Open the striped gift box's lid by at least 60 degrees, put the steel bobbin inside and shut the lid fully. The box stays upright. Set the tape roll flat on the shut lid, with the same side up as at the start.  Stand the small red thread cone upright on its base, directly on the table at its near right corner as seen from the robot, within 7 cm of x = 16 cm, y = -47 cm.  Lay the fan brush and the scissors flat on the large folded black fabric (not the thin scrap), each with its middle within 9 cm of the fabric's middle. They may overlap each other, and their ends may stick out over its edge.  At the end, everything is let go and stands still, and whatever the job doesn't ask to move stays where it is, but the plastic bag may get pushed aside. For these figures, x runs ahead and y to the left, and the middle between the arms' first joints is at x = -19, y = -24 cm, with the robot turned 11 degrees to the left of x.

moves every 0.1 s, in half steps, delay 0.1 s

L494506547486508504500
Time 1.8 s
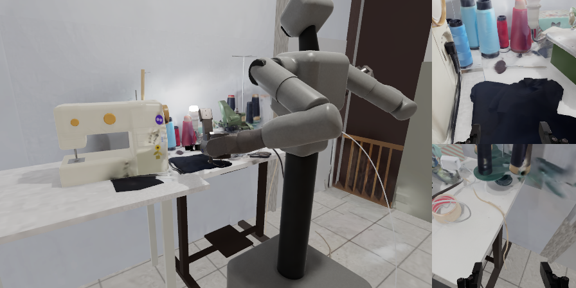C516 R638544616432559543552498585070e695535514 L478577506468528590594503533070e561531404

L490514594473518508500
L490502620473526512500
L489500616474526514500
L490502604474528516500
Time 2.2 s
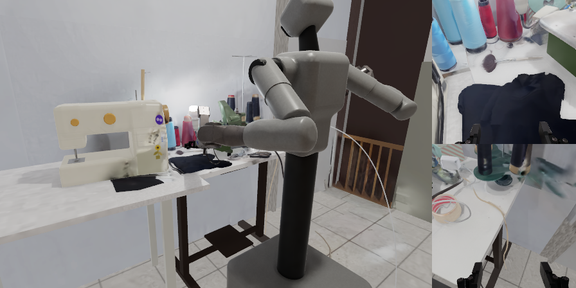C516 R638544616432559543552498585070e695535514 L476582524478546586597513518070e543538405

L493502598474532518500
L490506580473534522489
L489506570473536526489
L490508558471536528484
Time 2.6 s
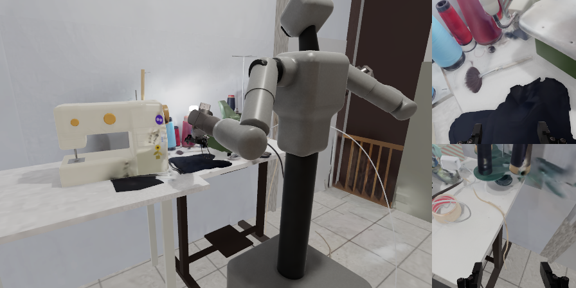C516 R638544616432559543552498585070e695535514 L474583540489560579596528492061e515541412

L490510550472538530490
L492510543474540530485
L489510540474540530490
L485510542473540528485
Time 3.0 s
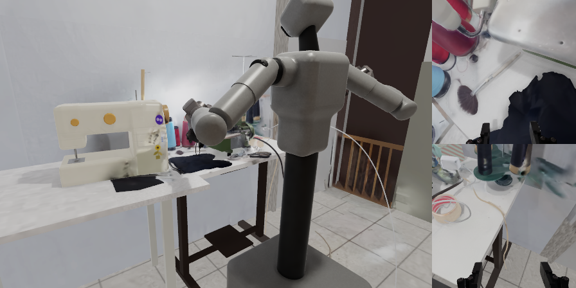C516 R638544616432559543552498585070e695535514 L473586549496573568581542459043e493535424

L484508547473540526490
L482506549472540520486
L483504553474540514490
L481506557473540510493
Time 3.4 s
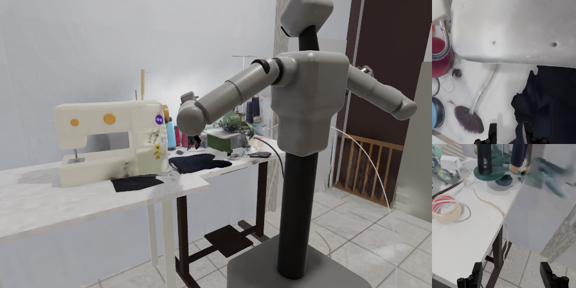C516 R638544616432559543552498585070e695535514 L471590556503586550559539429026e481534442

L482508559473540506500
L480508561472538500500
L476510562469538494500e469458645
L474512564466538490500e463400658
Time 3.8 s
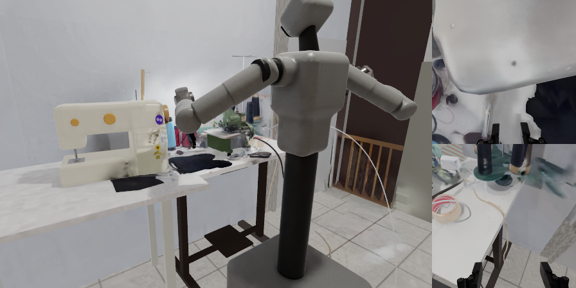C516 R638544616432559543552498585070e695535514 L470594567517595528534521408024e476532467

L461510558465536493500
L462502533478520499500
L465494513491506507500e503456550
L486498500
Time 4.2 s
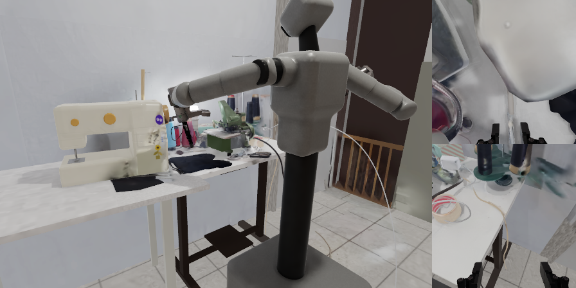C516 R638544616432559543552498585070e695535514 L465595574523597510519505402024e473519489

hold
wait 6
L500504500
L500510500
L502514498
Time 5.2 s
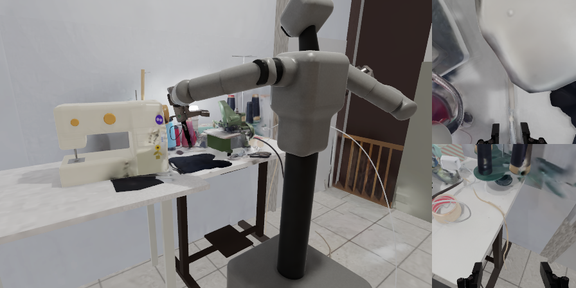C516 R638544616432559543552498585070e695535514 L465596575523597510519506402024e473517490

L501518496e499484508
L501518496e499480510
L491512493496500503500
L497512496
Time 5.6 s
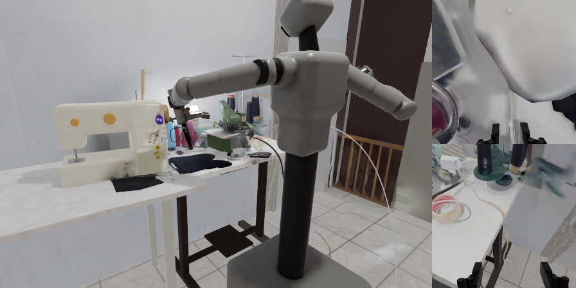C516 R638544616432559543552498585070e695535514 L465599574523597510519505402024e473515491

L500512500
L502512498e501488510
L502514498e501484510
L496512497
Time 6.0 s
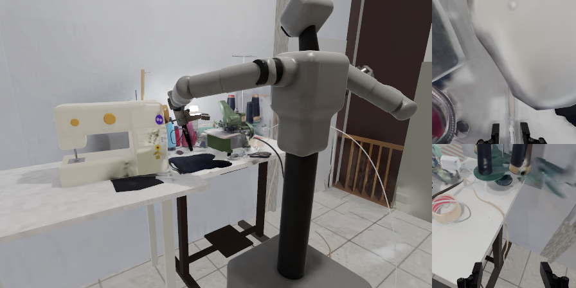C516 R638544616432559543552498585070e695535514 L466601574523597509519505402024e474514492

L498510498
L500510498
L500514498
L499516496e504490512
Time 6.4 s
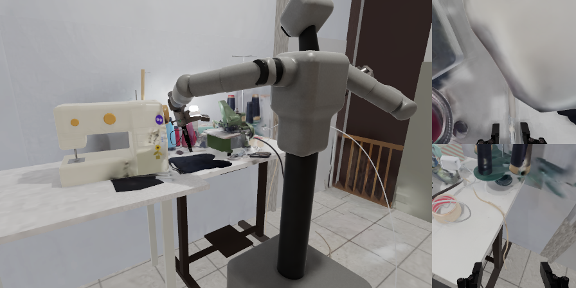C516 R638544616432559543552498585070e695535514 L465603574523597510519505402024e474513493

L501514496e504488512
L495514495
L500500500500500500500
L500500500
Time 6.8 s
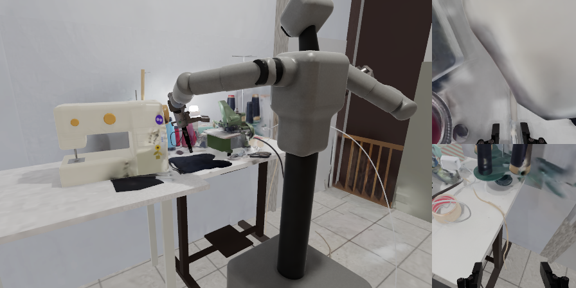C516 R638544616432559543552498585070e695535514 L465603575524597510519506402024e474512494

hold
hold
L500504498500500500475
L500506498500500500475
L500504498500500500487
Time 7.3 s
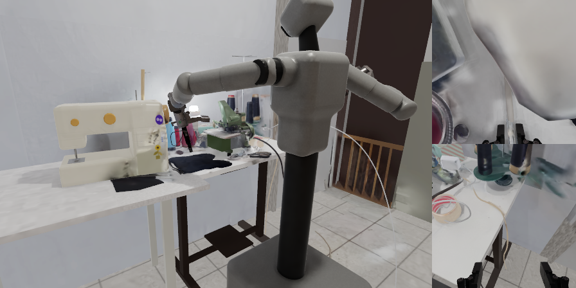C516 R638544616432559543552498585070e695535514 L466603575524597510519506402008e474512494

L500504498498500500492
L500488498498500500492
L499472496500500500492
L500458500
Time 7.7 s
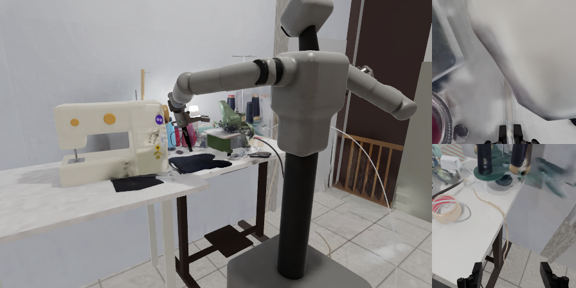C516 R638544616432559543552498585070e695535514 L466602575524597510519505402008e474511494

L498456500e493464495
L501470504e496472503
L494488499
hold
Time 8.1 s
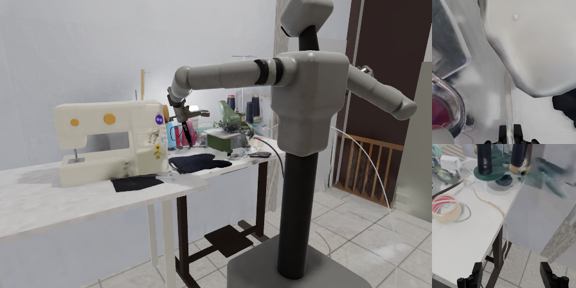C516 R638544616432559543552498585070e695535514 L466596575524597510519506402008e472506492

hold
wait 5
L506496467500482500492
L513492434500462500492
L519492415500456498492
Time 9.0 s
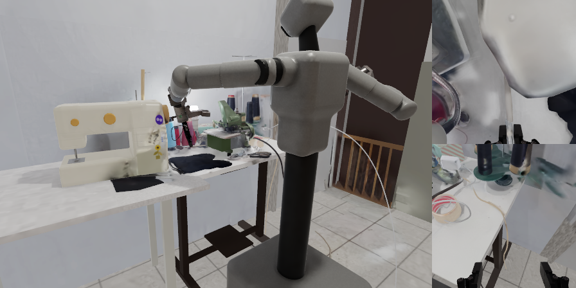C516 R638544616432559543552498585070e695535514 L466595569521597514533506406008e470505484

L525496418500458498492
L524504422500460500492
L524508422500460500492
L523514430500466498492
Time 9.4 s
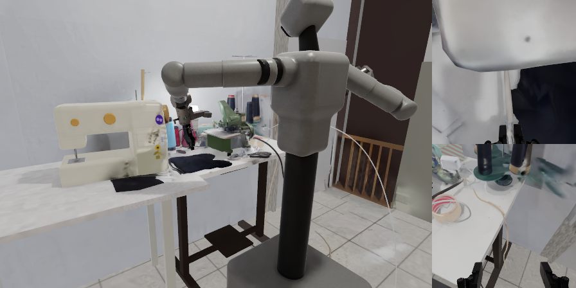C516 R638544616432559543552498585070e695535514 L469596553515597519561506421008e467504464

L520518437500470498492
L513522464500482498492
L508526487
L504518499500500500514
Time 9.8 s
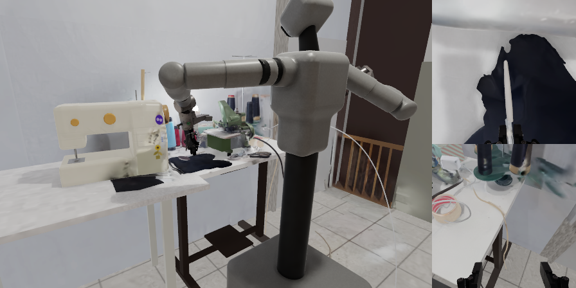C516 R638544616432559543552498585070e695535514 L471599545513597521571506430008e468504454

L502508502500502500514
L502504500500502500512
L504502499
L504502499
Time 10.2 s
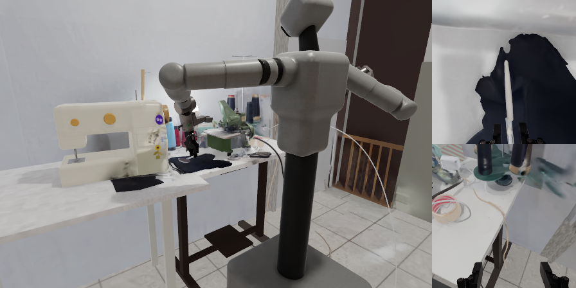C516 R638544616432559543552498585070e695535514 L471600545513597522571506429021e468504454

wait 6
L507476491
L512452482
L537458459494514501500
L565476439488528504500
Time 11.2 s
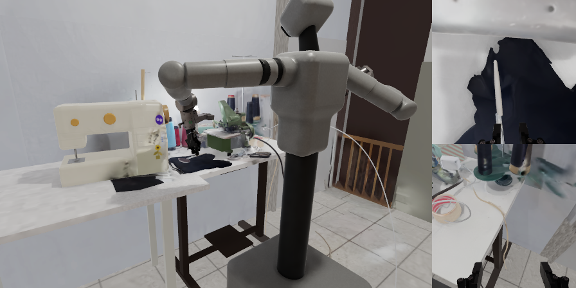C516 R638544616432559543552498585070e695535514 L476595541514597519567504426021e469503451

L587492424484536504500
L590494421484536504500
L591496425484536502500
L591496429484534504500
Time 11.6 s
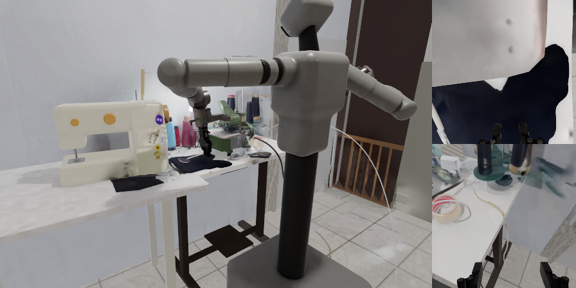C516 R638544616432559543552498585070e695535514 L494594525515599503546496411021e469501448

L594494451487530506500e495508521
L601492472489526506500e488510550
L608492506493522507500
L610492526495518511500
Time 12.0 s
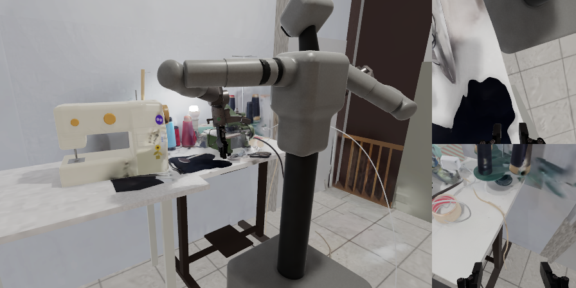C516 R638544616432559543552498585070e695535514 L513593519509599492531490405021e468503458

L612492542499516510500
L613492545499516510500
L600494555501512508506e538490662
L585498565503508506506e558434662
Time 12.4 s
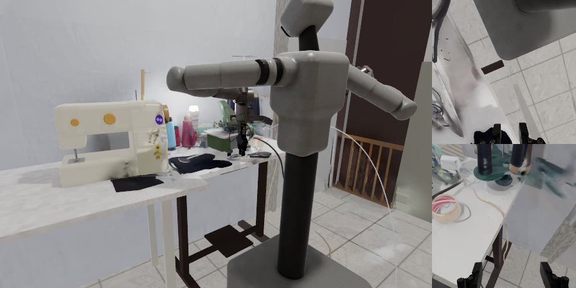C516 R638544616432559543552498585070e695535514 L536592526503599489523489403023e471504486

L536506588509502509513
L508514606513498506510e538478572
L493520612512490498514e523496537
L477524618516488496510
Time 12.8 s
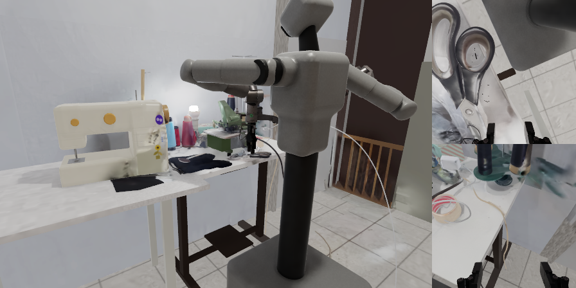C516 R638544616432559543552498585070e695535514 L541594545502600496523496403039e478499504

L480516573510490497506
L491506523
L501498504
hold
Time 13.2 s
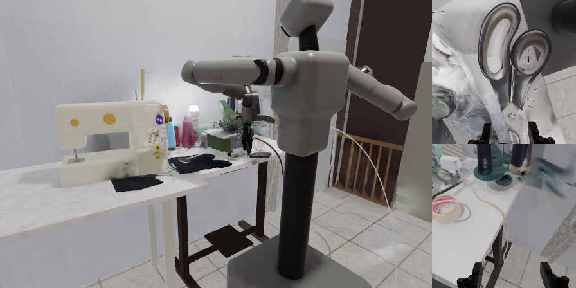C516 R638544616432559543552498585070e695535514 L539597554503600500527499404044e479500506

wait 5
L500506498
L499510496
L499512496
L499514494
L497516494e503492506
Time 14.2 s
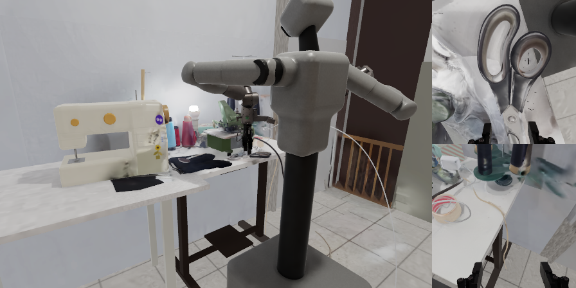C516 R638544616432559543552498585070e695535514 L539598553503600500527499404044e479501506

L497514494e505486505
L496512499
L496514501
L498514500
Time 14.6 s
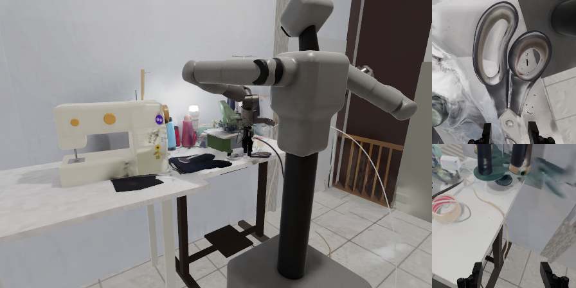C516 R638544616432559543552498585070e695535514 L539601553503600500528499404044e480500507

L500514498
L500512500e507488509
L500512498e508484511
L494510503
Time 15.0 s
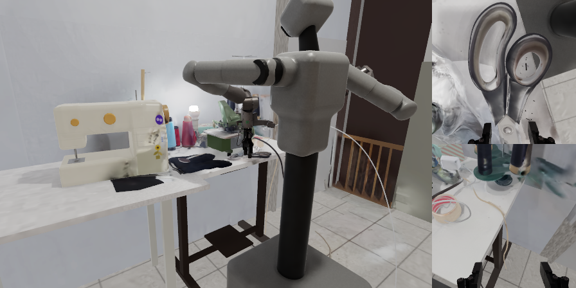C516 R638544616432559543552498585070e695535514 L539603552504600500528499404044e480500507

L496510501
L498510500
L500512500
L500500500
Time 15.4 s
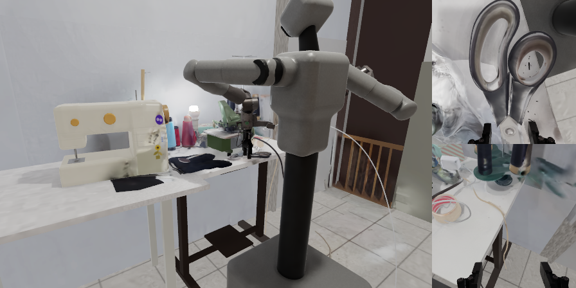C516 R638544616432559543552498585070e695535514 L539604553503600500528499404045e481499508

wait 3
L500500500500500500460
L500498500500500500460
L500498500500500500468
L500498500500500500471
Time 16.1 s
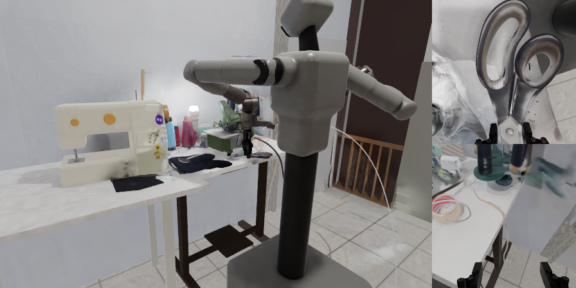C516 R638544616432559543552498585070e695535514 L539604553503600500528499404029e481499508

L501482496500500500472
L503466494500500500472
L502472498e502470500
L500488502e503478504
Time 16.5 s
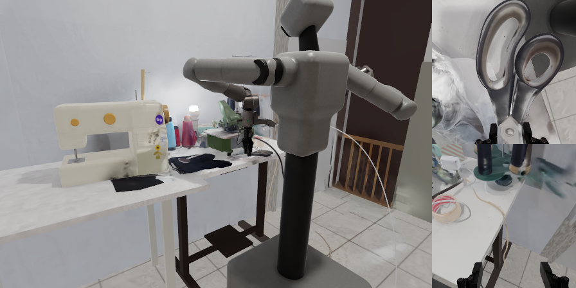C516 R638544616432559543552498585070e695535514 L540600551504600500528498404029e481497508

L497498504
hold
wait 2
L503492465500500502490
L507486429503500504490
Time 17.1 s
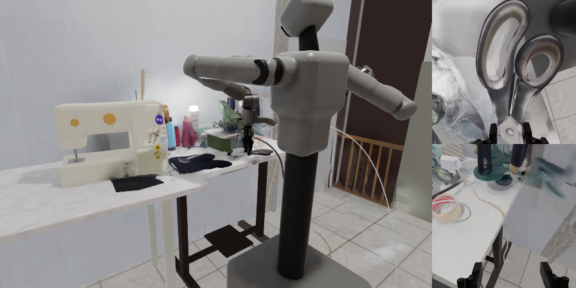C516 R638544616432559543552498585070e695535514 L539599550502600501528500404029e479495505

L492486406498498500490
L471490407494494497490e465474436
L438492413489488495490e467450418
L421492420489486495490
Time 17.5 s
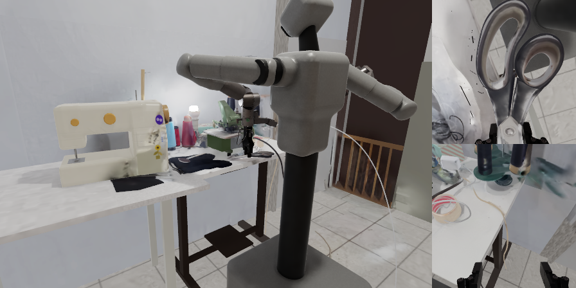C516 R638544616432559543552498585070e695535514 L534597532504600497531496405029e474492493

L404494430492488497490
L399496441494492497490
L391498456
L389500468500498500490e491500386
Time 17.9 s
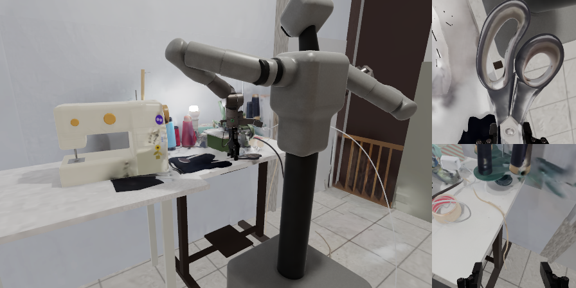C516 R638544616432559543552498585070e695535514 L515596520507599493535491407029e470484474

L394502494502498502490e494522406
L407504512504494501490
L409504532506494503490
L408504536506494503490e496528472
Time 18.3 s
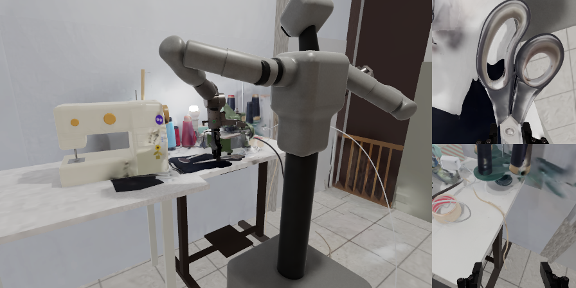C516 R638544616432559543552498585070e695535514 L496597522505600496535494407029e469486460

L412506538508496503490e495538474
L422510535508494501490
L452520520504496501483
L479528507e496534501
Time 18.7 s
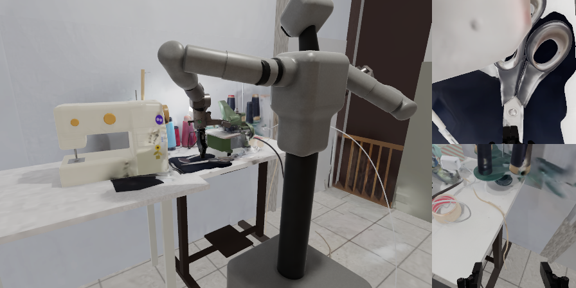C516 R638544616432559543552498585070e695535514 L481598529503600501538500407000e468490457

L498522498498500500540e497530496
L501510496498498498540
L500502498500500500534
L503508490498500498515
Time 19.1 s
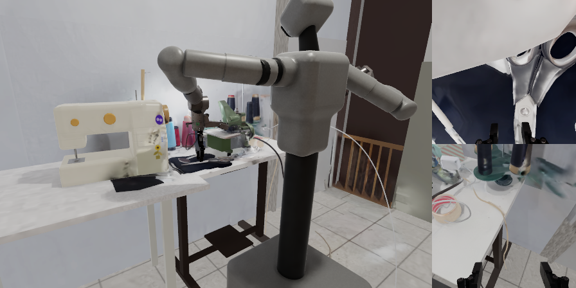C516 R638544616432559543552498585070e695535514 L480600530502600502537501407038e468493457

L502508488498500498505
L502508488
L502508488
L502508488
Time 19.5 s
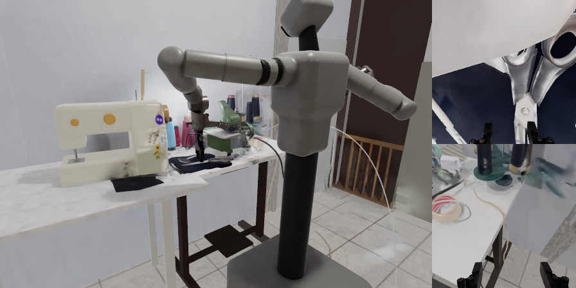C516 R638544616432559543552498585070e695536516 L480600530503600502536501407042e468493456

L502508488
L503508490
L503508490
L503508490
L503508490
L503508490
L503508490
L503508490
R450512507500496500500 L495484491498496498500
R399526515498492502500 L487460490500494498500
R369530513498488502500 L480456517518482500500
R368528511500488502500e502514574 L481468539532470500500
R368528509500486502500e499512583 L484480545538460497500e514534436
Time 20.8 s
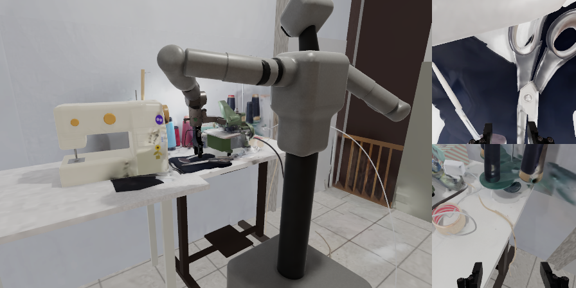C516 R617550620430559540549499587070e694539526 L477593533503599513548510413043e469494449

R370530509498486502500 L484484545542456494500e516536439
R368526511498486502500 L485490542541456492494
R368522511498488500500 L483494543539458493494
R368518509496488499489 L482498545537458487495
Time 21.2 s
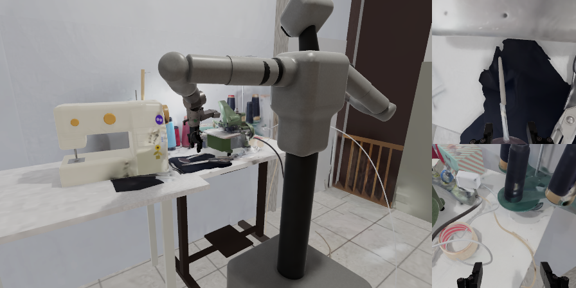C516 R592556623427560534542501591070e691541545 L473589544498590543572531438038e472499440

R368512508496488499489e456500621 L482502545536458483500
R370506507498490498477e441498619 L476506548536458481500
R372506505497490494483 L474510548536460479500
R367500504495488495474 L472514550533462475500
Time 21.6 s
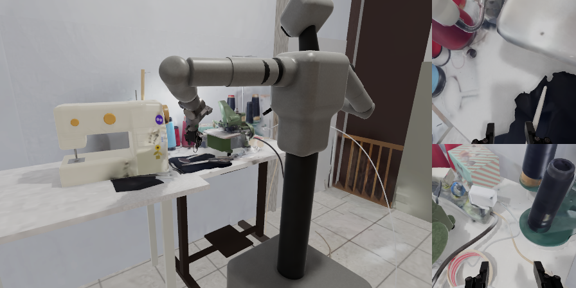C516 R567561624427563526537503593046e679544566 L469589555493575566591532473037e472502440

R361494504496488497483 L475518552533462471500
R366494506498488498475 L475520556533466471500e491536536
R368498506499484496483 L477522557529470474500e491544540
R376508506501478494489e405462573 L480526565523480477500
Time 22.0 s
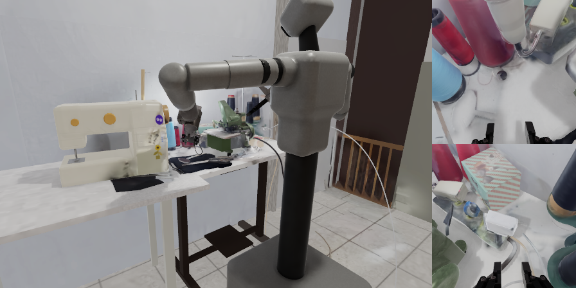C516 R541562624428567518528505596016e657545582 L464590567488559580599516503037e470507447

R380512510503474494500e412446570 L486528577519490479500
R389520515505472493500 L487528584514498482500
R389522515507468493500 L488528590510502485500
R405526515507474495500 L491516556505502491500
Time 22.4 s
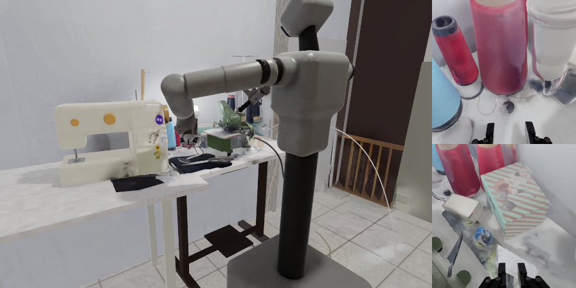C516 R517567625428569504507502600014e639538593 L462595584494551586600501507037e469514458

R421528515505482495500 L496508517e503518510
R443536510502492498500 L497504496e503510494
R455538508 L497504496
R478524503 L497504496
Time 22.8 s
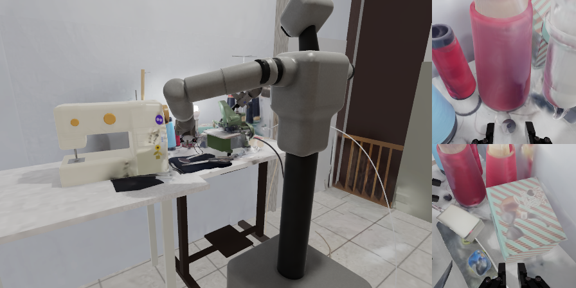C516 R505574627429570500500500600014e627533595 L461596587494550586600500507037e469517462

R492508499 L497504496
L497504496
L497504496
hold
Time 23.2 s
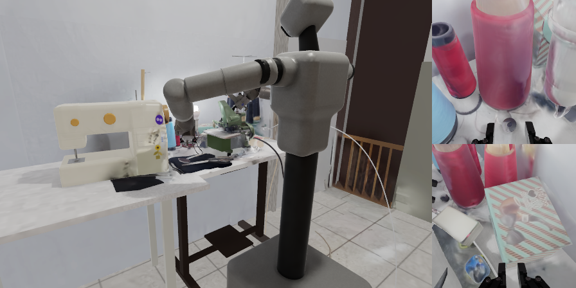C516 R504575627429570500500500600014e624533595 L461596586494551586600500507037e469517462

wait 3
R500502500
R498504500
R498506498
R497508496
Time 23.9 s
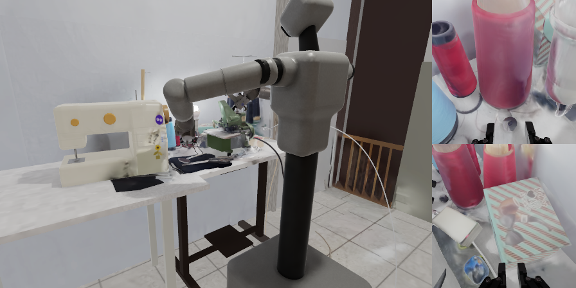C516 R503575627429570500500500600014e624533595 L461596586494551586600500507037e469517462

R497510496
R499508496
R499508496
R497508496
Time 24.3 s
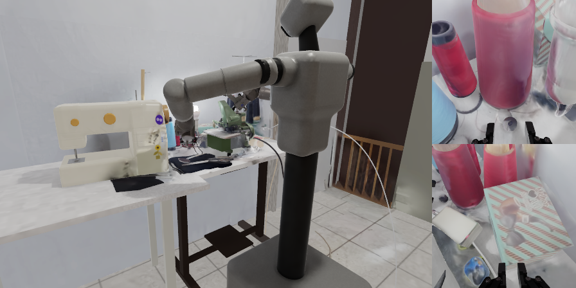C516 R503576627429570500500500600014e624534595 L461596586494551586600500507037e469517462

R497508494500498500500
R499510496
R499510496
R499510496
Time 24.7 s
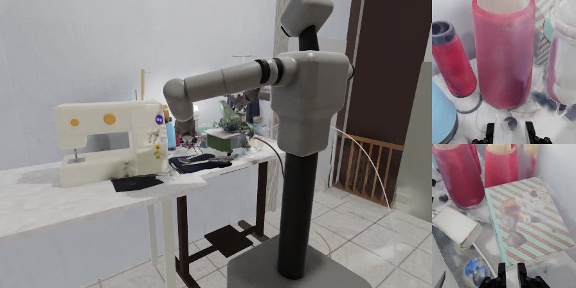C516 R502577627429570500499500600014e623534594 L461596586494551586600500507037e469517462

R497508496500498502500
R497508496
R499510496
R501508496
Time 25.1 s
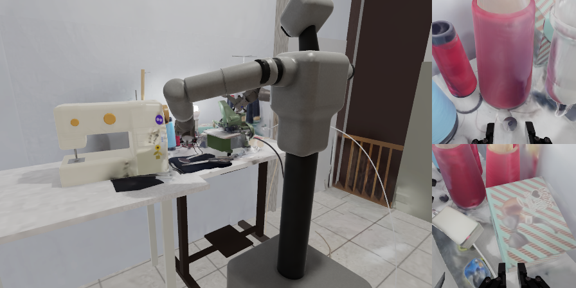C516 R502578626428569499499499600014e623534594 L461596586494551586600500507037e469517462

R500508498
R500508498
R499510496
R499508496
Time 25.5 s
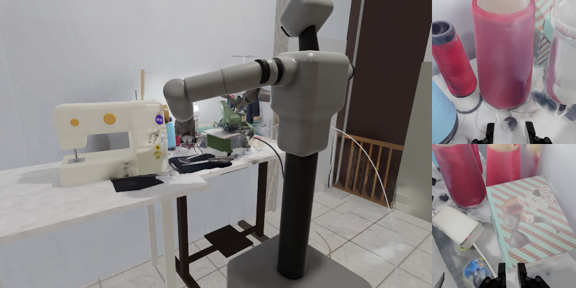C516 R502579626428569500499499600014e623535594 L461596586494551586600500507037e469517462

R499508496
R500508498
R500510498
R502512498
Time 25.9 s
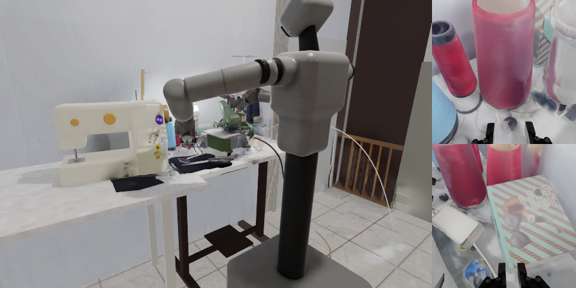C516 R501579626428569499499499600014e623535594 L461596586494551586600500507037e469517462

R500500500
hold
hold
hold
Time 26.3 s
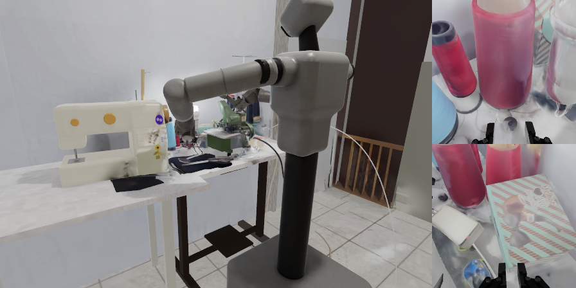C516 R501579626428569500499499600014e623535594 L461596586494551586600500507037e469517462

R500504498500500500486
R500508500500500502486
R500508500500500502494
R502506500
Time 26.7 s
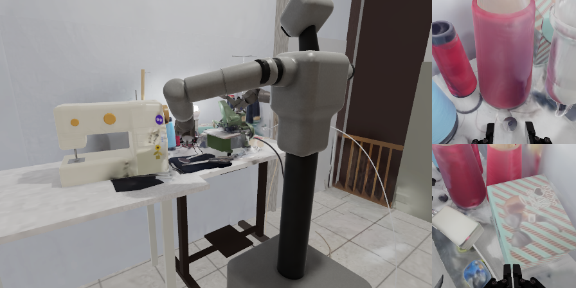C516 R501580626427569499498499600002e622535594 L461596586494551586600500507037e469517462

R504498499489500495500
R504490497479500493500
R502480502477502493498
R498478502477502493498
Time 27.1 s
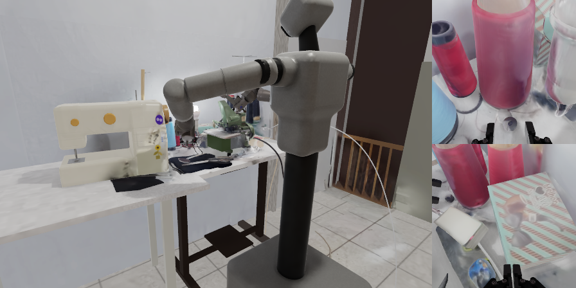C516 R502578625430571491498511599002e619532594 L461596586494551586600500507037e469517462

R499476504477500493498
R499476504477500493498
R497474506477502493498
R497474506477502493498
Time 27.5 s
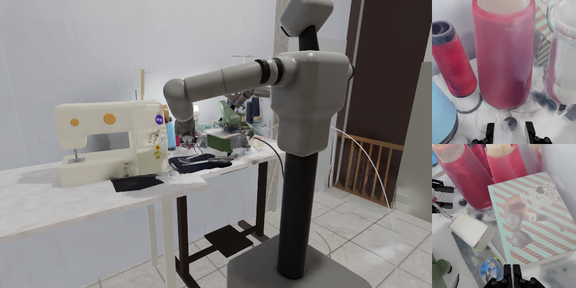C516 R502574625434572479499528596002e612525595 L461596586494551586600500507037e469517462

R497474508477500495498
R495474511477500495498
R495482511487502496498
R497490506
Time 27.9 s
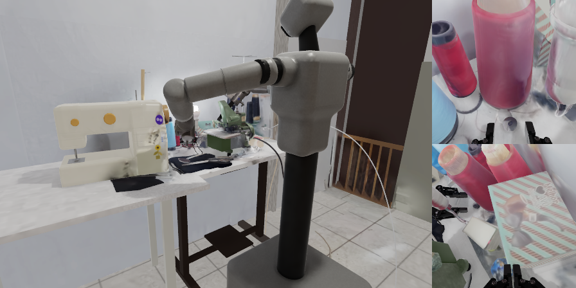C516 R501570627437571468501542591002e605519595 L461596586494551586600500507037e469517462

hold
hold
hold
hold
R500500500500500500514
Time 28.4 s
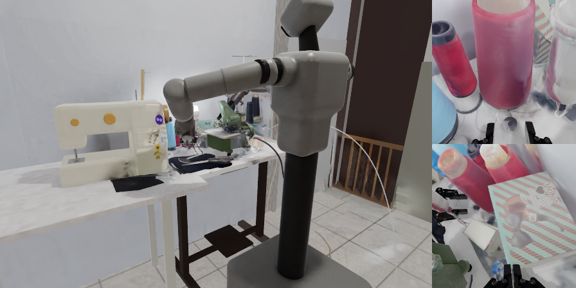C516 R501569627437571469501541591002e604517595 L461596586494551586600500507037e469517462

R500500500500500500512
R500500500500500500510
hold
hold
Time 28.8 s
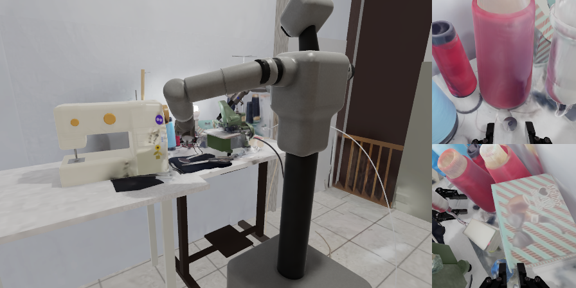C516 R501569627437571469501541591013e606519595 L461596586494551586600500507037e469517462

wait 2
R510494499498504500500
R522488499494510503500
R521488489484530504511
R513494480474546505511
R505496465469552508516
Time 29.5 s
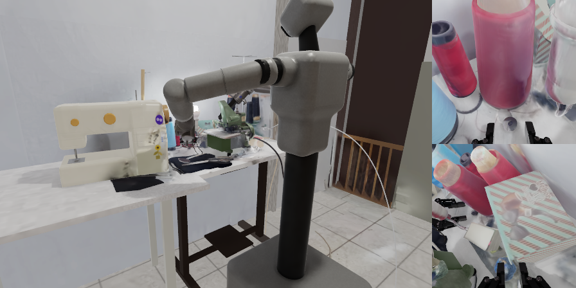C516 R504567626430568477520550585022e613528594 L461596586494551586600500507037e469517462

R503496465467556508511
R502500467463562509516e511616414
R503502465457568508511e491620390
R502508469447576509516e482612379
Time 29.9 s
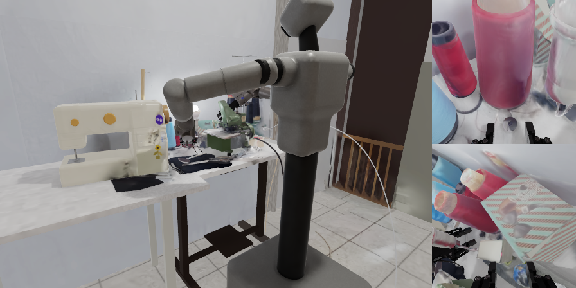C516 R503565623421561489540563567041e617545584 L461596586494551586600500507037e469517462

R503514473441580508511e482598381
R501524476434578507516e480576392
R495528476437570508510e478554410
R482524482449554509515
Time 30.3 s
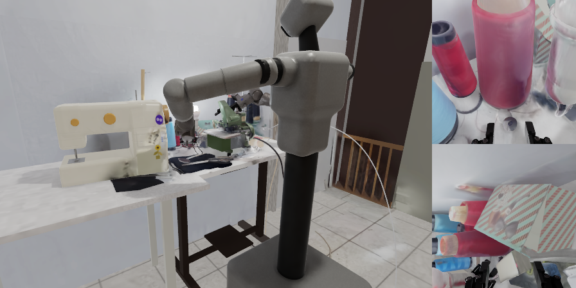C516 R502568621418556509557581513059e613558568 L461596586494551586600500507037e469517462

R475518495455550510510
R483510496475528507507
R493504493492506503500e504502499
Re512498513
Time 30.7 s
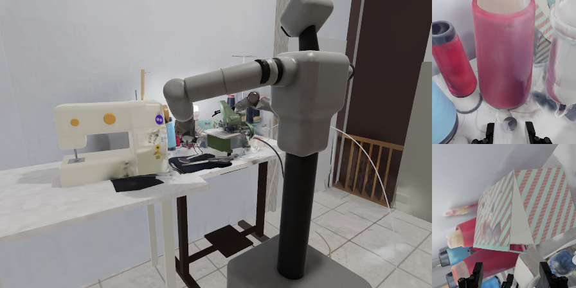C516 R499570620418554516552584485069e609561560 L461596586494551586600500507037e469517462

hold
hold
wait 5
R488510502502500502500
R478520505504500503500
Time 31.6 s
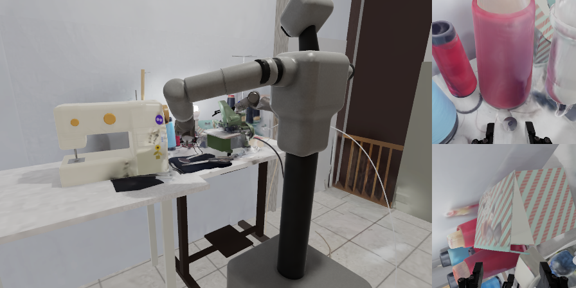C516 R498570621417553517552585486069e611560562 L461596586494551586600500507037e469517462

R477524507e512492527
R479518509e511486535
R484514514
R481510513
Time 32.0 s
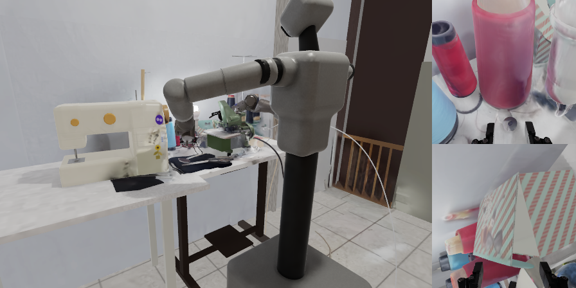C516 R493574622417553517551585487069e611559565 L461596586494551586600500507036e469517462

R489498508
R496486503e511490523
R500478500500504502500e517494522
R503476506503506504500
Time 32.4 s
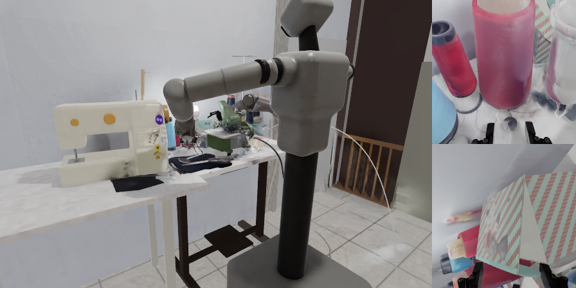C516 R492572623417552519550585486069e611557568 L461596586494551586600500507036e469517462

R500476500503508504500
R500478500501510504500
R498474498501508506500e509500505
R498474500501508506500e511498511
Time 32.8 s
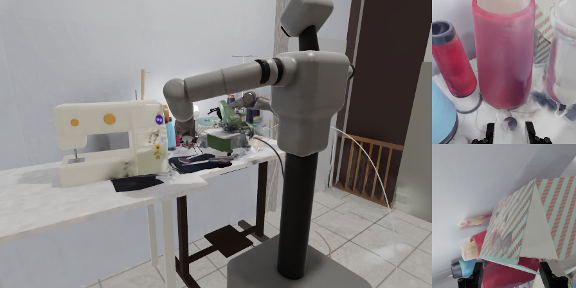C516 R491567623416549524546587483069e612557568 L461596586494551586600500507036e469517462

R501472506503508504500
R499468506503508504500
R497466510502506502500
R495466511
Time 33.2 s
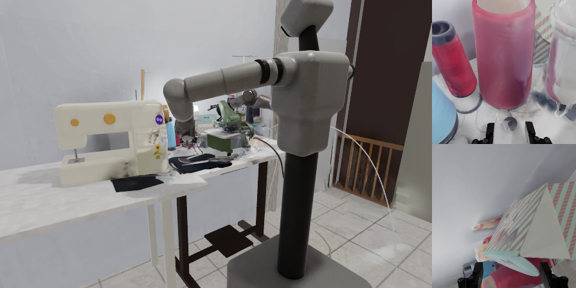C516 R491561625417547529544588482069e612556570 L461596586494551586600500507036e469517462

R494464519e498478531
R495466521e501476534
R498468529
R496468529
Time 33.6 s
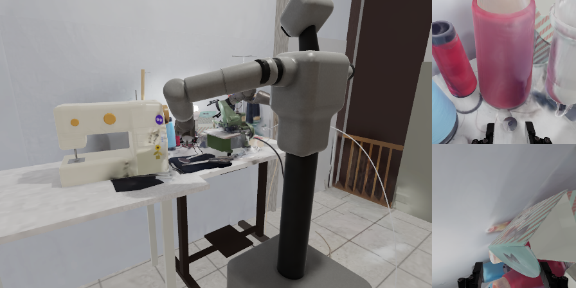C516 R490554629417547530543588482069e611552574 L461596586494551586600500507036e469517462

R494468533
R493468535
R502490512
R513512488e523508505
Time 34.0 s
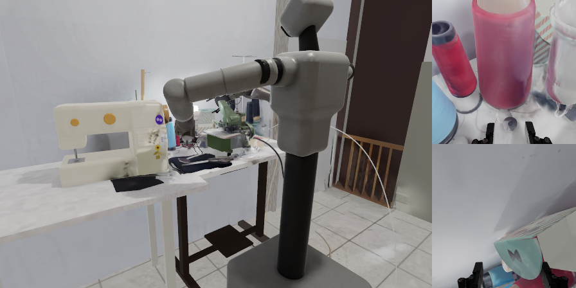C516 R489549634417546530543589482069e610550578 L461596586494551586600500507036e469517462

R535510473e542518500
R553496471504498497500
R556490480520484487494
R553498491535474475494
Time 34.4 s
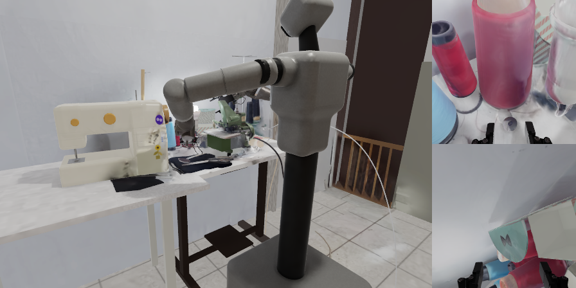C516 R497549628417548528547588489068e617550580 L461596586494551586600500507036e469517462

R551498505544468468489
R547496508550464467492
R548496514552462467488
R546498510550462465491
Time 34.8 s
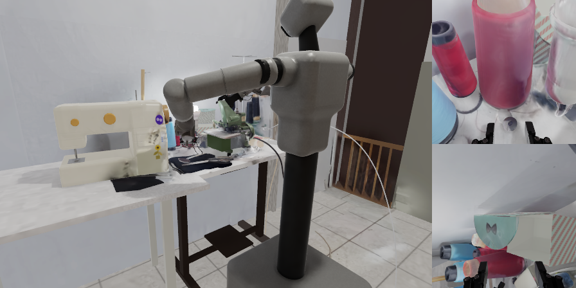C516 R507550628422558525563571531055e626545587 L461596586494551586600500507036e469517462

R546498512550464465487
R546496510550464467491
R548498510550462467488
R548498510550462465492e531460524
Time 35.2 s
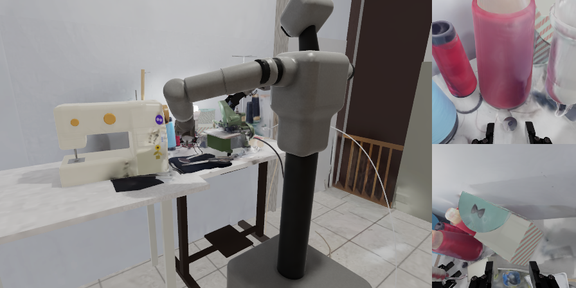C516 R516550630430567527562537569040e632537593 L461596586494551586600500507036e469517462

R529498508530480480495
R508496503509496495500
hold
hold
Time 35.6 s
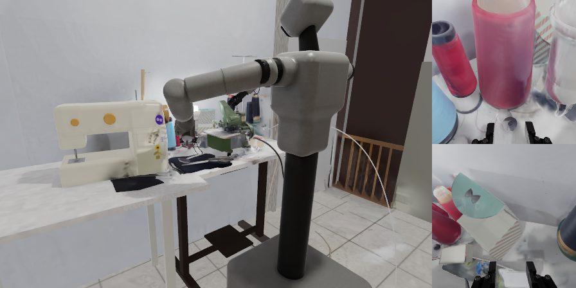C516 R519550631434569530558522578036e635534595 L461596586494551586600500507036e469517462

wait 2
L501504504
L501506508
L504508512
L504508512
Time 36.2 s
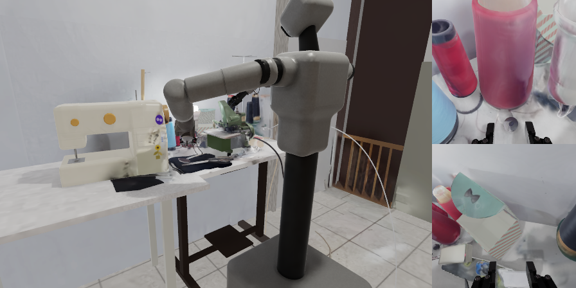C516 R519550630434569530558522578036e635534595 L461597587494551586600500507036e469518463

L504508512
L504508512500498500500
L504508512
L504508512
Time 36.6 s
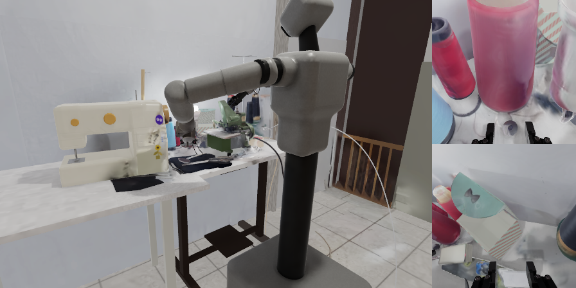C516 R519550630434569530558522578036e635534595 L461599589493551586600500507036e470519465

L501508510
L501508510
L501510508
L501508508
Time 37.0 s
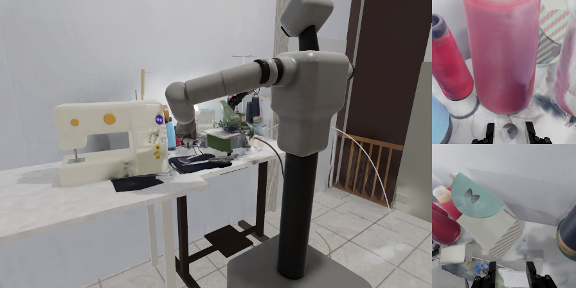C516 R519550630434569530558522578036e635534595 L461601590493551586600500508036e470520467

L503508504
L503508504
L504510501
L504510501
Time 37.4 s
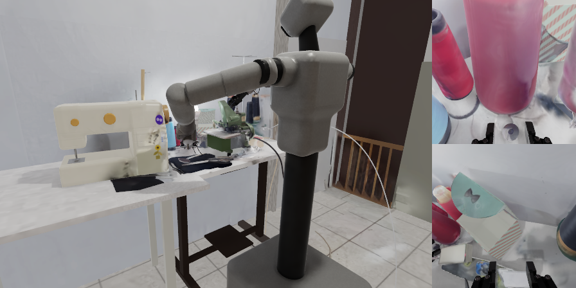C516 R519550630434569530558522578036e635534595 L461602591493551586600500508036e470521468

L504512501
L500500500
L500500500500500500500
hold
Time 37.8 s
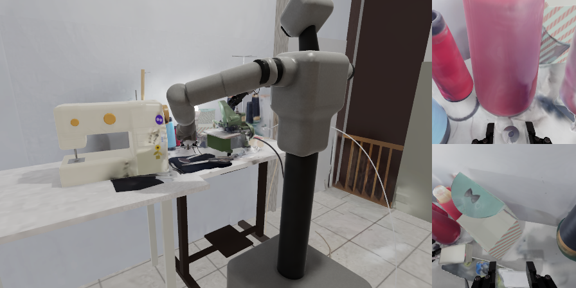C516 R519550630434569530558522578036e635534595 L460602591493550586600500508036e470521469

hold
L500500500500500500494
L500500500500500500494
L500500502500500500488
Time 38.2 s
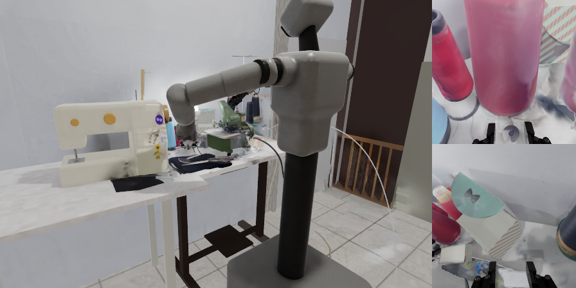C516 R519550630434569530558522578036e635534595 L461602591493550586600500508031e470521468

L500500500500500500488
L502500500500500500488
L502500500500500500488
L503486494500500500489
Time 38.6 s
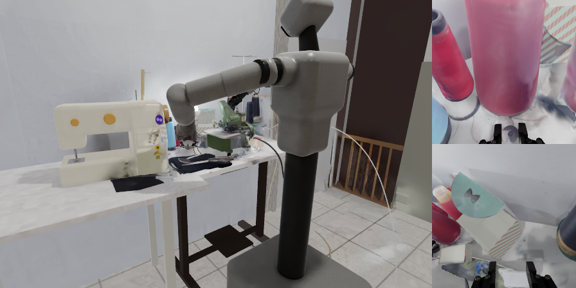C516 R519550630434569530558522578036e635534595 L460602591493550586600500508019e470521468

L502472486500500500490
L497462480500500500494
L497460480502500500494
L499472490502500502494
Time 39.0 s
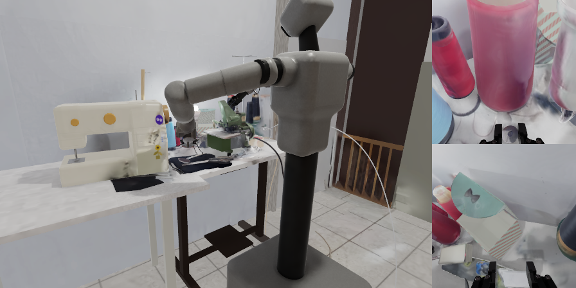C516 R519550630434569530558522578036e635534595 L461597587493550586600500508019e469519464

L498486498500500502504
L500494502
L498496502
L498496500
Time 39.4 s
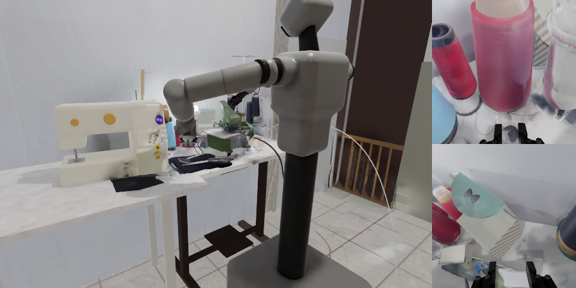C516 R519550630434569530558522578036e635534595 L461596587493550586600500508019e469517462

L498496500
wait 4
L513462474498496498500
L527426448496494499500
L538400449494498499500
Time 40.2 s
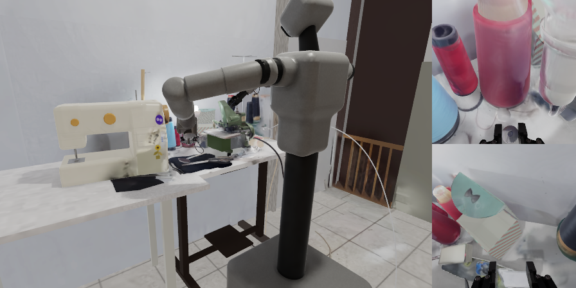C516 R519550630434569530558522578036e635534595 L463589582491552585599500511019e469513457

L541396458490500497500
L542388478486504498500
L543384490482506498500
L546386514480506501500e496486513
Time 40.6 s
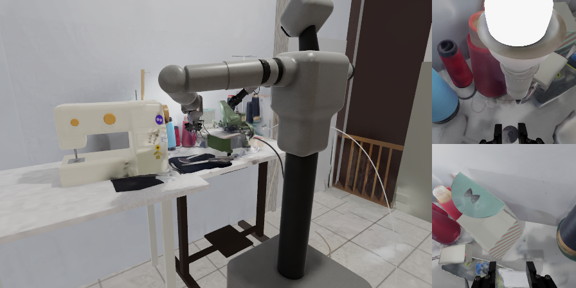C516 R519550630434569530558522578036e635534595 L471570574493564577600499510019e469506449

L548392530482506502500e490494544
L560408557484506504500
L562420570483504506500
L559432583485504506500
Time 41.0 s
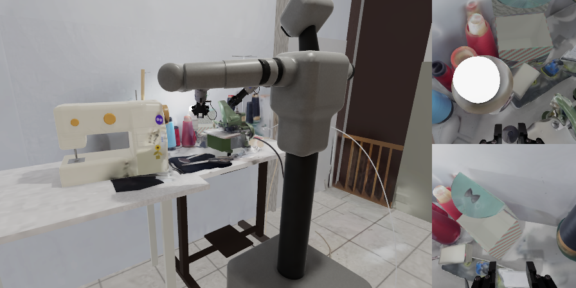C516 R519550630434569530558522578036e635534595 L482553582493575566600502508019e468502461

L552442588487502506500
L536474588488502502500
L522498588490502499500
L501536581489502495500
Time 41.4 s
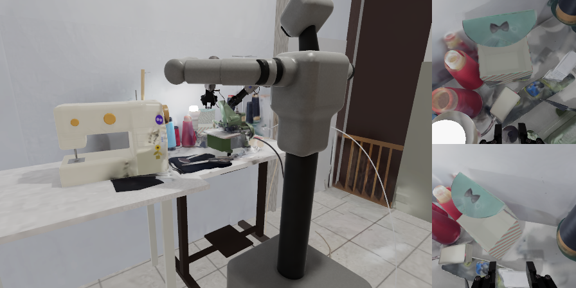C516 R519550630434569530558522578036e635534595 L489547599493580559600504506019e470499484

L492558580491502493500
L484576575491500491500
L484580575491502491500
L490552544495500495500
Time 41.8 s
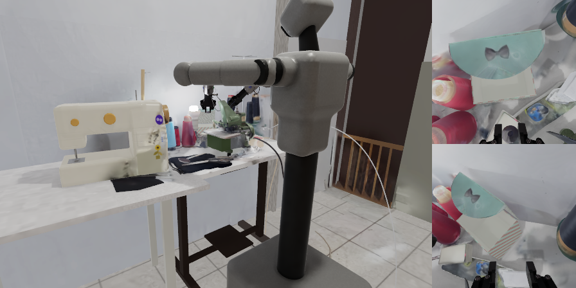C516 R519550630434569530558522578036e635534595 L487558615498583555600500503019e475501498

L498524512
L500506502e503492504
L502504502e503490504
hold
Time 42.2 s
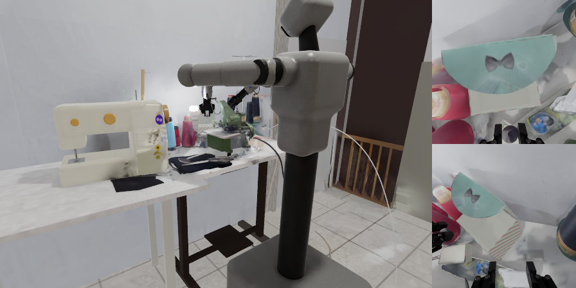C516 R519550630434569530558522578036e635534595 L486561617498584555600499504019e477502502

hold
hold
hold
hold
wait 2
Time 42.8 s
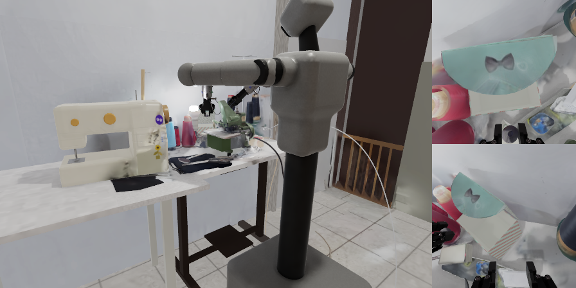C516 R519550630434569530558522578036e635534595 L487561617499584555600499504019e477502503

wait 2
L497530521
L495562541
L496586543
L494584543
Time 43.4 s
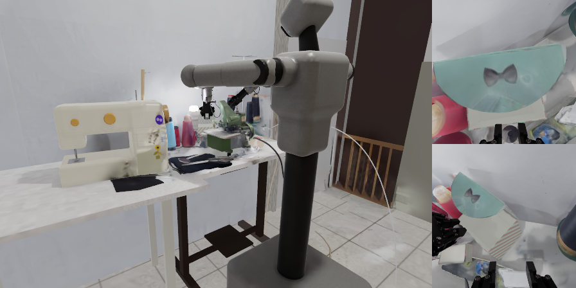C516 R519550630434569530558522578036e635534595 L486570624499583555600499504019e481505508

L495576539
L497568535
L498564533
L496562533
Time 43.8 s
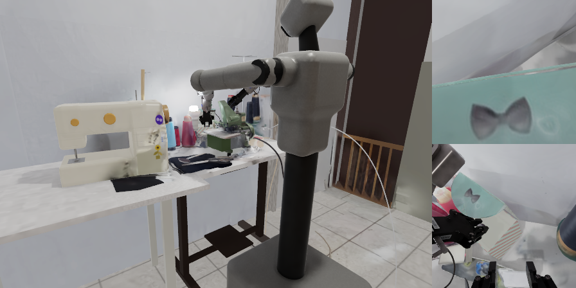C516 R519550630434569530558522578036e635534595 L485583632499583555600499504019e490510517

L498556529
L497552525
L496542519
L496534515
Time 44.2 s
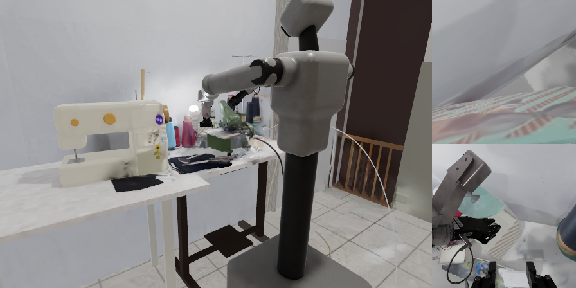C516 R519550630434569530558522578036e635534595 L485592638499583555600499504019e499514524

L495520507500500502514
L498510500500500502509
L497506496498500500506
L497504496
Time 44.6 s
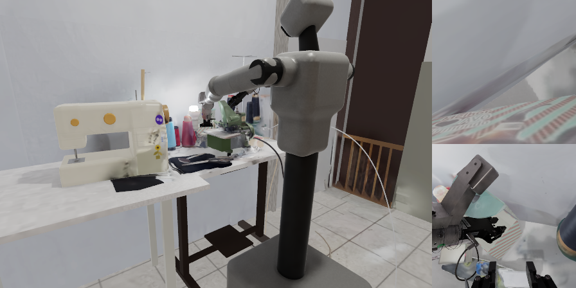C516 R519550630434569530558522578036e635534595 L485594639499583555600499503028e504515527

L499504496
L499504496
L497504496
hold
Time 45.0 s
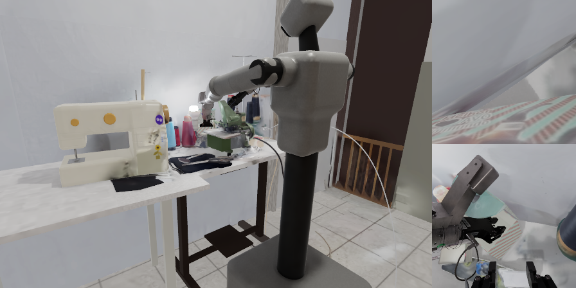C516 R519550630434569530558522578036e635534595 L485594639499584555600499503028e503515526

hold
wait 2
L502474484
L502450467
L501428464
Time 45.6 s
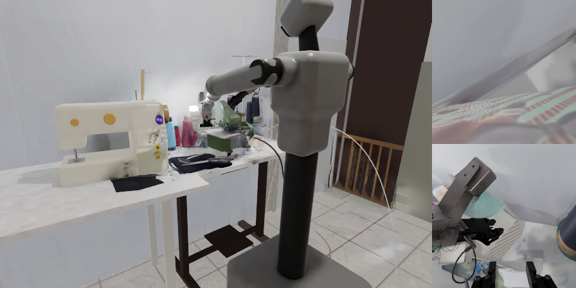C516 R519550630434569530558522578036e635534595 L484591635498584554600499505028e497513522

L505426465
L507428463
L503428463
L503422459
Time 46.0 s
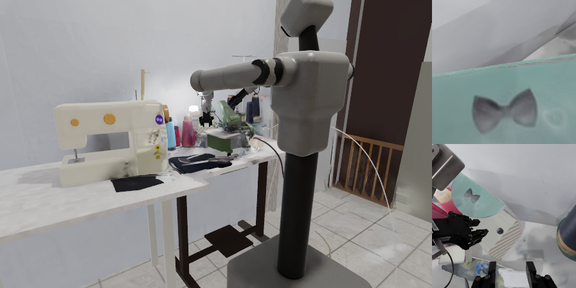C516 R519550630434569530558522578036e635534595 L485578627499584554600499504028e485508512

L504414455e457480447
L504408451e460476445
L506406451
L500438472
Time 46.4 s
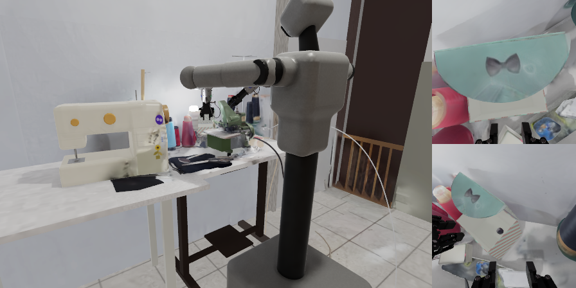C516 R519550630434569530558522578036e635534595 L486562616499584554600498504028e478504503

L499472494
L502496500
hold
hold
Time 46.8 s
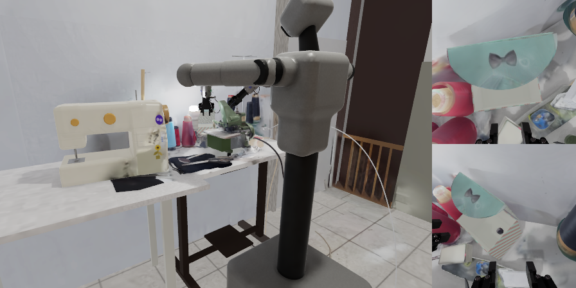C516 R519550630434569530558522578036e633533596 L486559615499584555600499504028e476501500

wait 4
R453494514508492497485 L470466500499512506500
R407490529517484494485 L439434498498524512500
R383486530519482491478 L413422497498524514500
R383484534519482491485e399418511 L410434494496524515500
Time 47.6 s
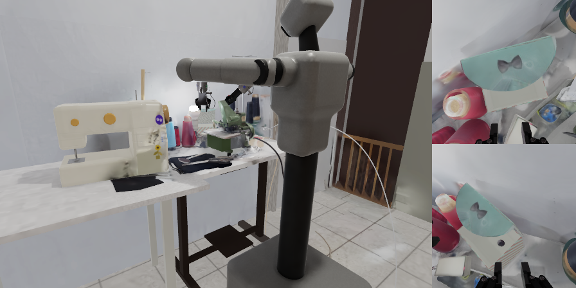C516 R505549635434569530552512585017e623527597 L477549615502585553599505488028e476494500

R401488541515486492483e412416506 L405470484494528515505e510432499
R422494553513492494491 L400498479494530517505e510454501
R449508557508498497500 L393528468493530521509
R467520555 L395540468492532519506
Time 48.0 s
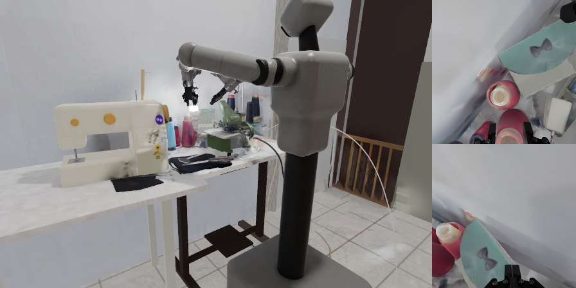C516 R488548644433568531545504589000e608516597 L459547612504586550593516466034e477485500

R486536534 L403550469492530517509
R495548511 L407556470494528515506
R504548471496506499500 L441566480495518509500
R511540446492512499500 L464574487497506506500
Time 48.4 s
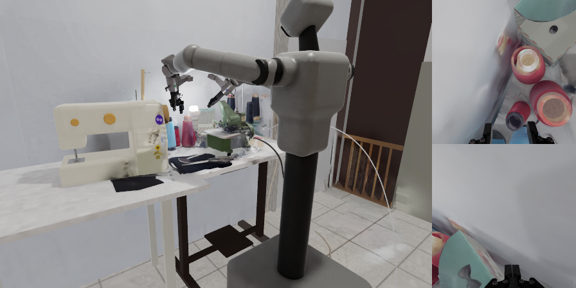C516 R487555647436569534549503587000e604516595 L442556606504588547582524448042e478489502

R507532430488510502500 L491580495
R509538434488512502500 L495582495
R510550442488514502500 L499552496
R507556445488514502500 L502522498
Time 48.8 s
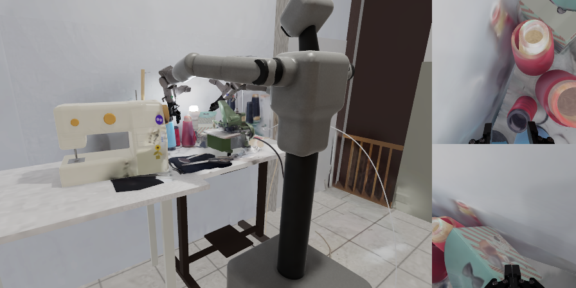C516 R489562636438570535557509582000e606526593 L440570606504589546581524447043e478495504

R504562455488514502500 Le500512502
R503564459488514504500 Le500512500
R504560473490512501500 L504504499
R501552480490510501500 L497502496
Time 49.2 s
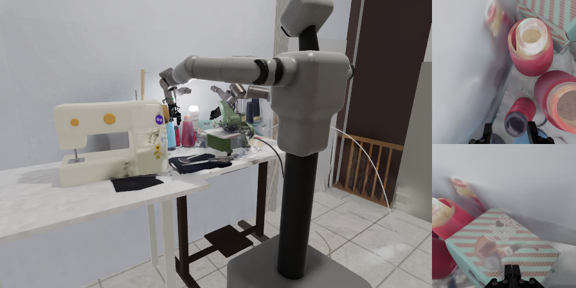C516 R490574629441572537565515575000e607534589 L441570606504588546581524447043e478497504

R501528490494508501500 L496502497
R501512494
R497502496
hold
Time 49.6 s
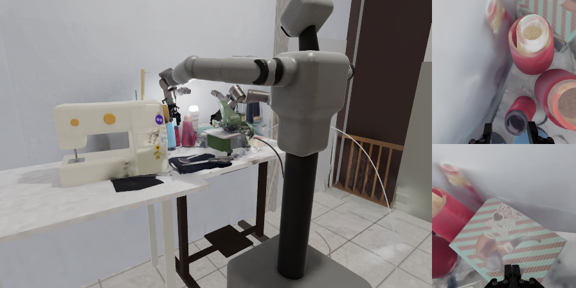C516 R491577628442573537567517572000e606537587 L440570606504589546581524447043e478497504

hold
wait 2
R500504500
R500506500
R500506500
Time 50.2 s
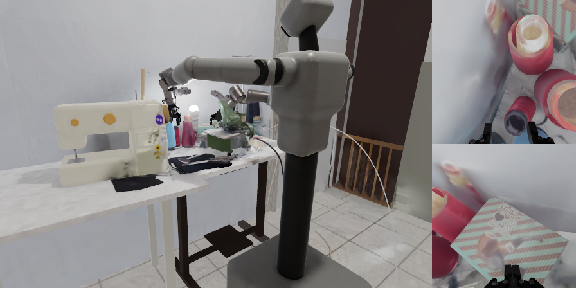C516 R490577628442573537567518572000e606537587 L440570606504589546581524447043e478497504

R500506500
R500508500
R500508500
R502510498
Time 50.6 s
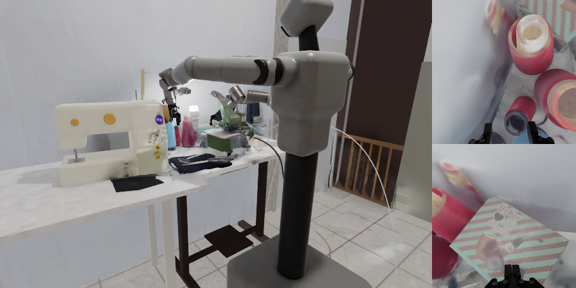C516 R490578628442572537567518572000e606537586 L440570606504589546581524447043e478497504

R500500500
hold
hold
hold
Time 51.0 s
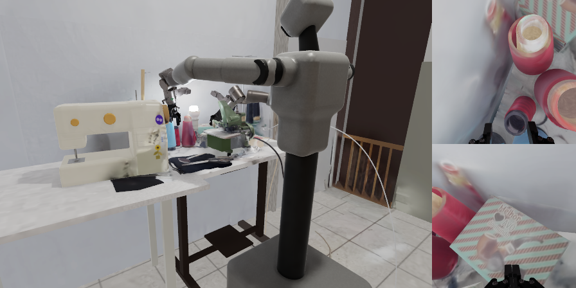C516 R490578628442572537567518572000e606537587 L440570606504589546581524447043e478497504

R512470496
R526440495
R516450498
R504478501
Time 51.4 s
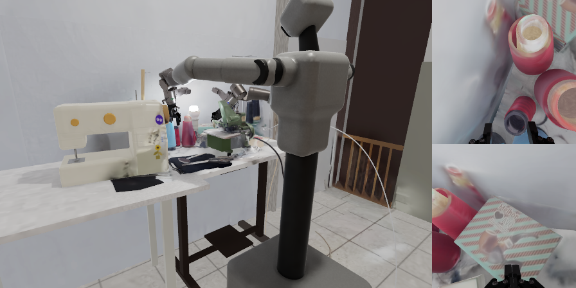C516 R493571627442573537567517572000e608537588 L440570606504589546581524447043e478497504

hold
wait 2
R546482496502492498518
R591466490505484491518
R610462495507480491532
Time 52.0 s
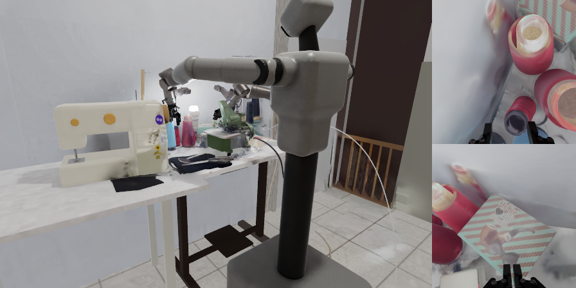C516 R502567626442574534564514576015e616537590 L440570606504589546581524447043e478497504

R604468490507478491520
R598482493505474491512
R590490494505468493500
R587500501507466493500e608444526
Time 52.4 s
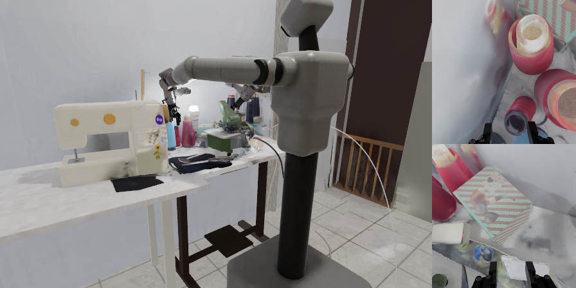C516 R521563623440576524547509588034e635533595 L440570606504589546581524447043e478497504

R585506501507464493500e606428524
R585508503507464493500
R583508503505464493500
R581510501505464493500
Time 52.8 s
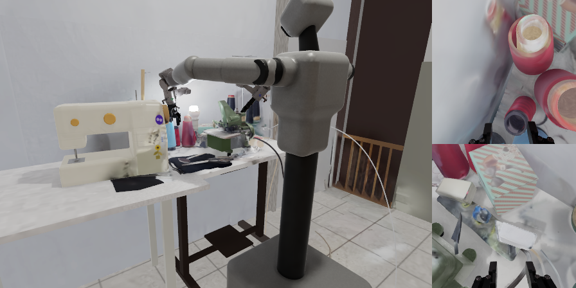C516 R536565621438578509521505598034e654522597 L440570606504589546581524447043e478497504

R581508501507464493500
R580510497507464493500
R578512494505466493500
R564524477503474496500
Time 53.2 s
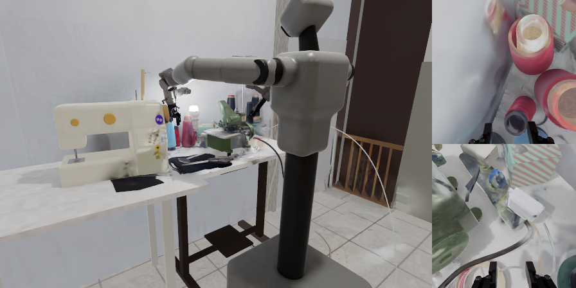C516 R552567619441581496494501600034e666513595 L440570606504589546581524447043e478497504

R549536461503482496500
R531556431500492498500
R521568414
R515578399498502498500
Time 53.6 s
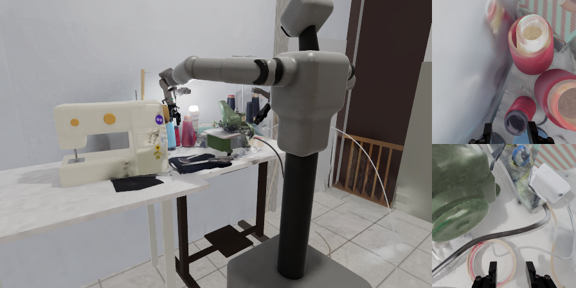C516 R558576609442581494488499599034e673512592 L440570606504589546581524447043e478497504

R513580397498504498500
R509550430
R508520471e505514491
Re503510496
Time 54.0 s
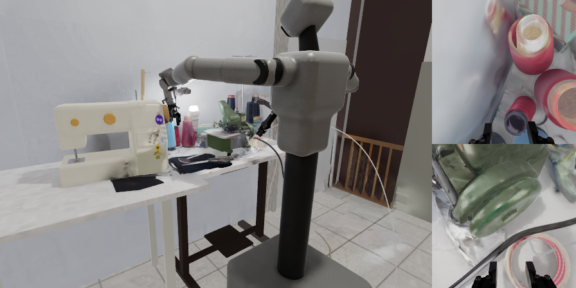C516 R560586596442581494490500599034e676515589 L440570606504589546581524447043e478497504

hold
hold
hold
hold
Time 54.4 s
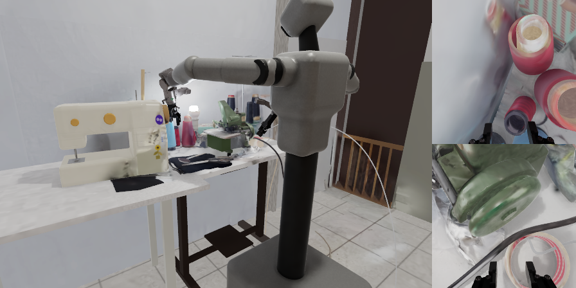C516 R560586596442581494490500600034e676517589 L440570606504589546581524447043e478497504

hold
R491518495
R483536492
R487542494
R494538497
R496534501
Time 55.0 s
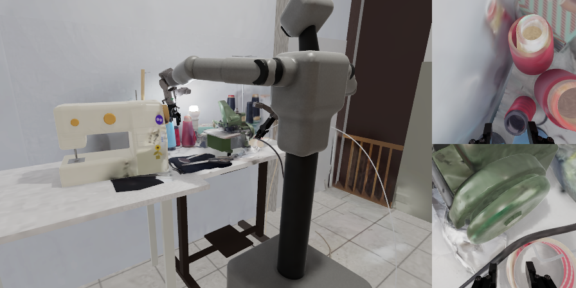C516 R557592595442581494490500599034e673519590 L440570606504589546581524447043e478497504

R496534499
R498520500500500500465
R500510500500500500465
R500502502500502500478
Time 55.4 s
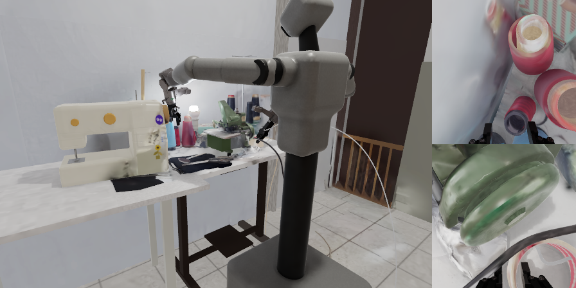C516 R556596595442581494489500599009e672521590 L440570606504589546581524447043e478497504

R502502502500502498492
R502502500500500498492
R502502500500500500492
R505488509
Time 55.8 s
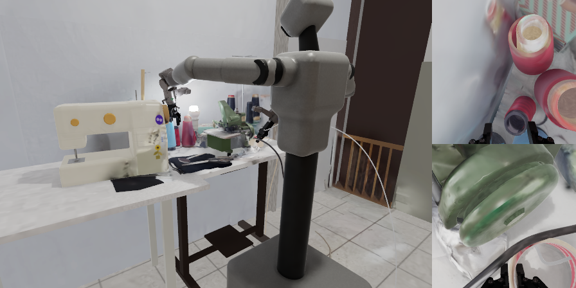C516 R556596595442581494490500599008e672520590 L440570606504589546581524447043e478497504

R510472517
R509460523
R505456524
R505456526
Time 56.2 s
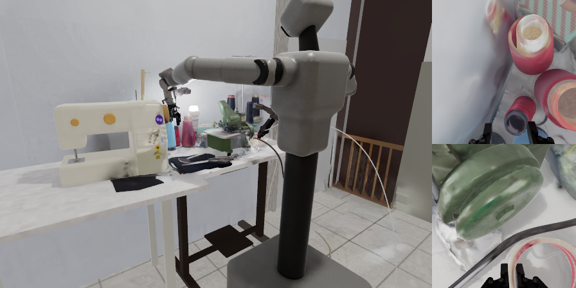C516 R559591598442582494490501599008e674518589 L440570606504589546581524447043e478497504

R507456525
R504472516e507500495
R499488506e501506496
R497498496
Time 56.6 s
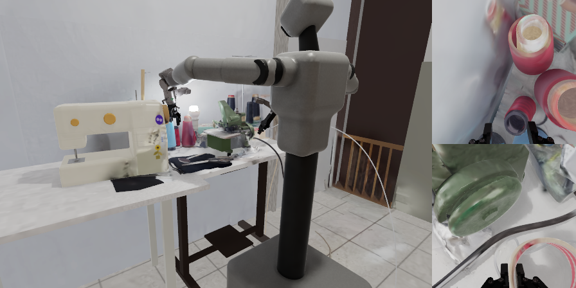C516 R560585602442581495490500600008e675517589 L440570606504589546581524447043e478497504

hold
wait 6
R492474513498516500492
R483448524496532501492
R473434528498534502492
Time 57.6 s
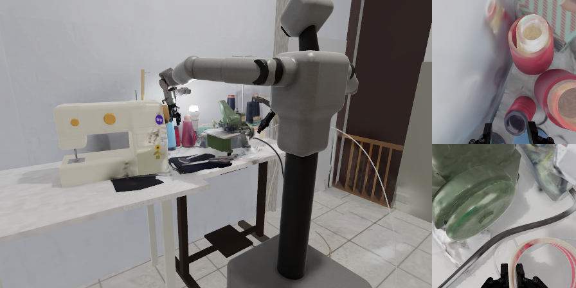C516 R558581604442582500502502600008e674518589 L440570606504589546581524447043e478497504

R473436526498534502492
R473436526498536502492
R473436526496536503492
R461442523496528503492
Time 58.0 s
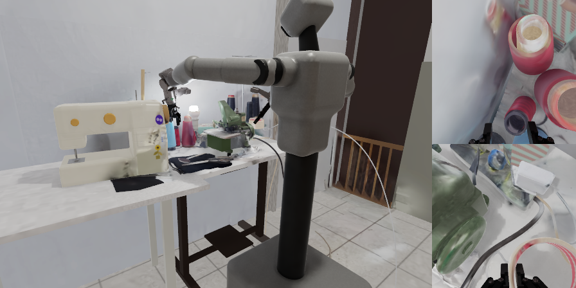C516 R554568609444582513529504596008e668521592 L440570606504589546581524447043e478497504

R449450525498524502492
R425460526500516502492
R408470524500508502492e404488539
R394480520e396478536
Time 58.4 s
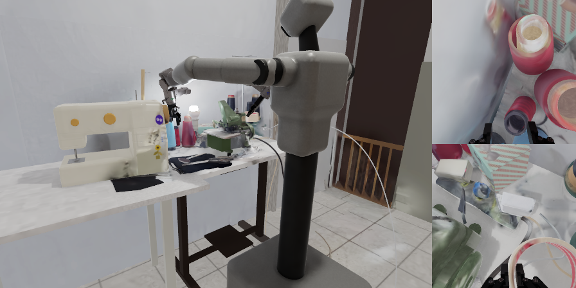C516 R540561613445581518540507591008e653524596 L440570606504589546581524447043e478497504

R391484527
R384486522
R386488521
R388494519e392464504
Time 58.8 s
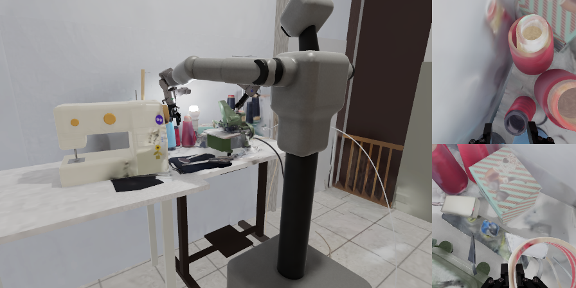C516 R518559618445581519540506591008e632521600 L440570606504589546581524447043e478497504

R388498519e395456498
R390504523
R390510519
R389518515
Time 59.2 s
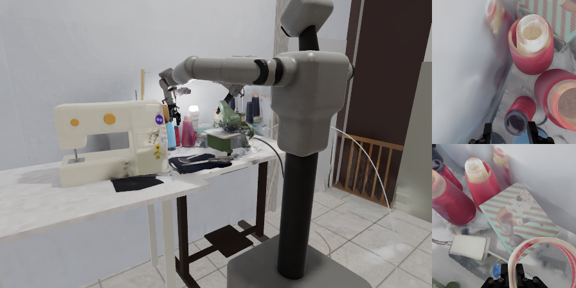C516 R495560621445581519540506591008e610515597 L440570606504589546581524447043e478497504

R389520515
R415522511
R441526512
R473532512
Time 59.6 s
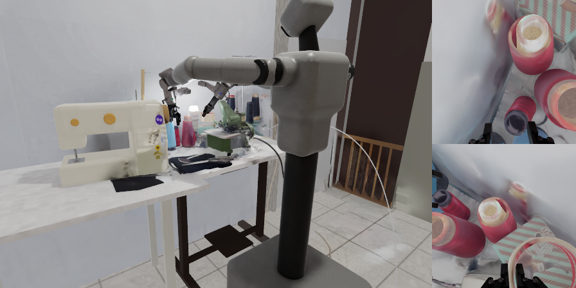C516 R477565622444581518540507591008e593511590 L440570606504589546581524447043e478497504

R493536509
R503524508
R503512506
R501502504
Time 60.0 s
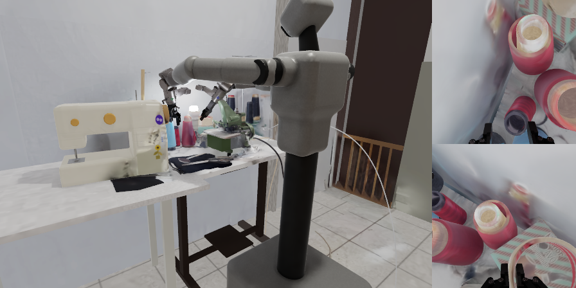C516 R476569623445581519540506591008e589511587 L440570606504589546581524447043e478497504

R501500504
R501500504
R501500504
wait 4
R500502500
R500504500
R500506500
R502508500
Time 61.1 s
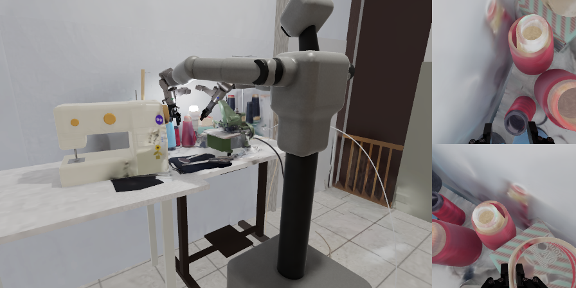C516 R476569623445581520541505591008e589511587 L440570606504589546581524447043e478497504

R502508498
R500506498
R500506500
R500508500
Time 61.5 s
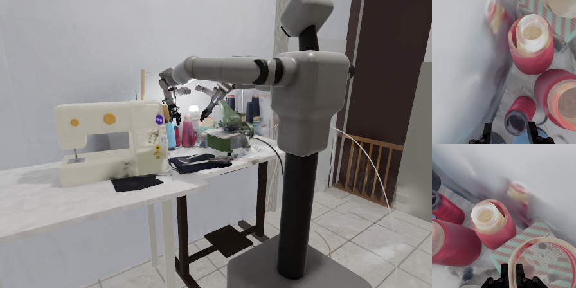C516 R476570623445581520541506591008e589512587 L440570606504589546581524447043e478497504

R502508498
R500500500
hold
hold
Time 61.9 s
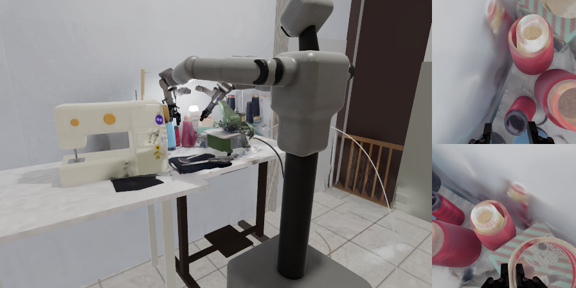C516 R476570624445581520541506591008e589512587 L440570606504589546581524447043e478497504

hold
R500500500500500500518
R500500500500500500518
R500500500500500500515
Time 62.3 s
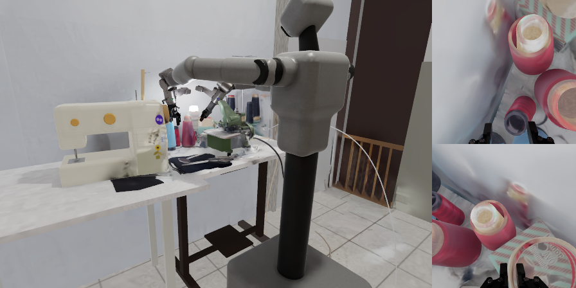C516 R476570624445581520541506591022e589511587 L440570606504589546581524447043e478497504

hold
hold
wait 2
R506480497
R511460494
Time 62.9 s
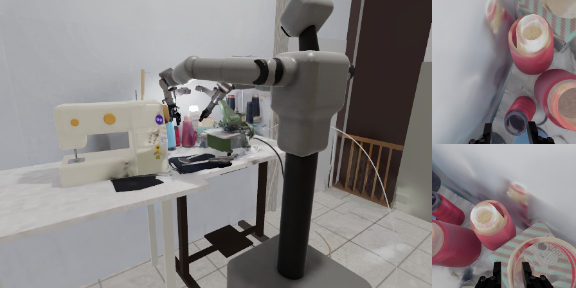C516 R477570623446582520541505591025e590511587 L440570606504589546581524447043e478497504

R511446494
R512446496
R506466499
R500486500
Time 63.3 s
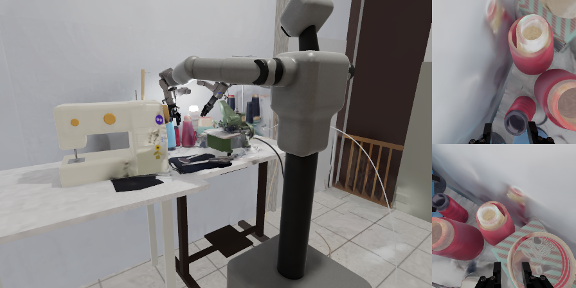C516 R479560623445581520541505591025e593510590 L440570606504589546581524447043e478497504

hold
hold
R548488496502500502500 L504516497496500501500
R594478494506500503500 L507532495490502499500
R617476497506500503500 L508538497490502499500
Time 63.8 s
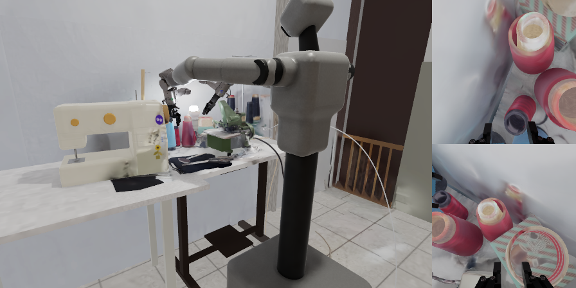C516 R488558622444580522541503591025e602512594 L441573605504590543581522446043e479498505

R618478492506498501500 L504534503
R616480493504500503500 L503532506
R619486496504500503500e626498524 L503532508
R621494498504502503500e631490515 L503520506500500500460
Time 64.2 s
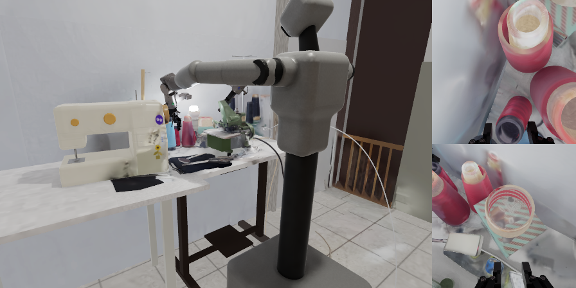C516 R511554621443578525541501591025e627516601 L441579606504591541581521445043e481502509

R624498504504502503500 L502508502500500500460
R621500502503502504500 L500502502500500500462
R623502502503504504500 L502502502500500500462
R621502502503504504500 L502502502500502500462
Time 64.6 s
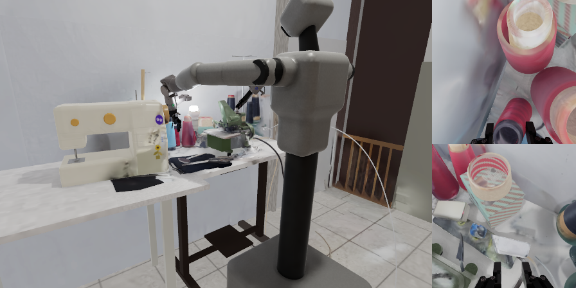C516 R535553621441576528542500591025e652514600 L441580606504591542581521446038e482503510

R622504506503506504500 L504502501
R623504514500510502500
R623504516500512502500
R620504524502514502500 L502480502
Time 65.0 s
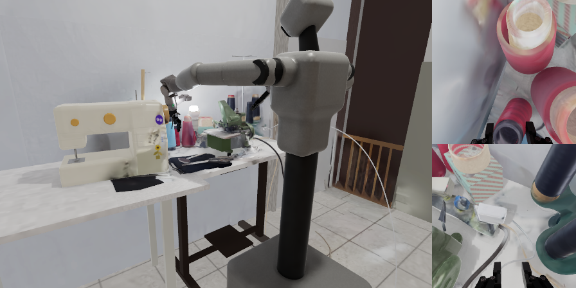C516 R558553623440574531547501588025e675509590 L441580606504591542581521445038e482502510

R621506528502518500500 L502460502
R620506535500520498500 L496430501
R620506536500522498500 L492412499503498504490
R620508540502524498500 L492394501
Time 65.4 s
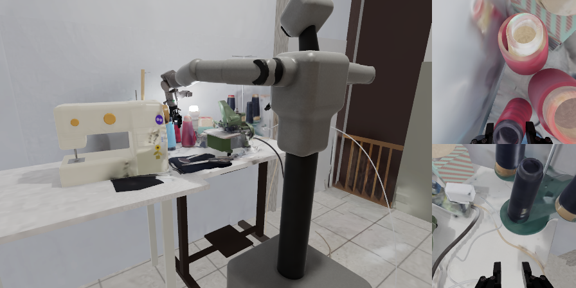C516 R581554629444574539558501582025e692500575 L442570606504591541581521445038e481497508

R620510536500524498500 L494382503504500503490
R618508537500522498500 L492376503
R620508538500522498500e525428430 L492376501
R622508540500524498500e516428435 L492376503504498503490e508458497
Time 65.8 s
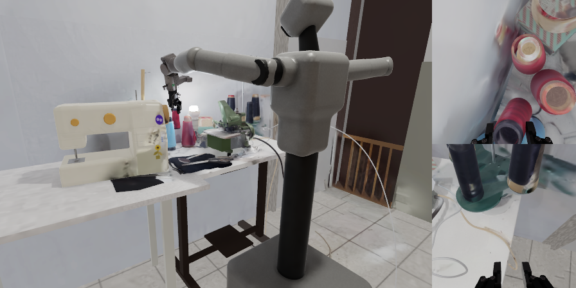C516 R603554637450573547569501572025e700491561 L442548606504591542581522445038e481487506

R626512538499524496500 L493376505506498503490e512460500
R576508522500516498500 L501418506508500499490
R530504510500506498500 L495464505
L498492500
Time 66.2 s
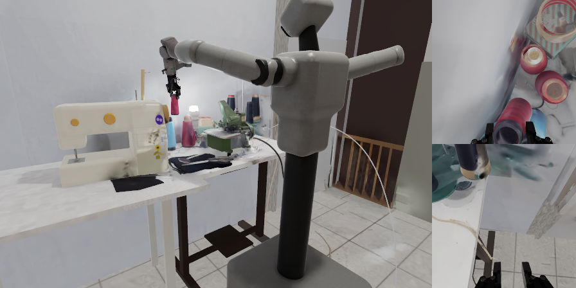C516 R619556642457574552577500564025e702483553 L441533606502590544581524446038e482482506

L498494500
L498496500
L496494501
L496494501
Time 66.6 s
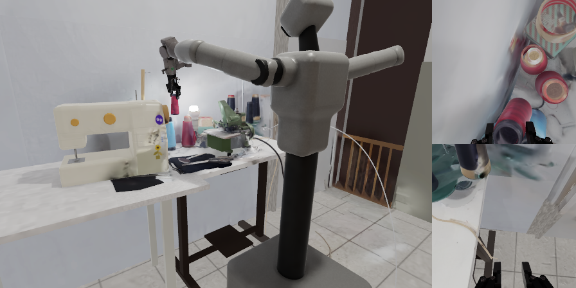C516 R619556642457574552577500564025e702483553 L441533606502590544581525446038e482481506

hold
hold
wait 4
L538472501500504500490
L577442504502506498490
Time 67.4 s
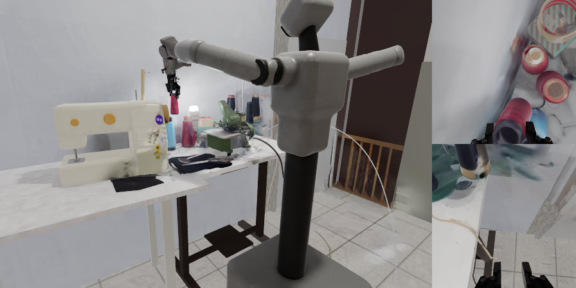C516 R619556642457574552577500564025e702483553 L443531606503590544581524446038e482479505

L596424507504508497490
L594426506504510499490
L598444505502512500490
L602456505502512500490
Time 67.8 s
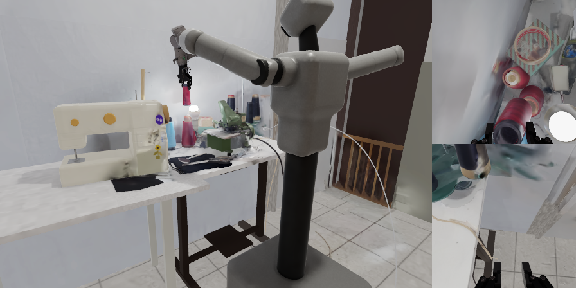C516 R619556642457574552577500564025e702483553 L463518608507589545577524441038e482472500

L607480504502514500490
L613494503500518500490
L617506503500520500490
L620508504500520502490
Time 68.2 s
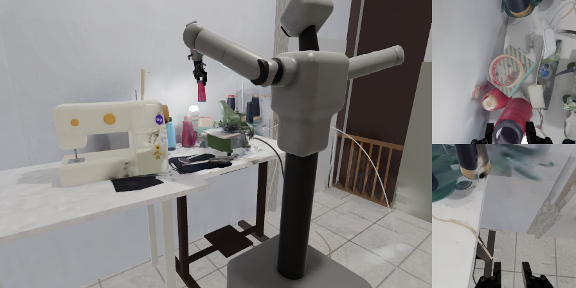C516 R619556642457574552577500564025e702483553 L485515609513588545570524433038e482469498

L619514502500520500490
L619516502500520500490
L615526501498520500490
L617536499498520500490
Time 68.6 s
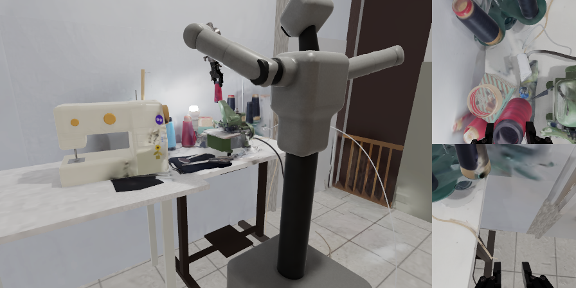C516 R619556642457574552577500564025e702483553 L509518609519588543560524424038e484469500

L613544497500520500490
L610550495498522500490
L608558494498522500490
L608560494498522500490
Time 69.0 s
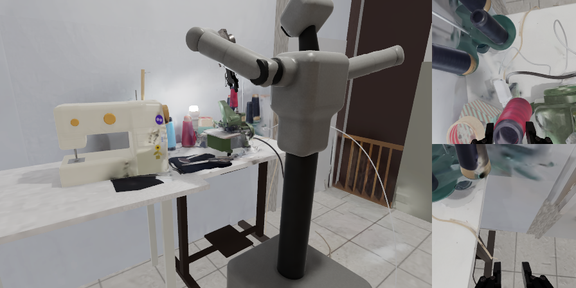C516 R619556642457574552577500564025e702483553 L531526609524588540549525416038e486472506

L608562492498522500490
L610560493500524500490e518544546
L610562491500524500490e522548547
L610564489498522498490
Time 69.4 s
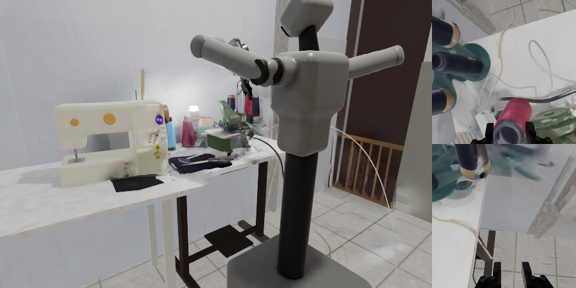C516 R619556642457574552577500564025e702483553 L552537609530588536535525410038e491478514

L605564486496520501490
L603566484498518500490
L600570479498516502490
L597574471496516503490
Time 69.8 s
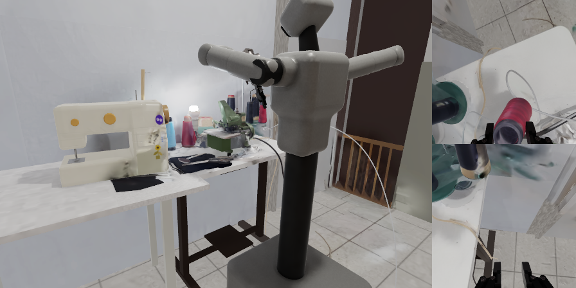C516 R619556642457574552577500564025e702483553 L572549606534589531523524406038e498485523

L597574469494516503490e543552539
L595574467496514503490e547558538
L596572467496514501490
L591570470496514503490
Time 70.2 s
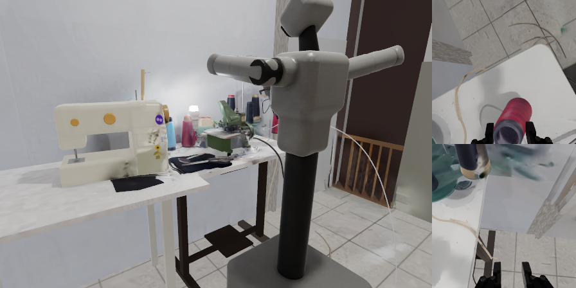C516 R619556642457574552577500564025e702483553 L591563600535590526512523403038e506494529

L558566480496508503490
L531558488
L508552497
L509550491
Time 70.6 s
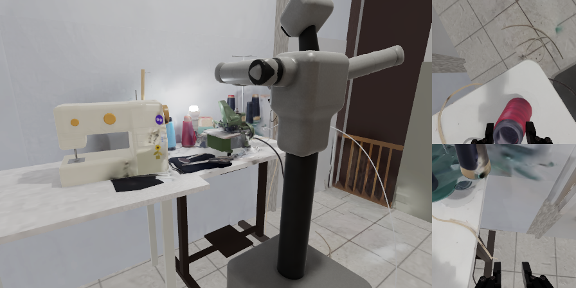C516 R619556642457574552576500564025e702483553 L599574598534591524508523403038e512503532

L505530495
L501512496e502524498
hold
hold
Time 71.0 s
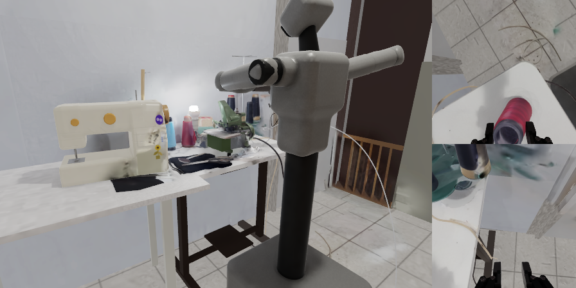C516 R619556642457574552576500564025e702483553 L600577598535591523508522403038e512509532

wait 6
L500504500
L500506500
L500508500
L500510502
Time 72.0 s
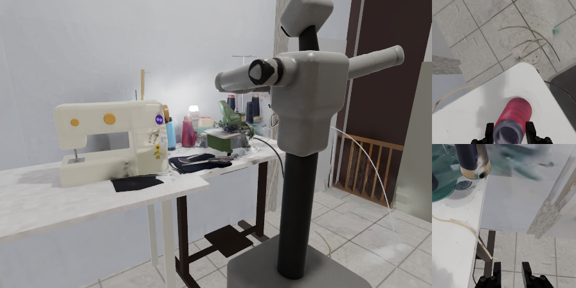C516 R619556642457574552576500564025e702483553 L600578597535591523509521403038e512510532

L500510502e502518498
L500510500
L502508500
L498508502
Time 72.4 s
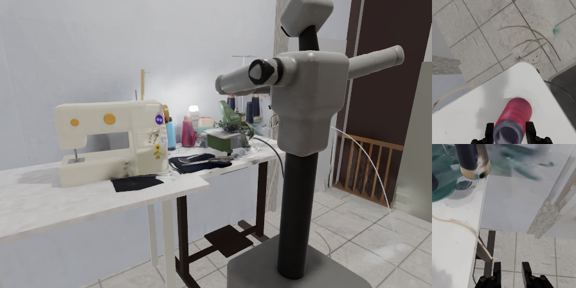C516 R619556642457574552576500564025e702483553 L600580597535591523509522403038e513512532

L500500500
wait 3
L500500500500500500518
L500500500500500500518
L500500500500500500516
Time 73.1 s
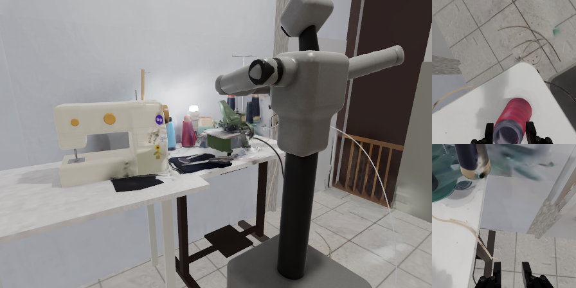C516 R619556642457574552576500564025e702483553 L600580597535591523509521403052e513513532

hold
hold
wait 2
L494482497
L489464493
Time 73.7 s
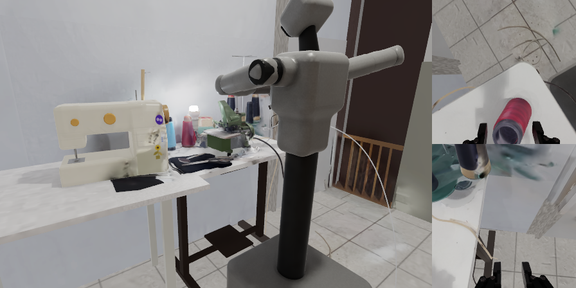C516 R619556642457574552576500564025e702483553 L600579597535591523509521403055e512511531

L483448492
L483442490
L476424485
L471410482
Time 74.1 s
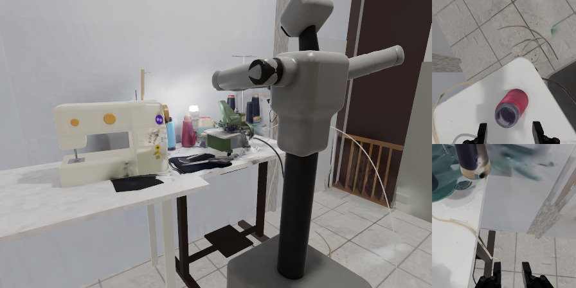C516 R619556642457574552576500564025e702483553 L596568594535591522509521403055e508506530

L481440492
L494476501
hold
hold
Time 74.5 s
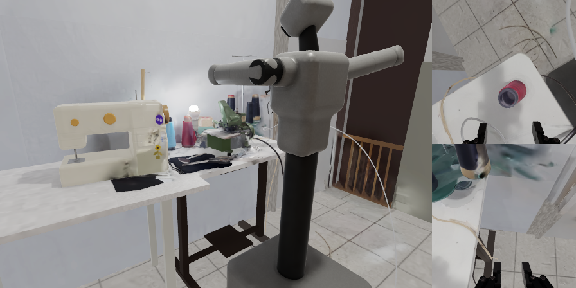C516 R619556642457574552576500564025e702483553 L593561593535591523509522403055e505502529

hold
hold
hold
hold
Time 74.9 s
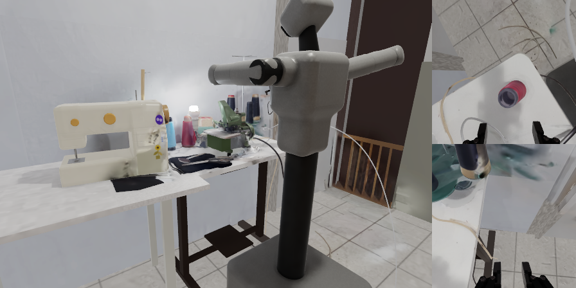C516 R619556642457574552576500564025e702483553 L593560593535591523509522403055e505502529

hold
hold
hold
hold
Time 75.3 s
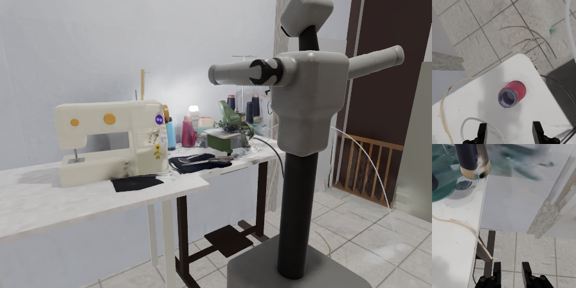C516 R619556642457574552576500564025e702483553 L593560593535591523509522403055e505502529

hold
hold
hold
hold
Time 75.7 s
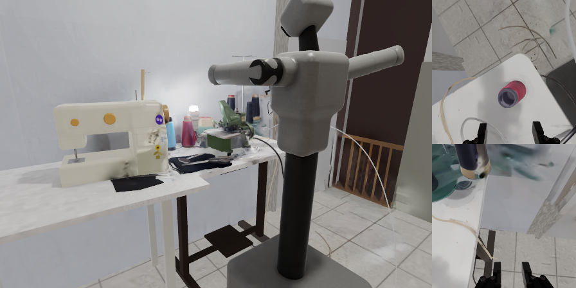C516 R619556642457574552576500564025e702483553 L593560593535591523509522403055e505502529

done
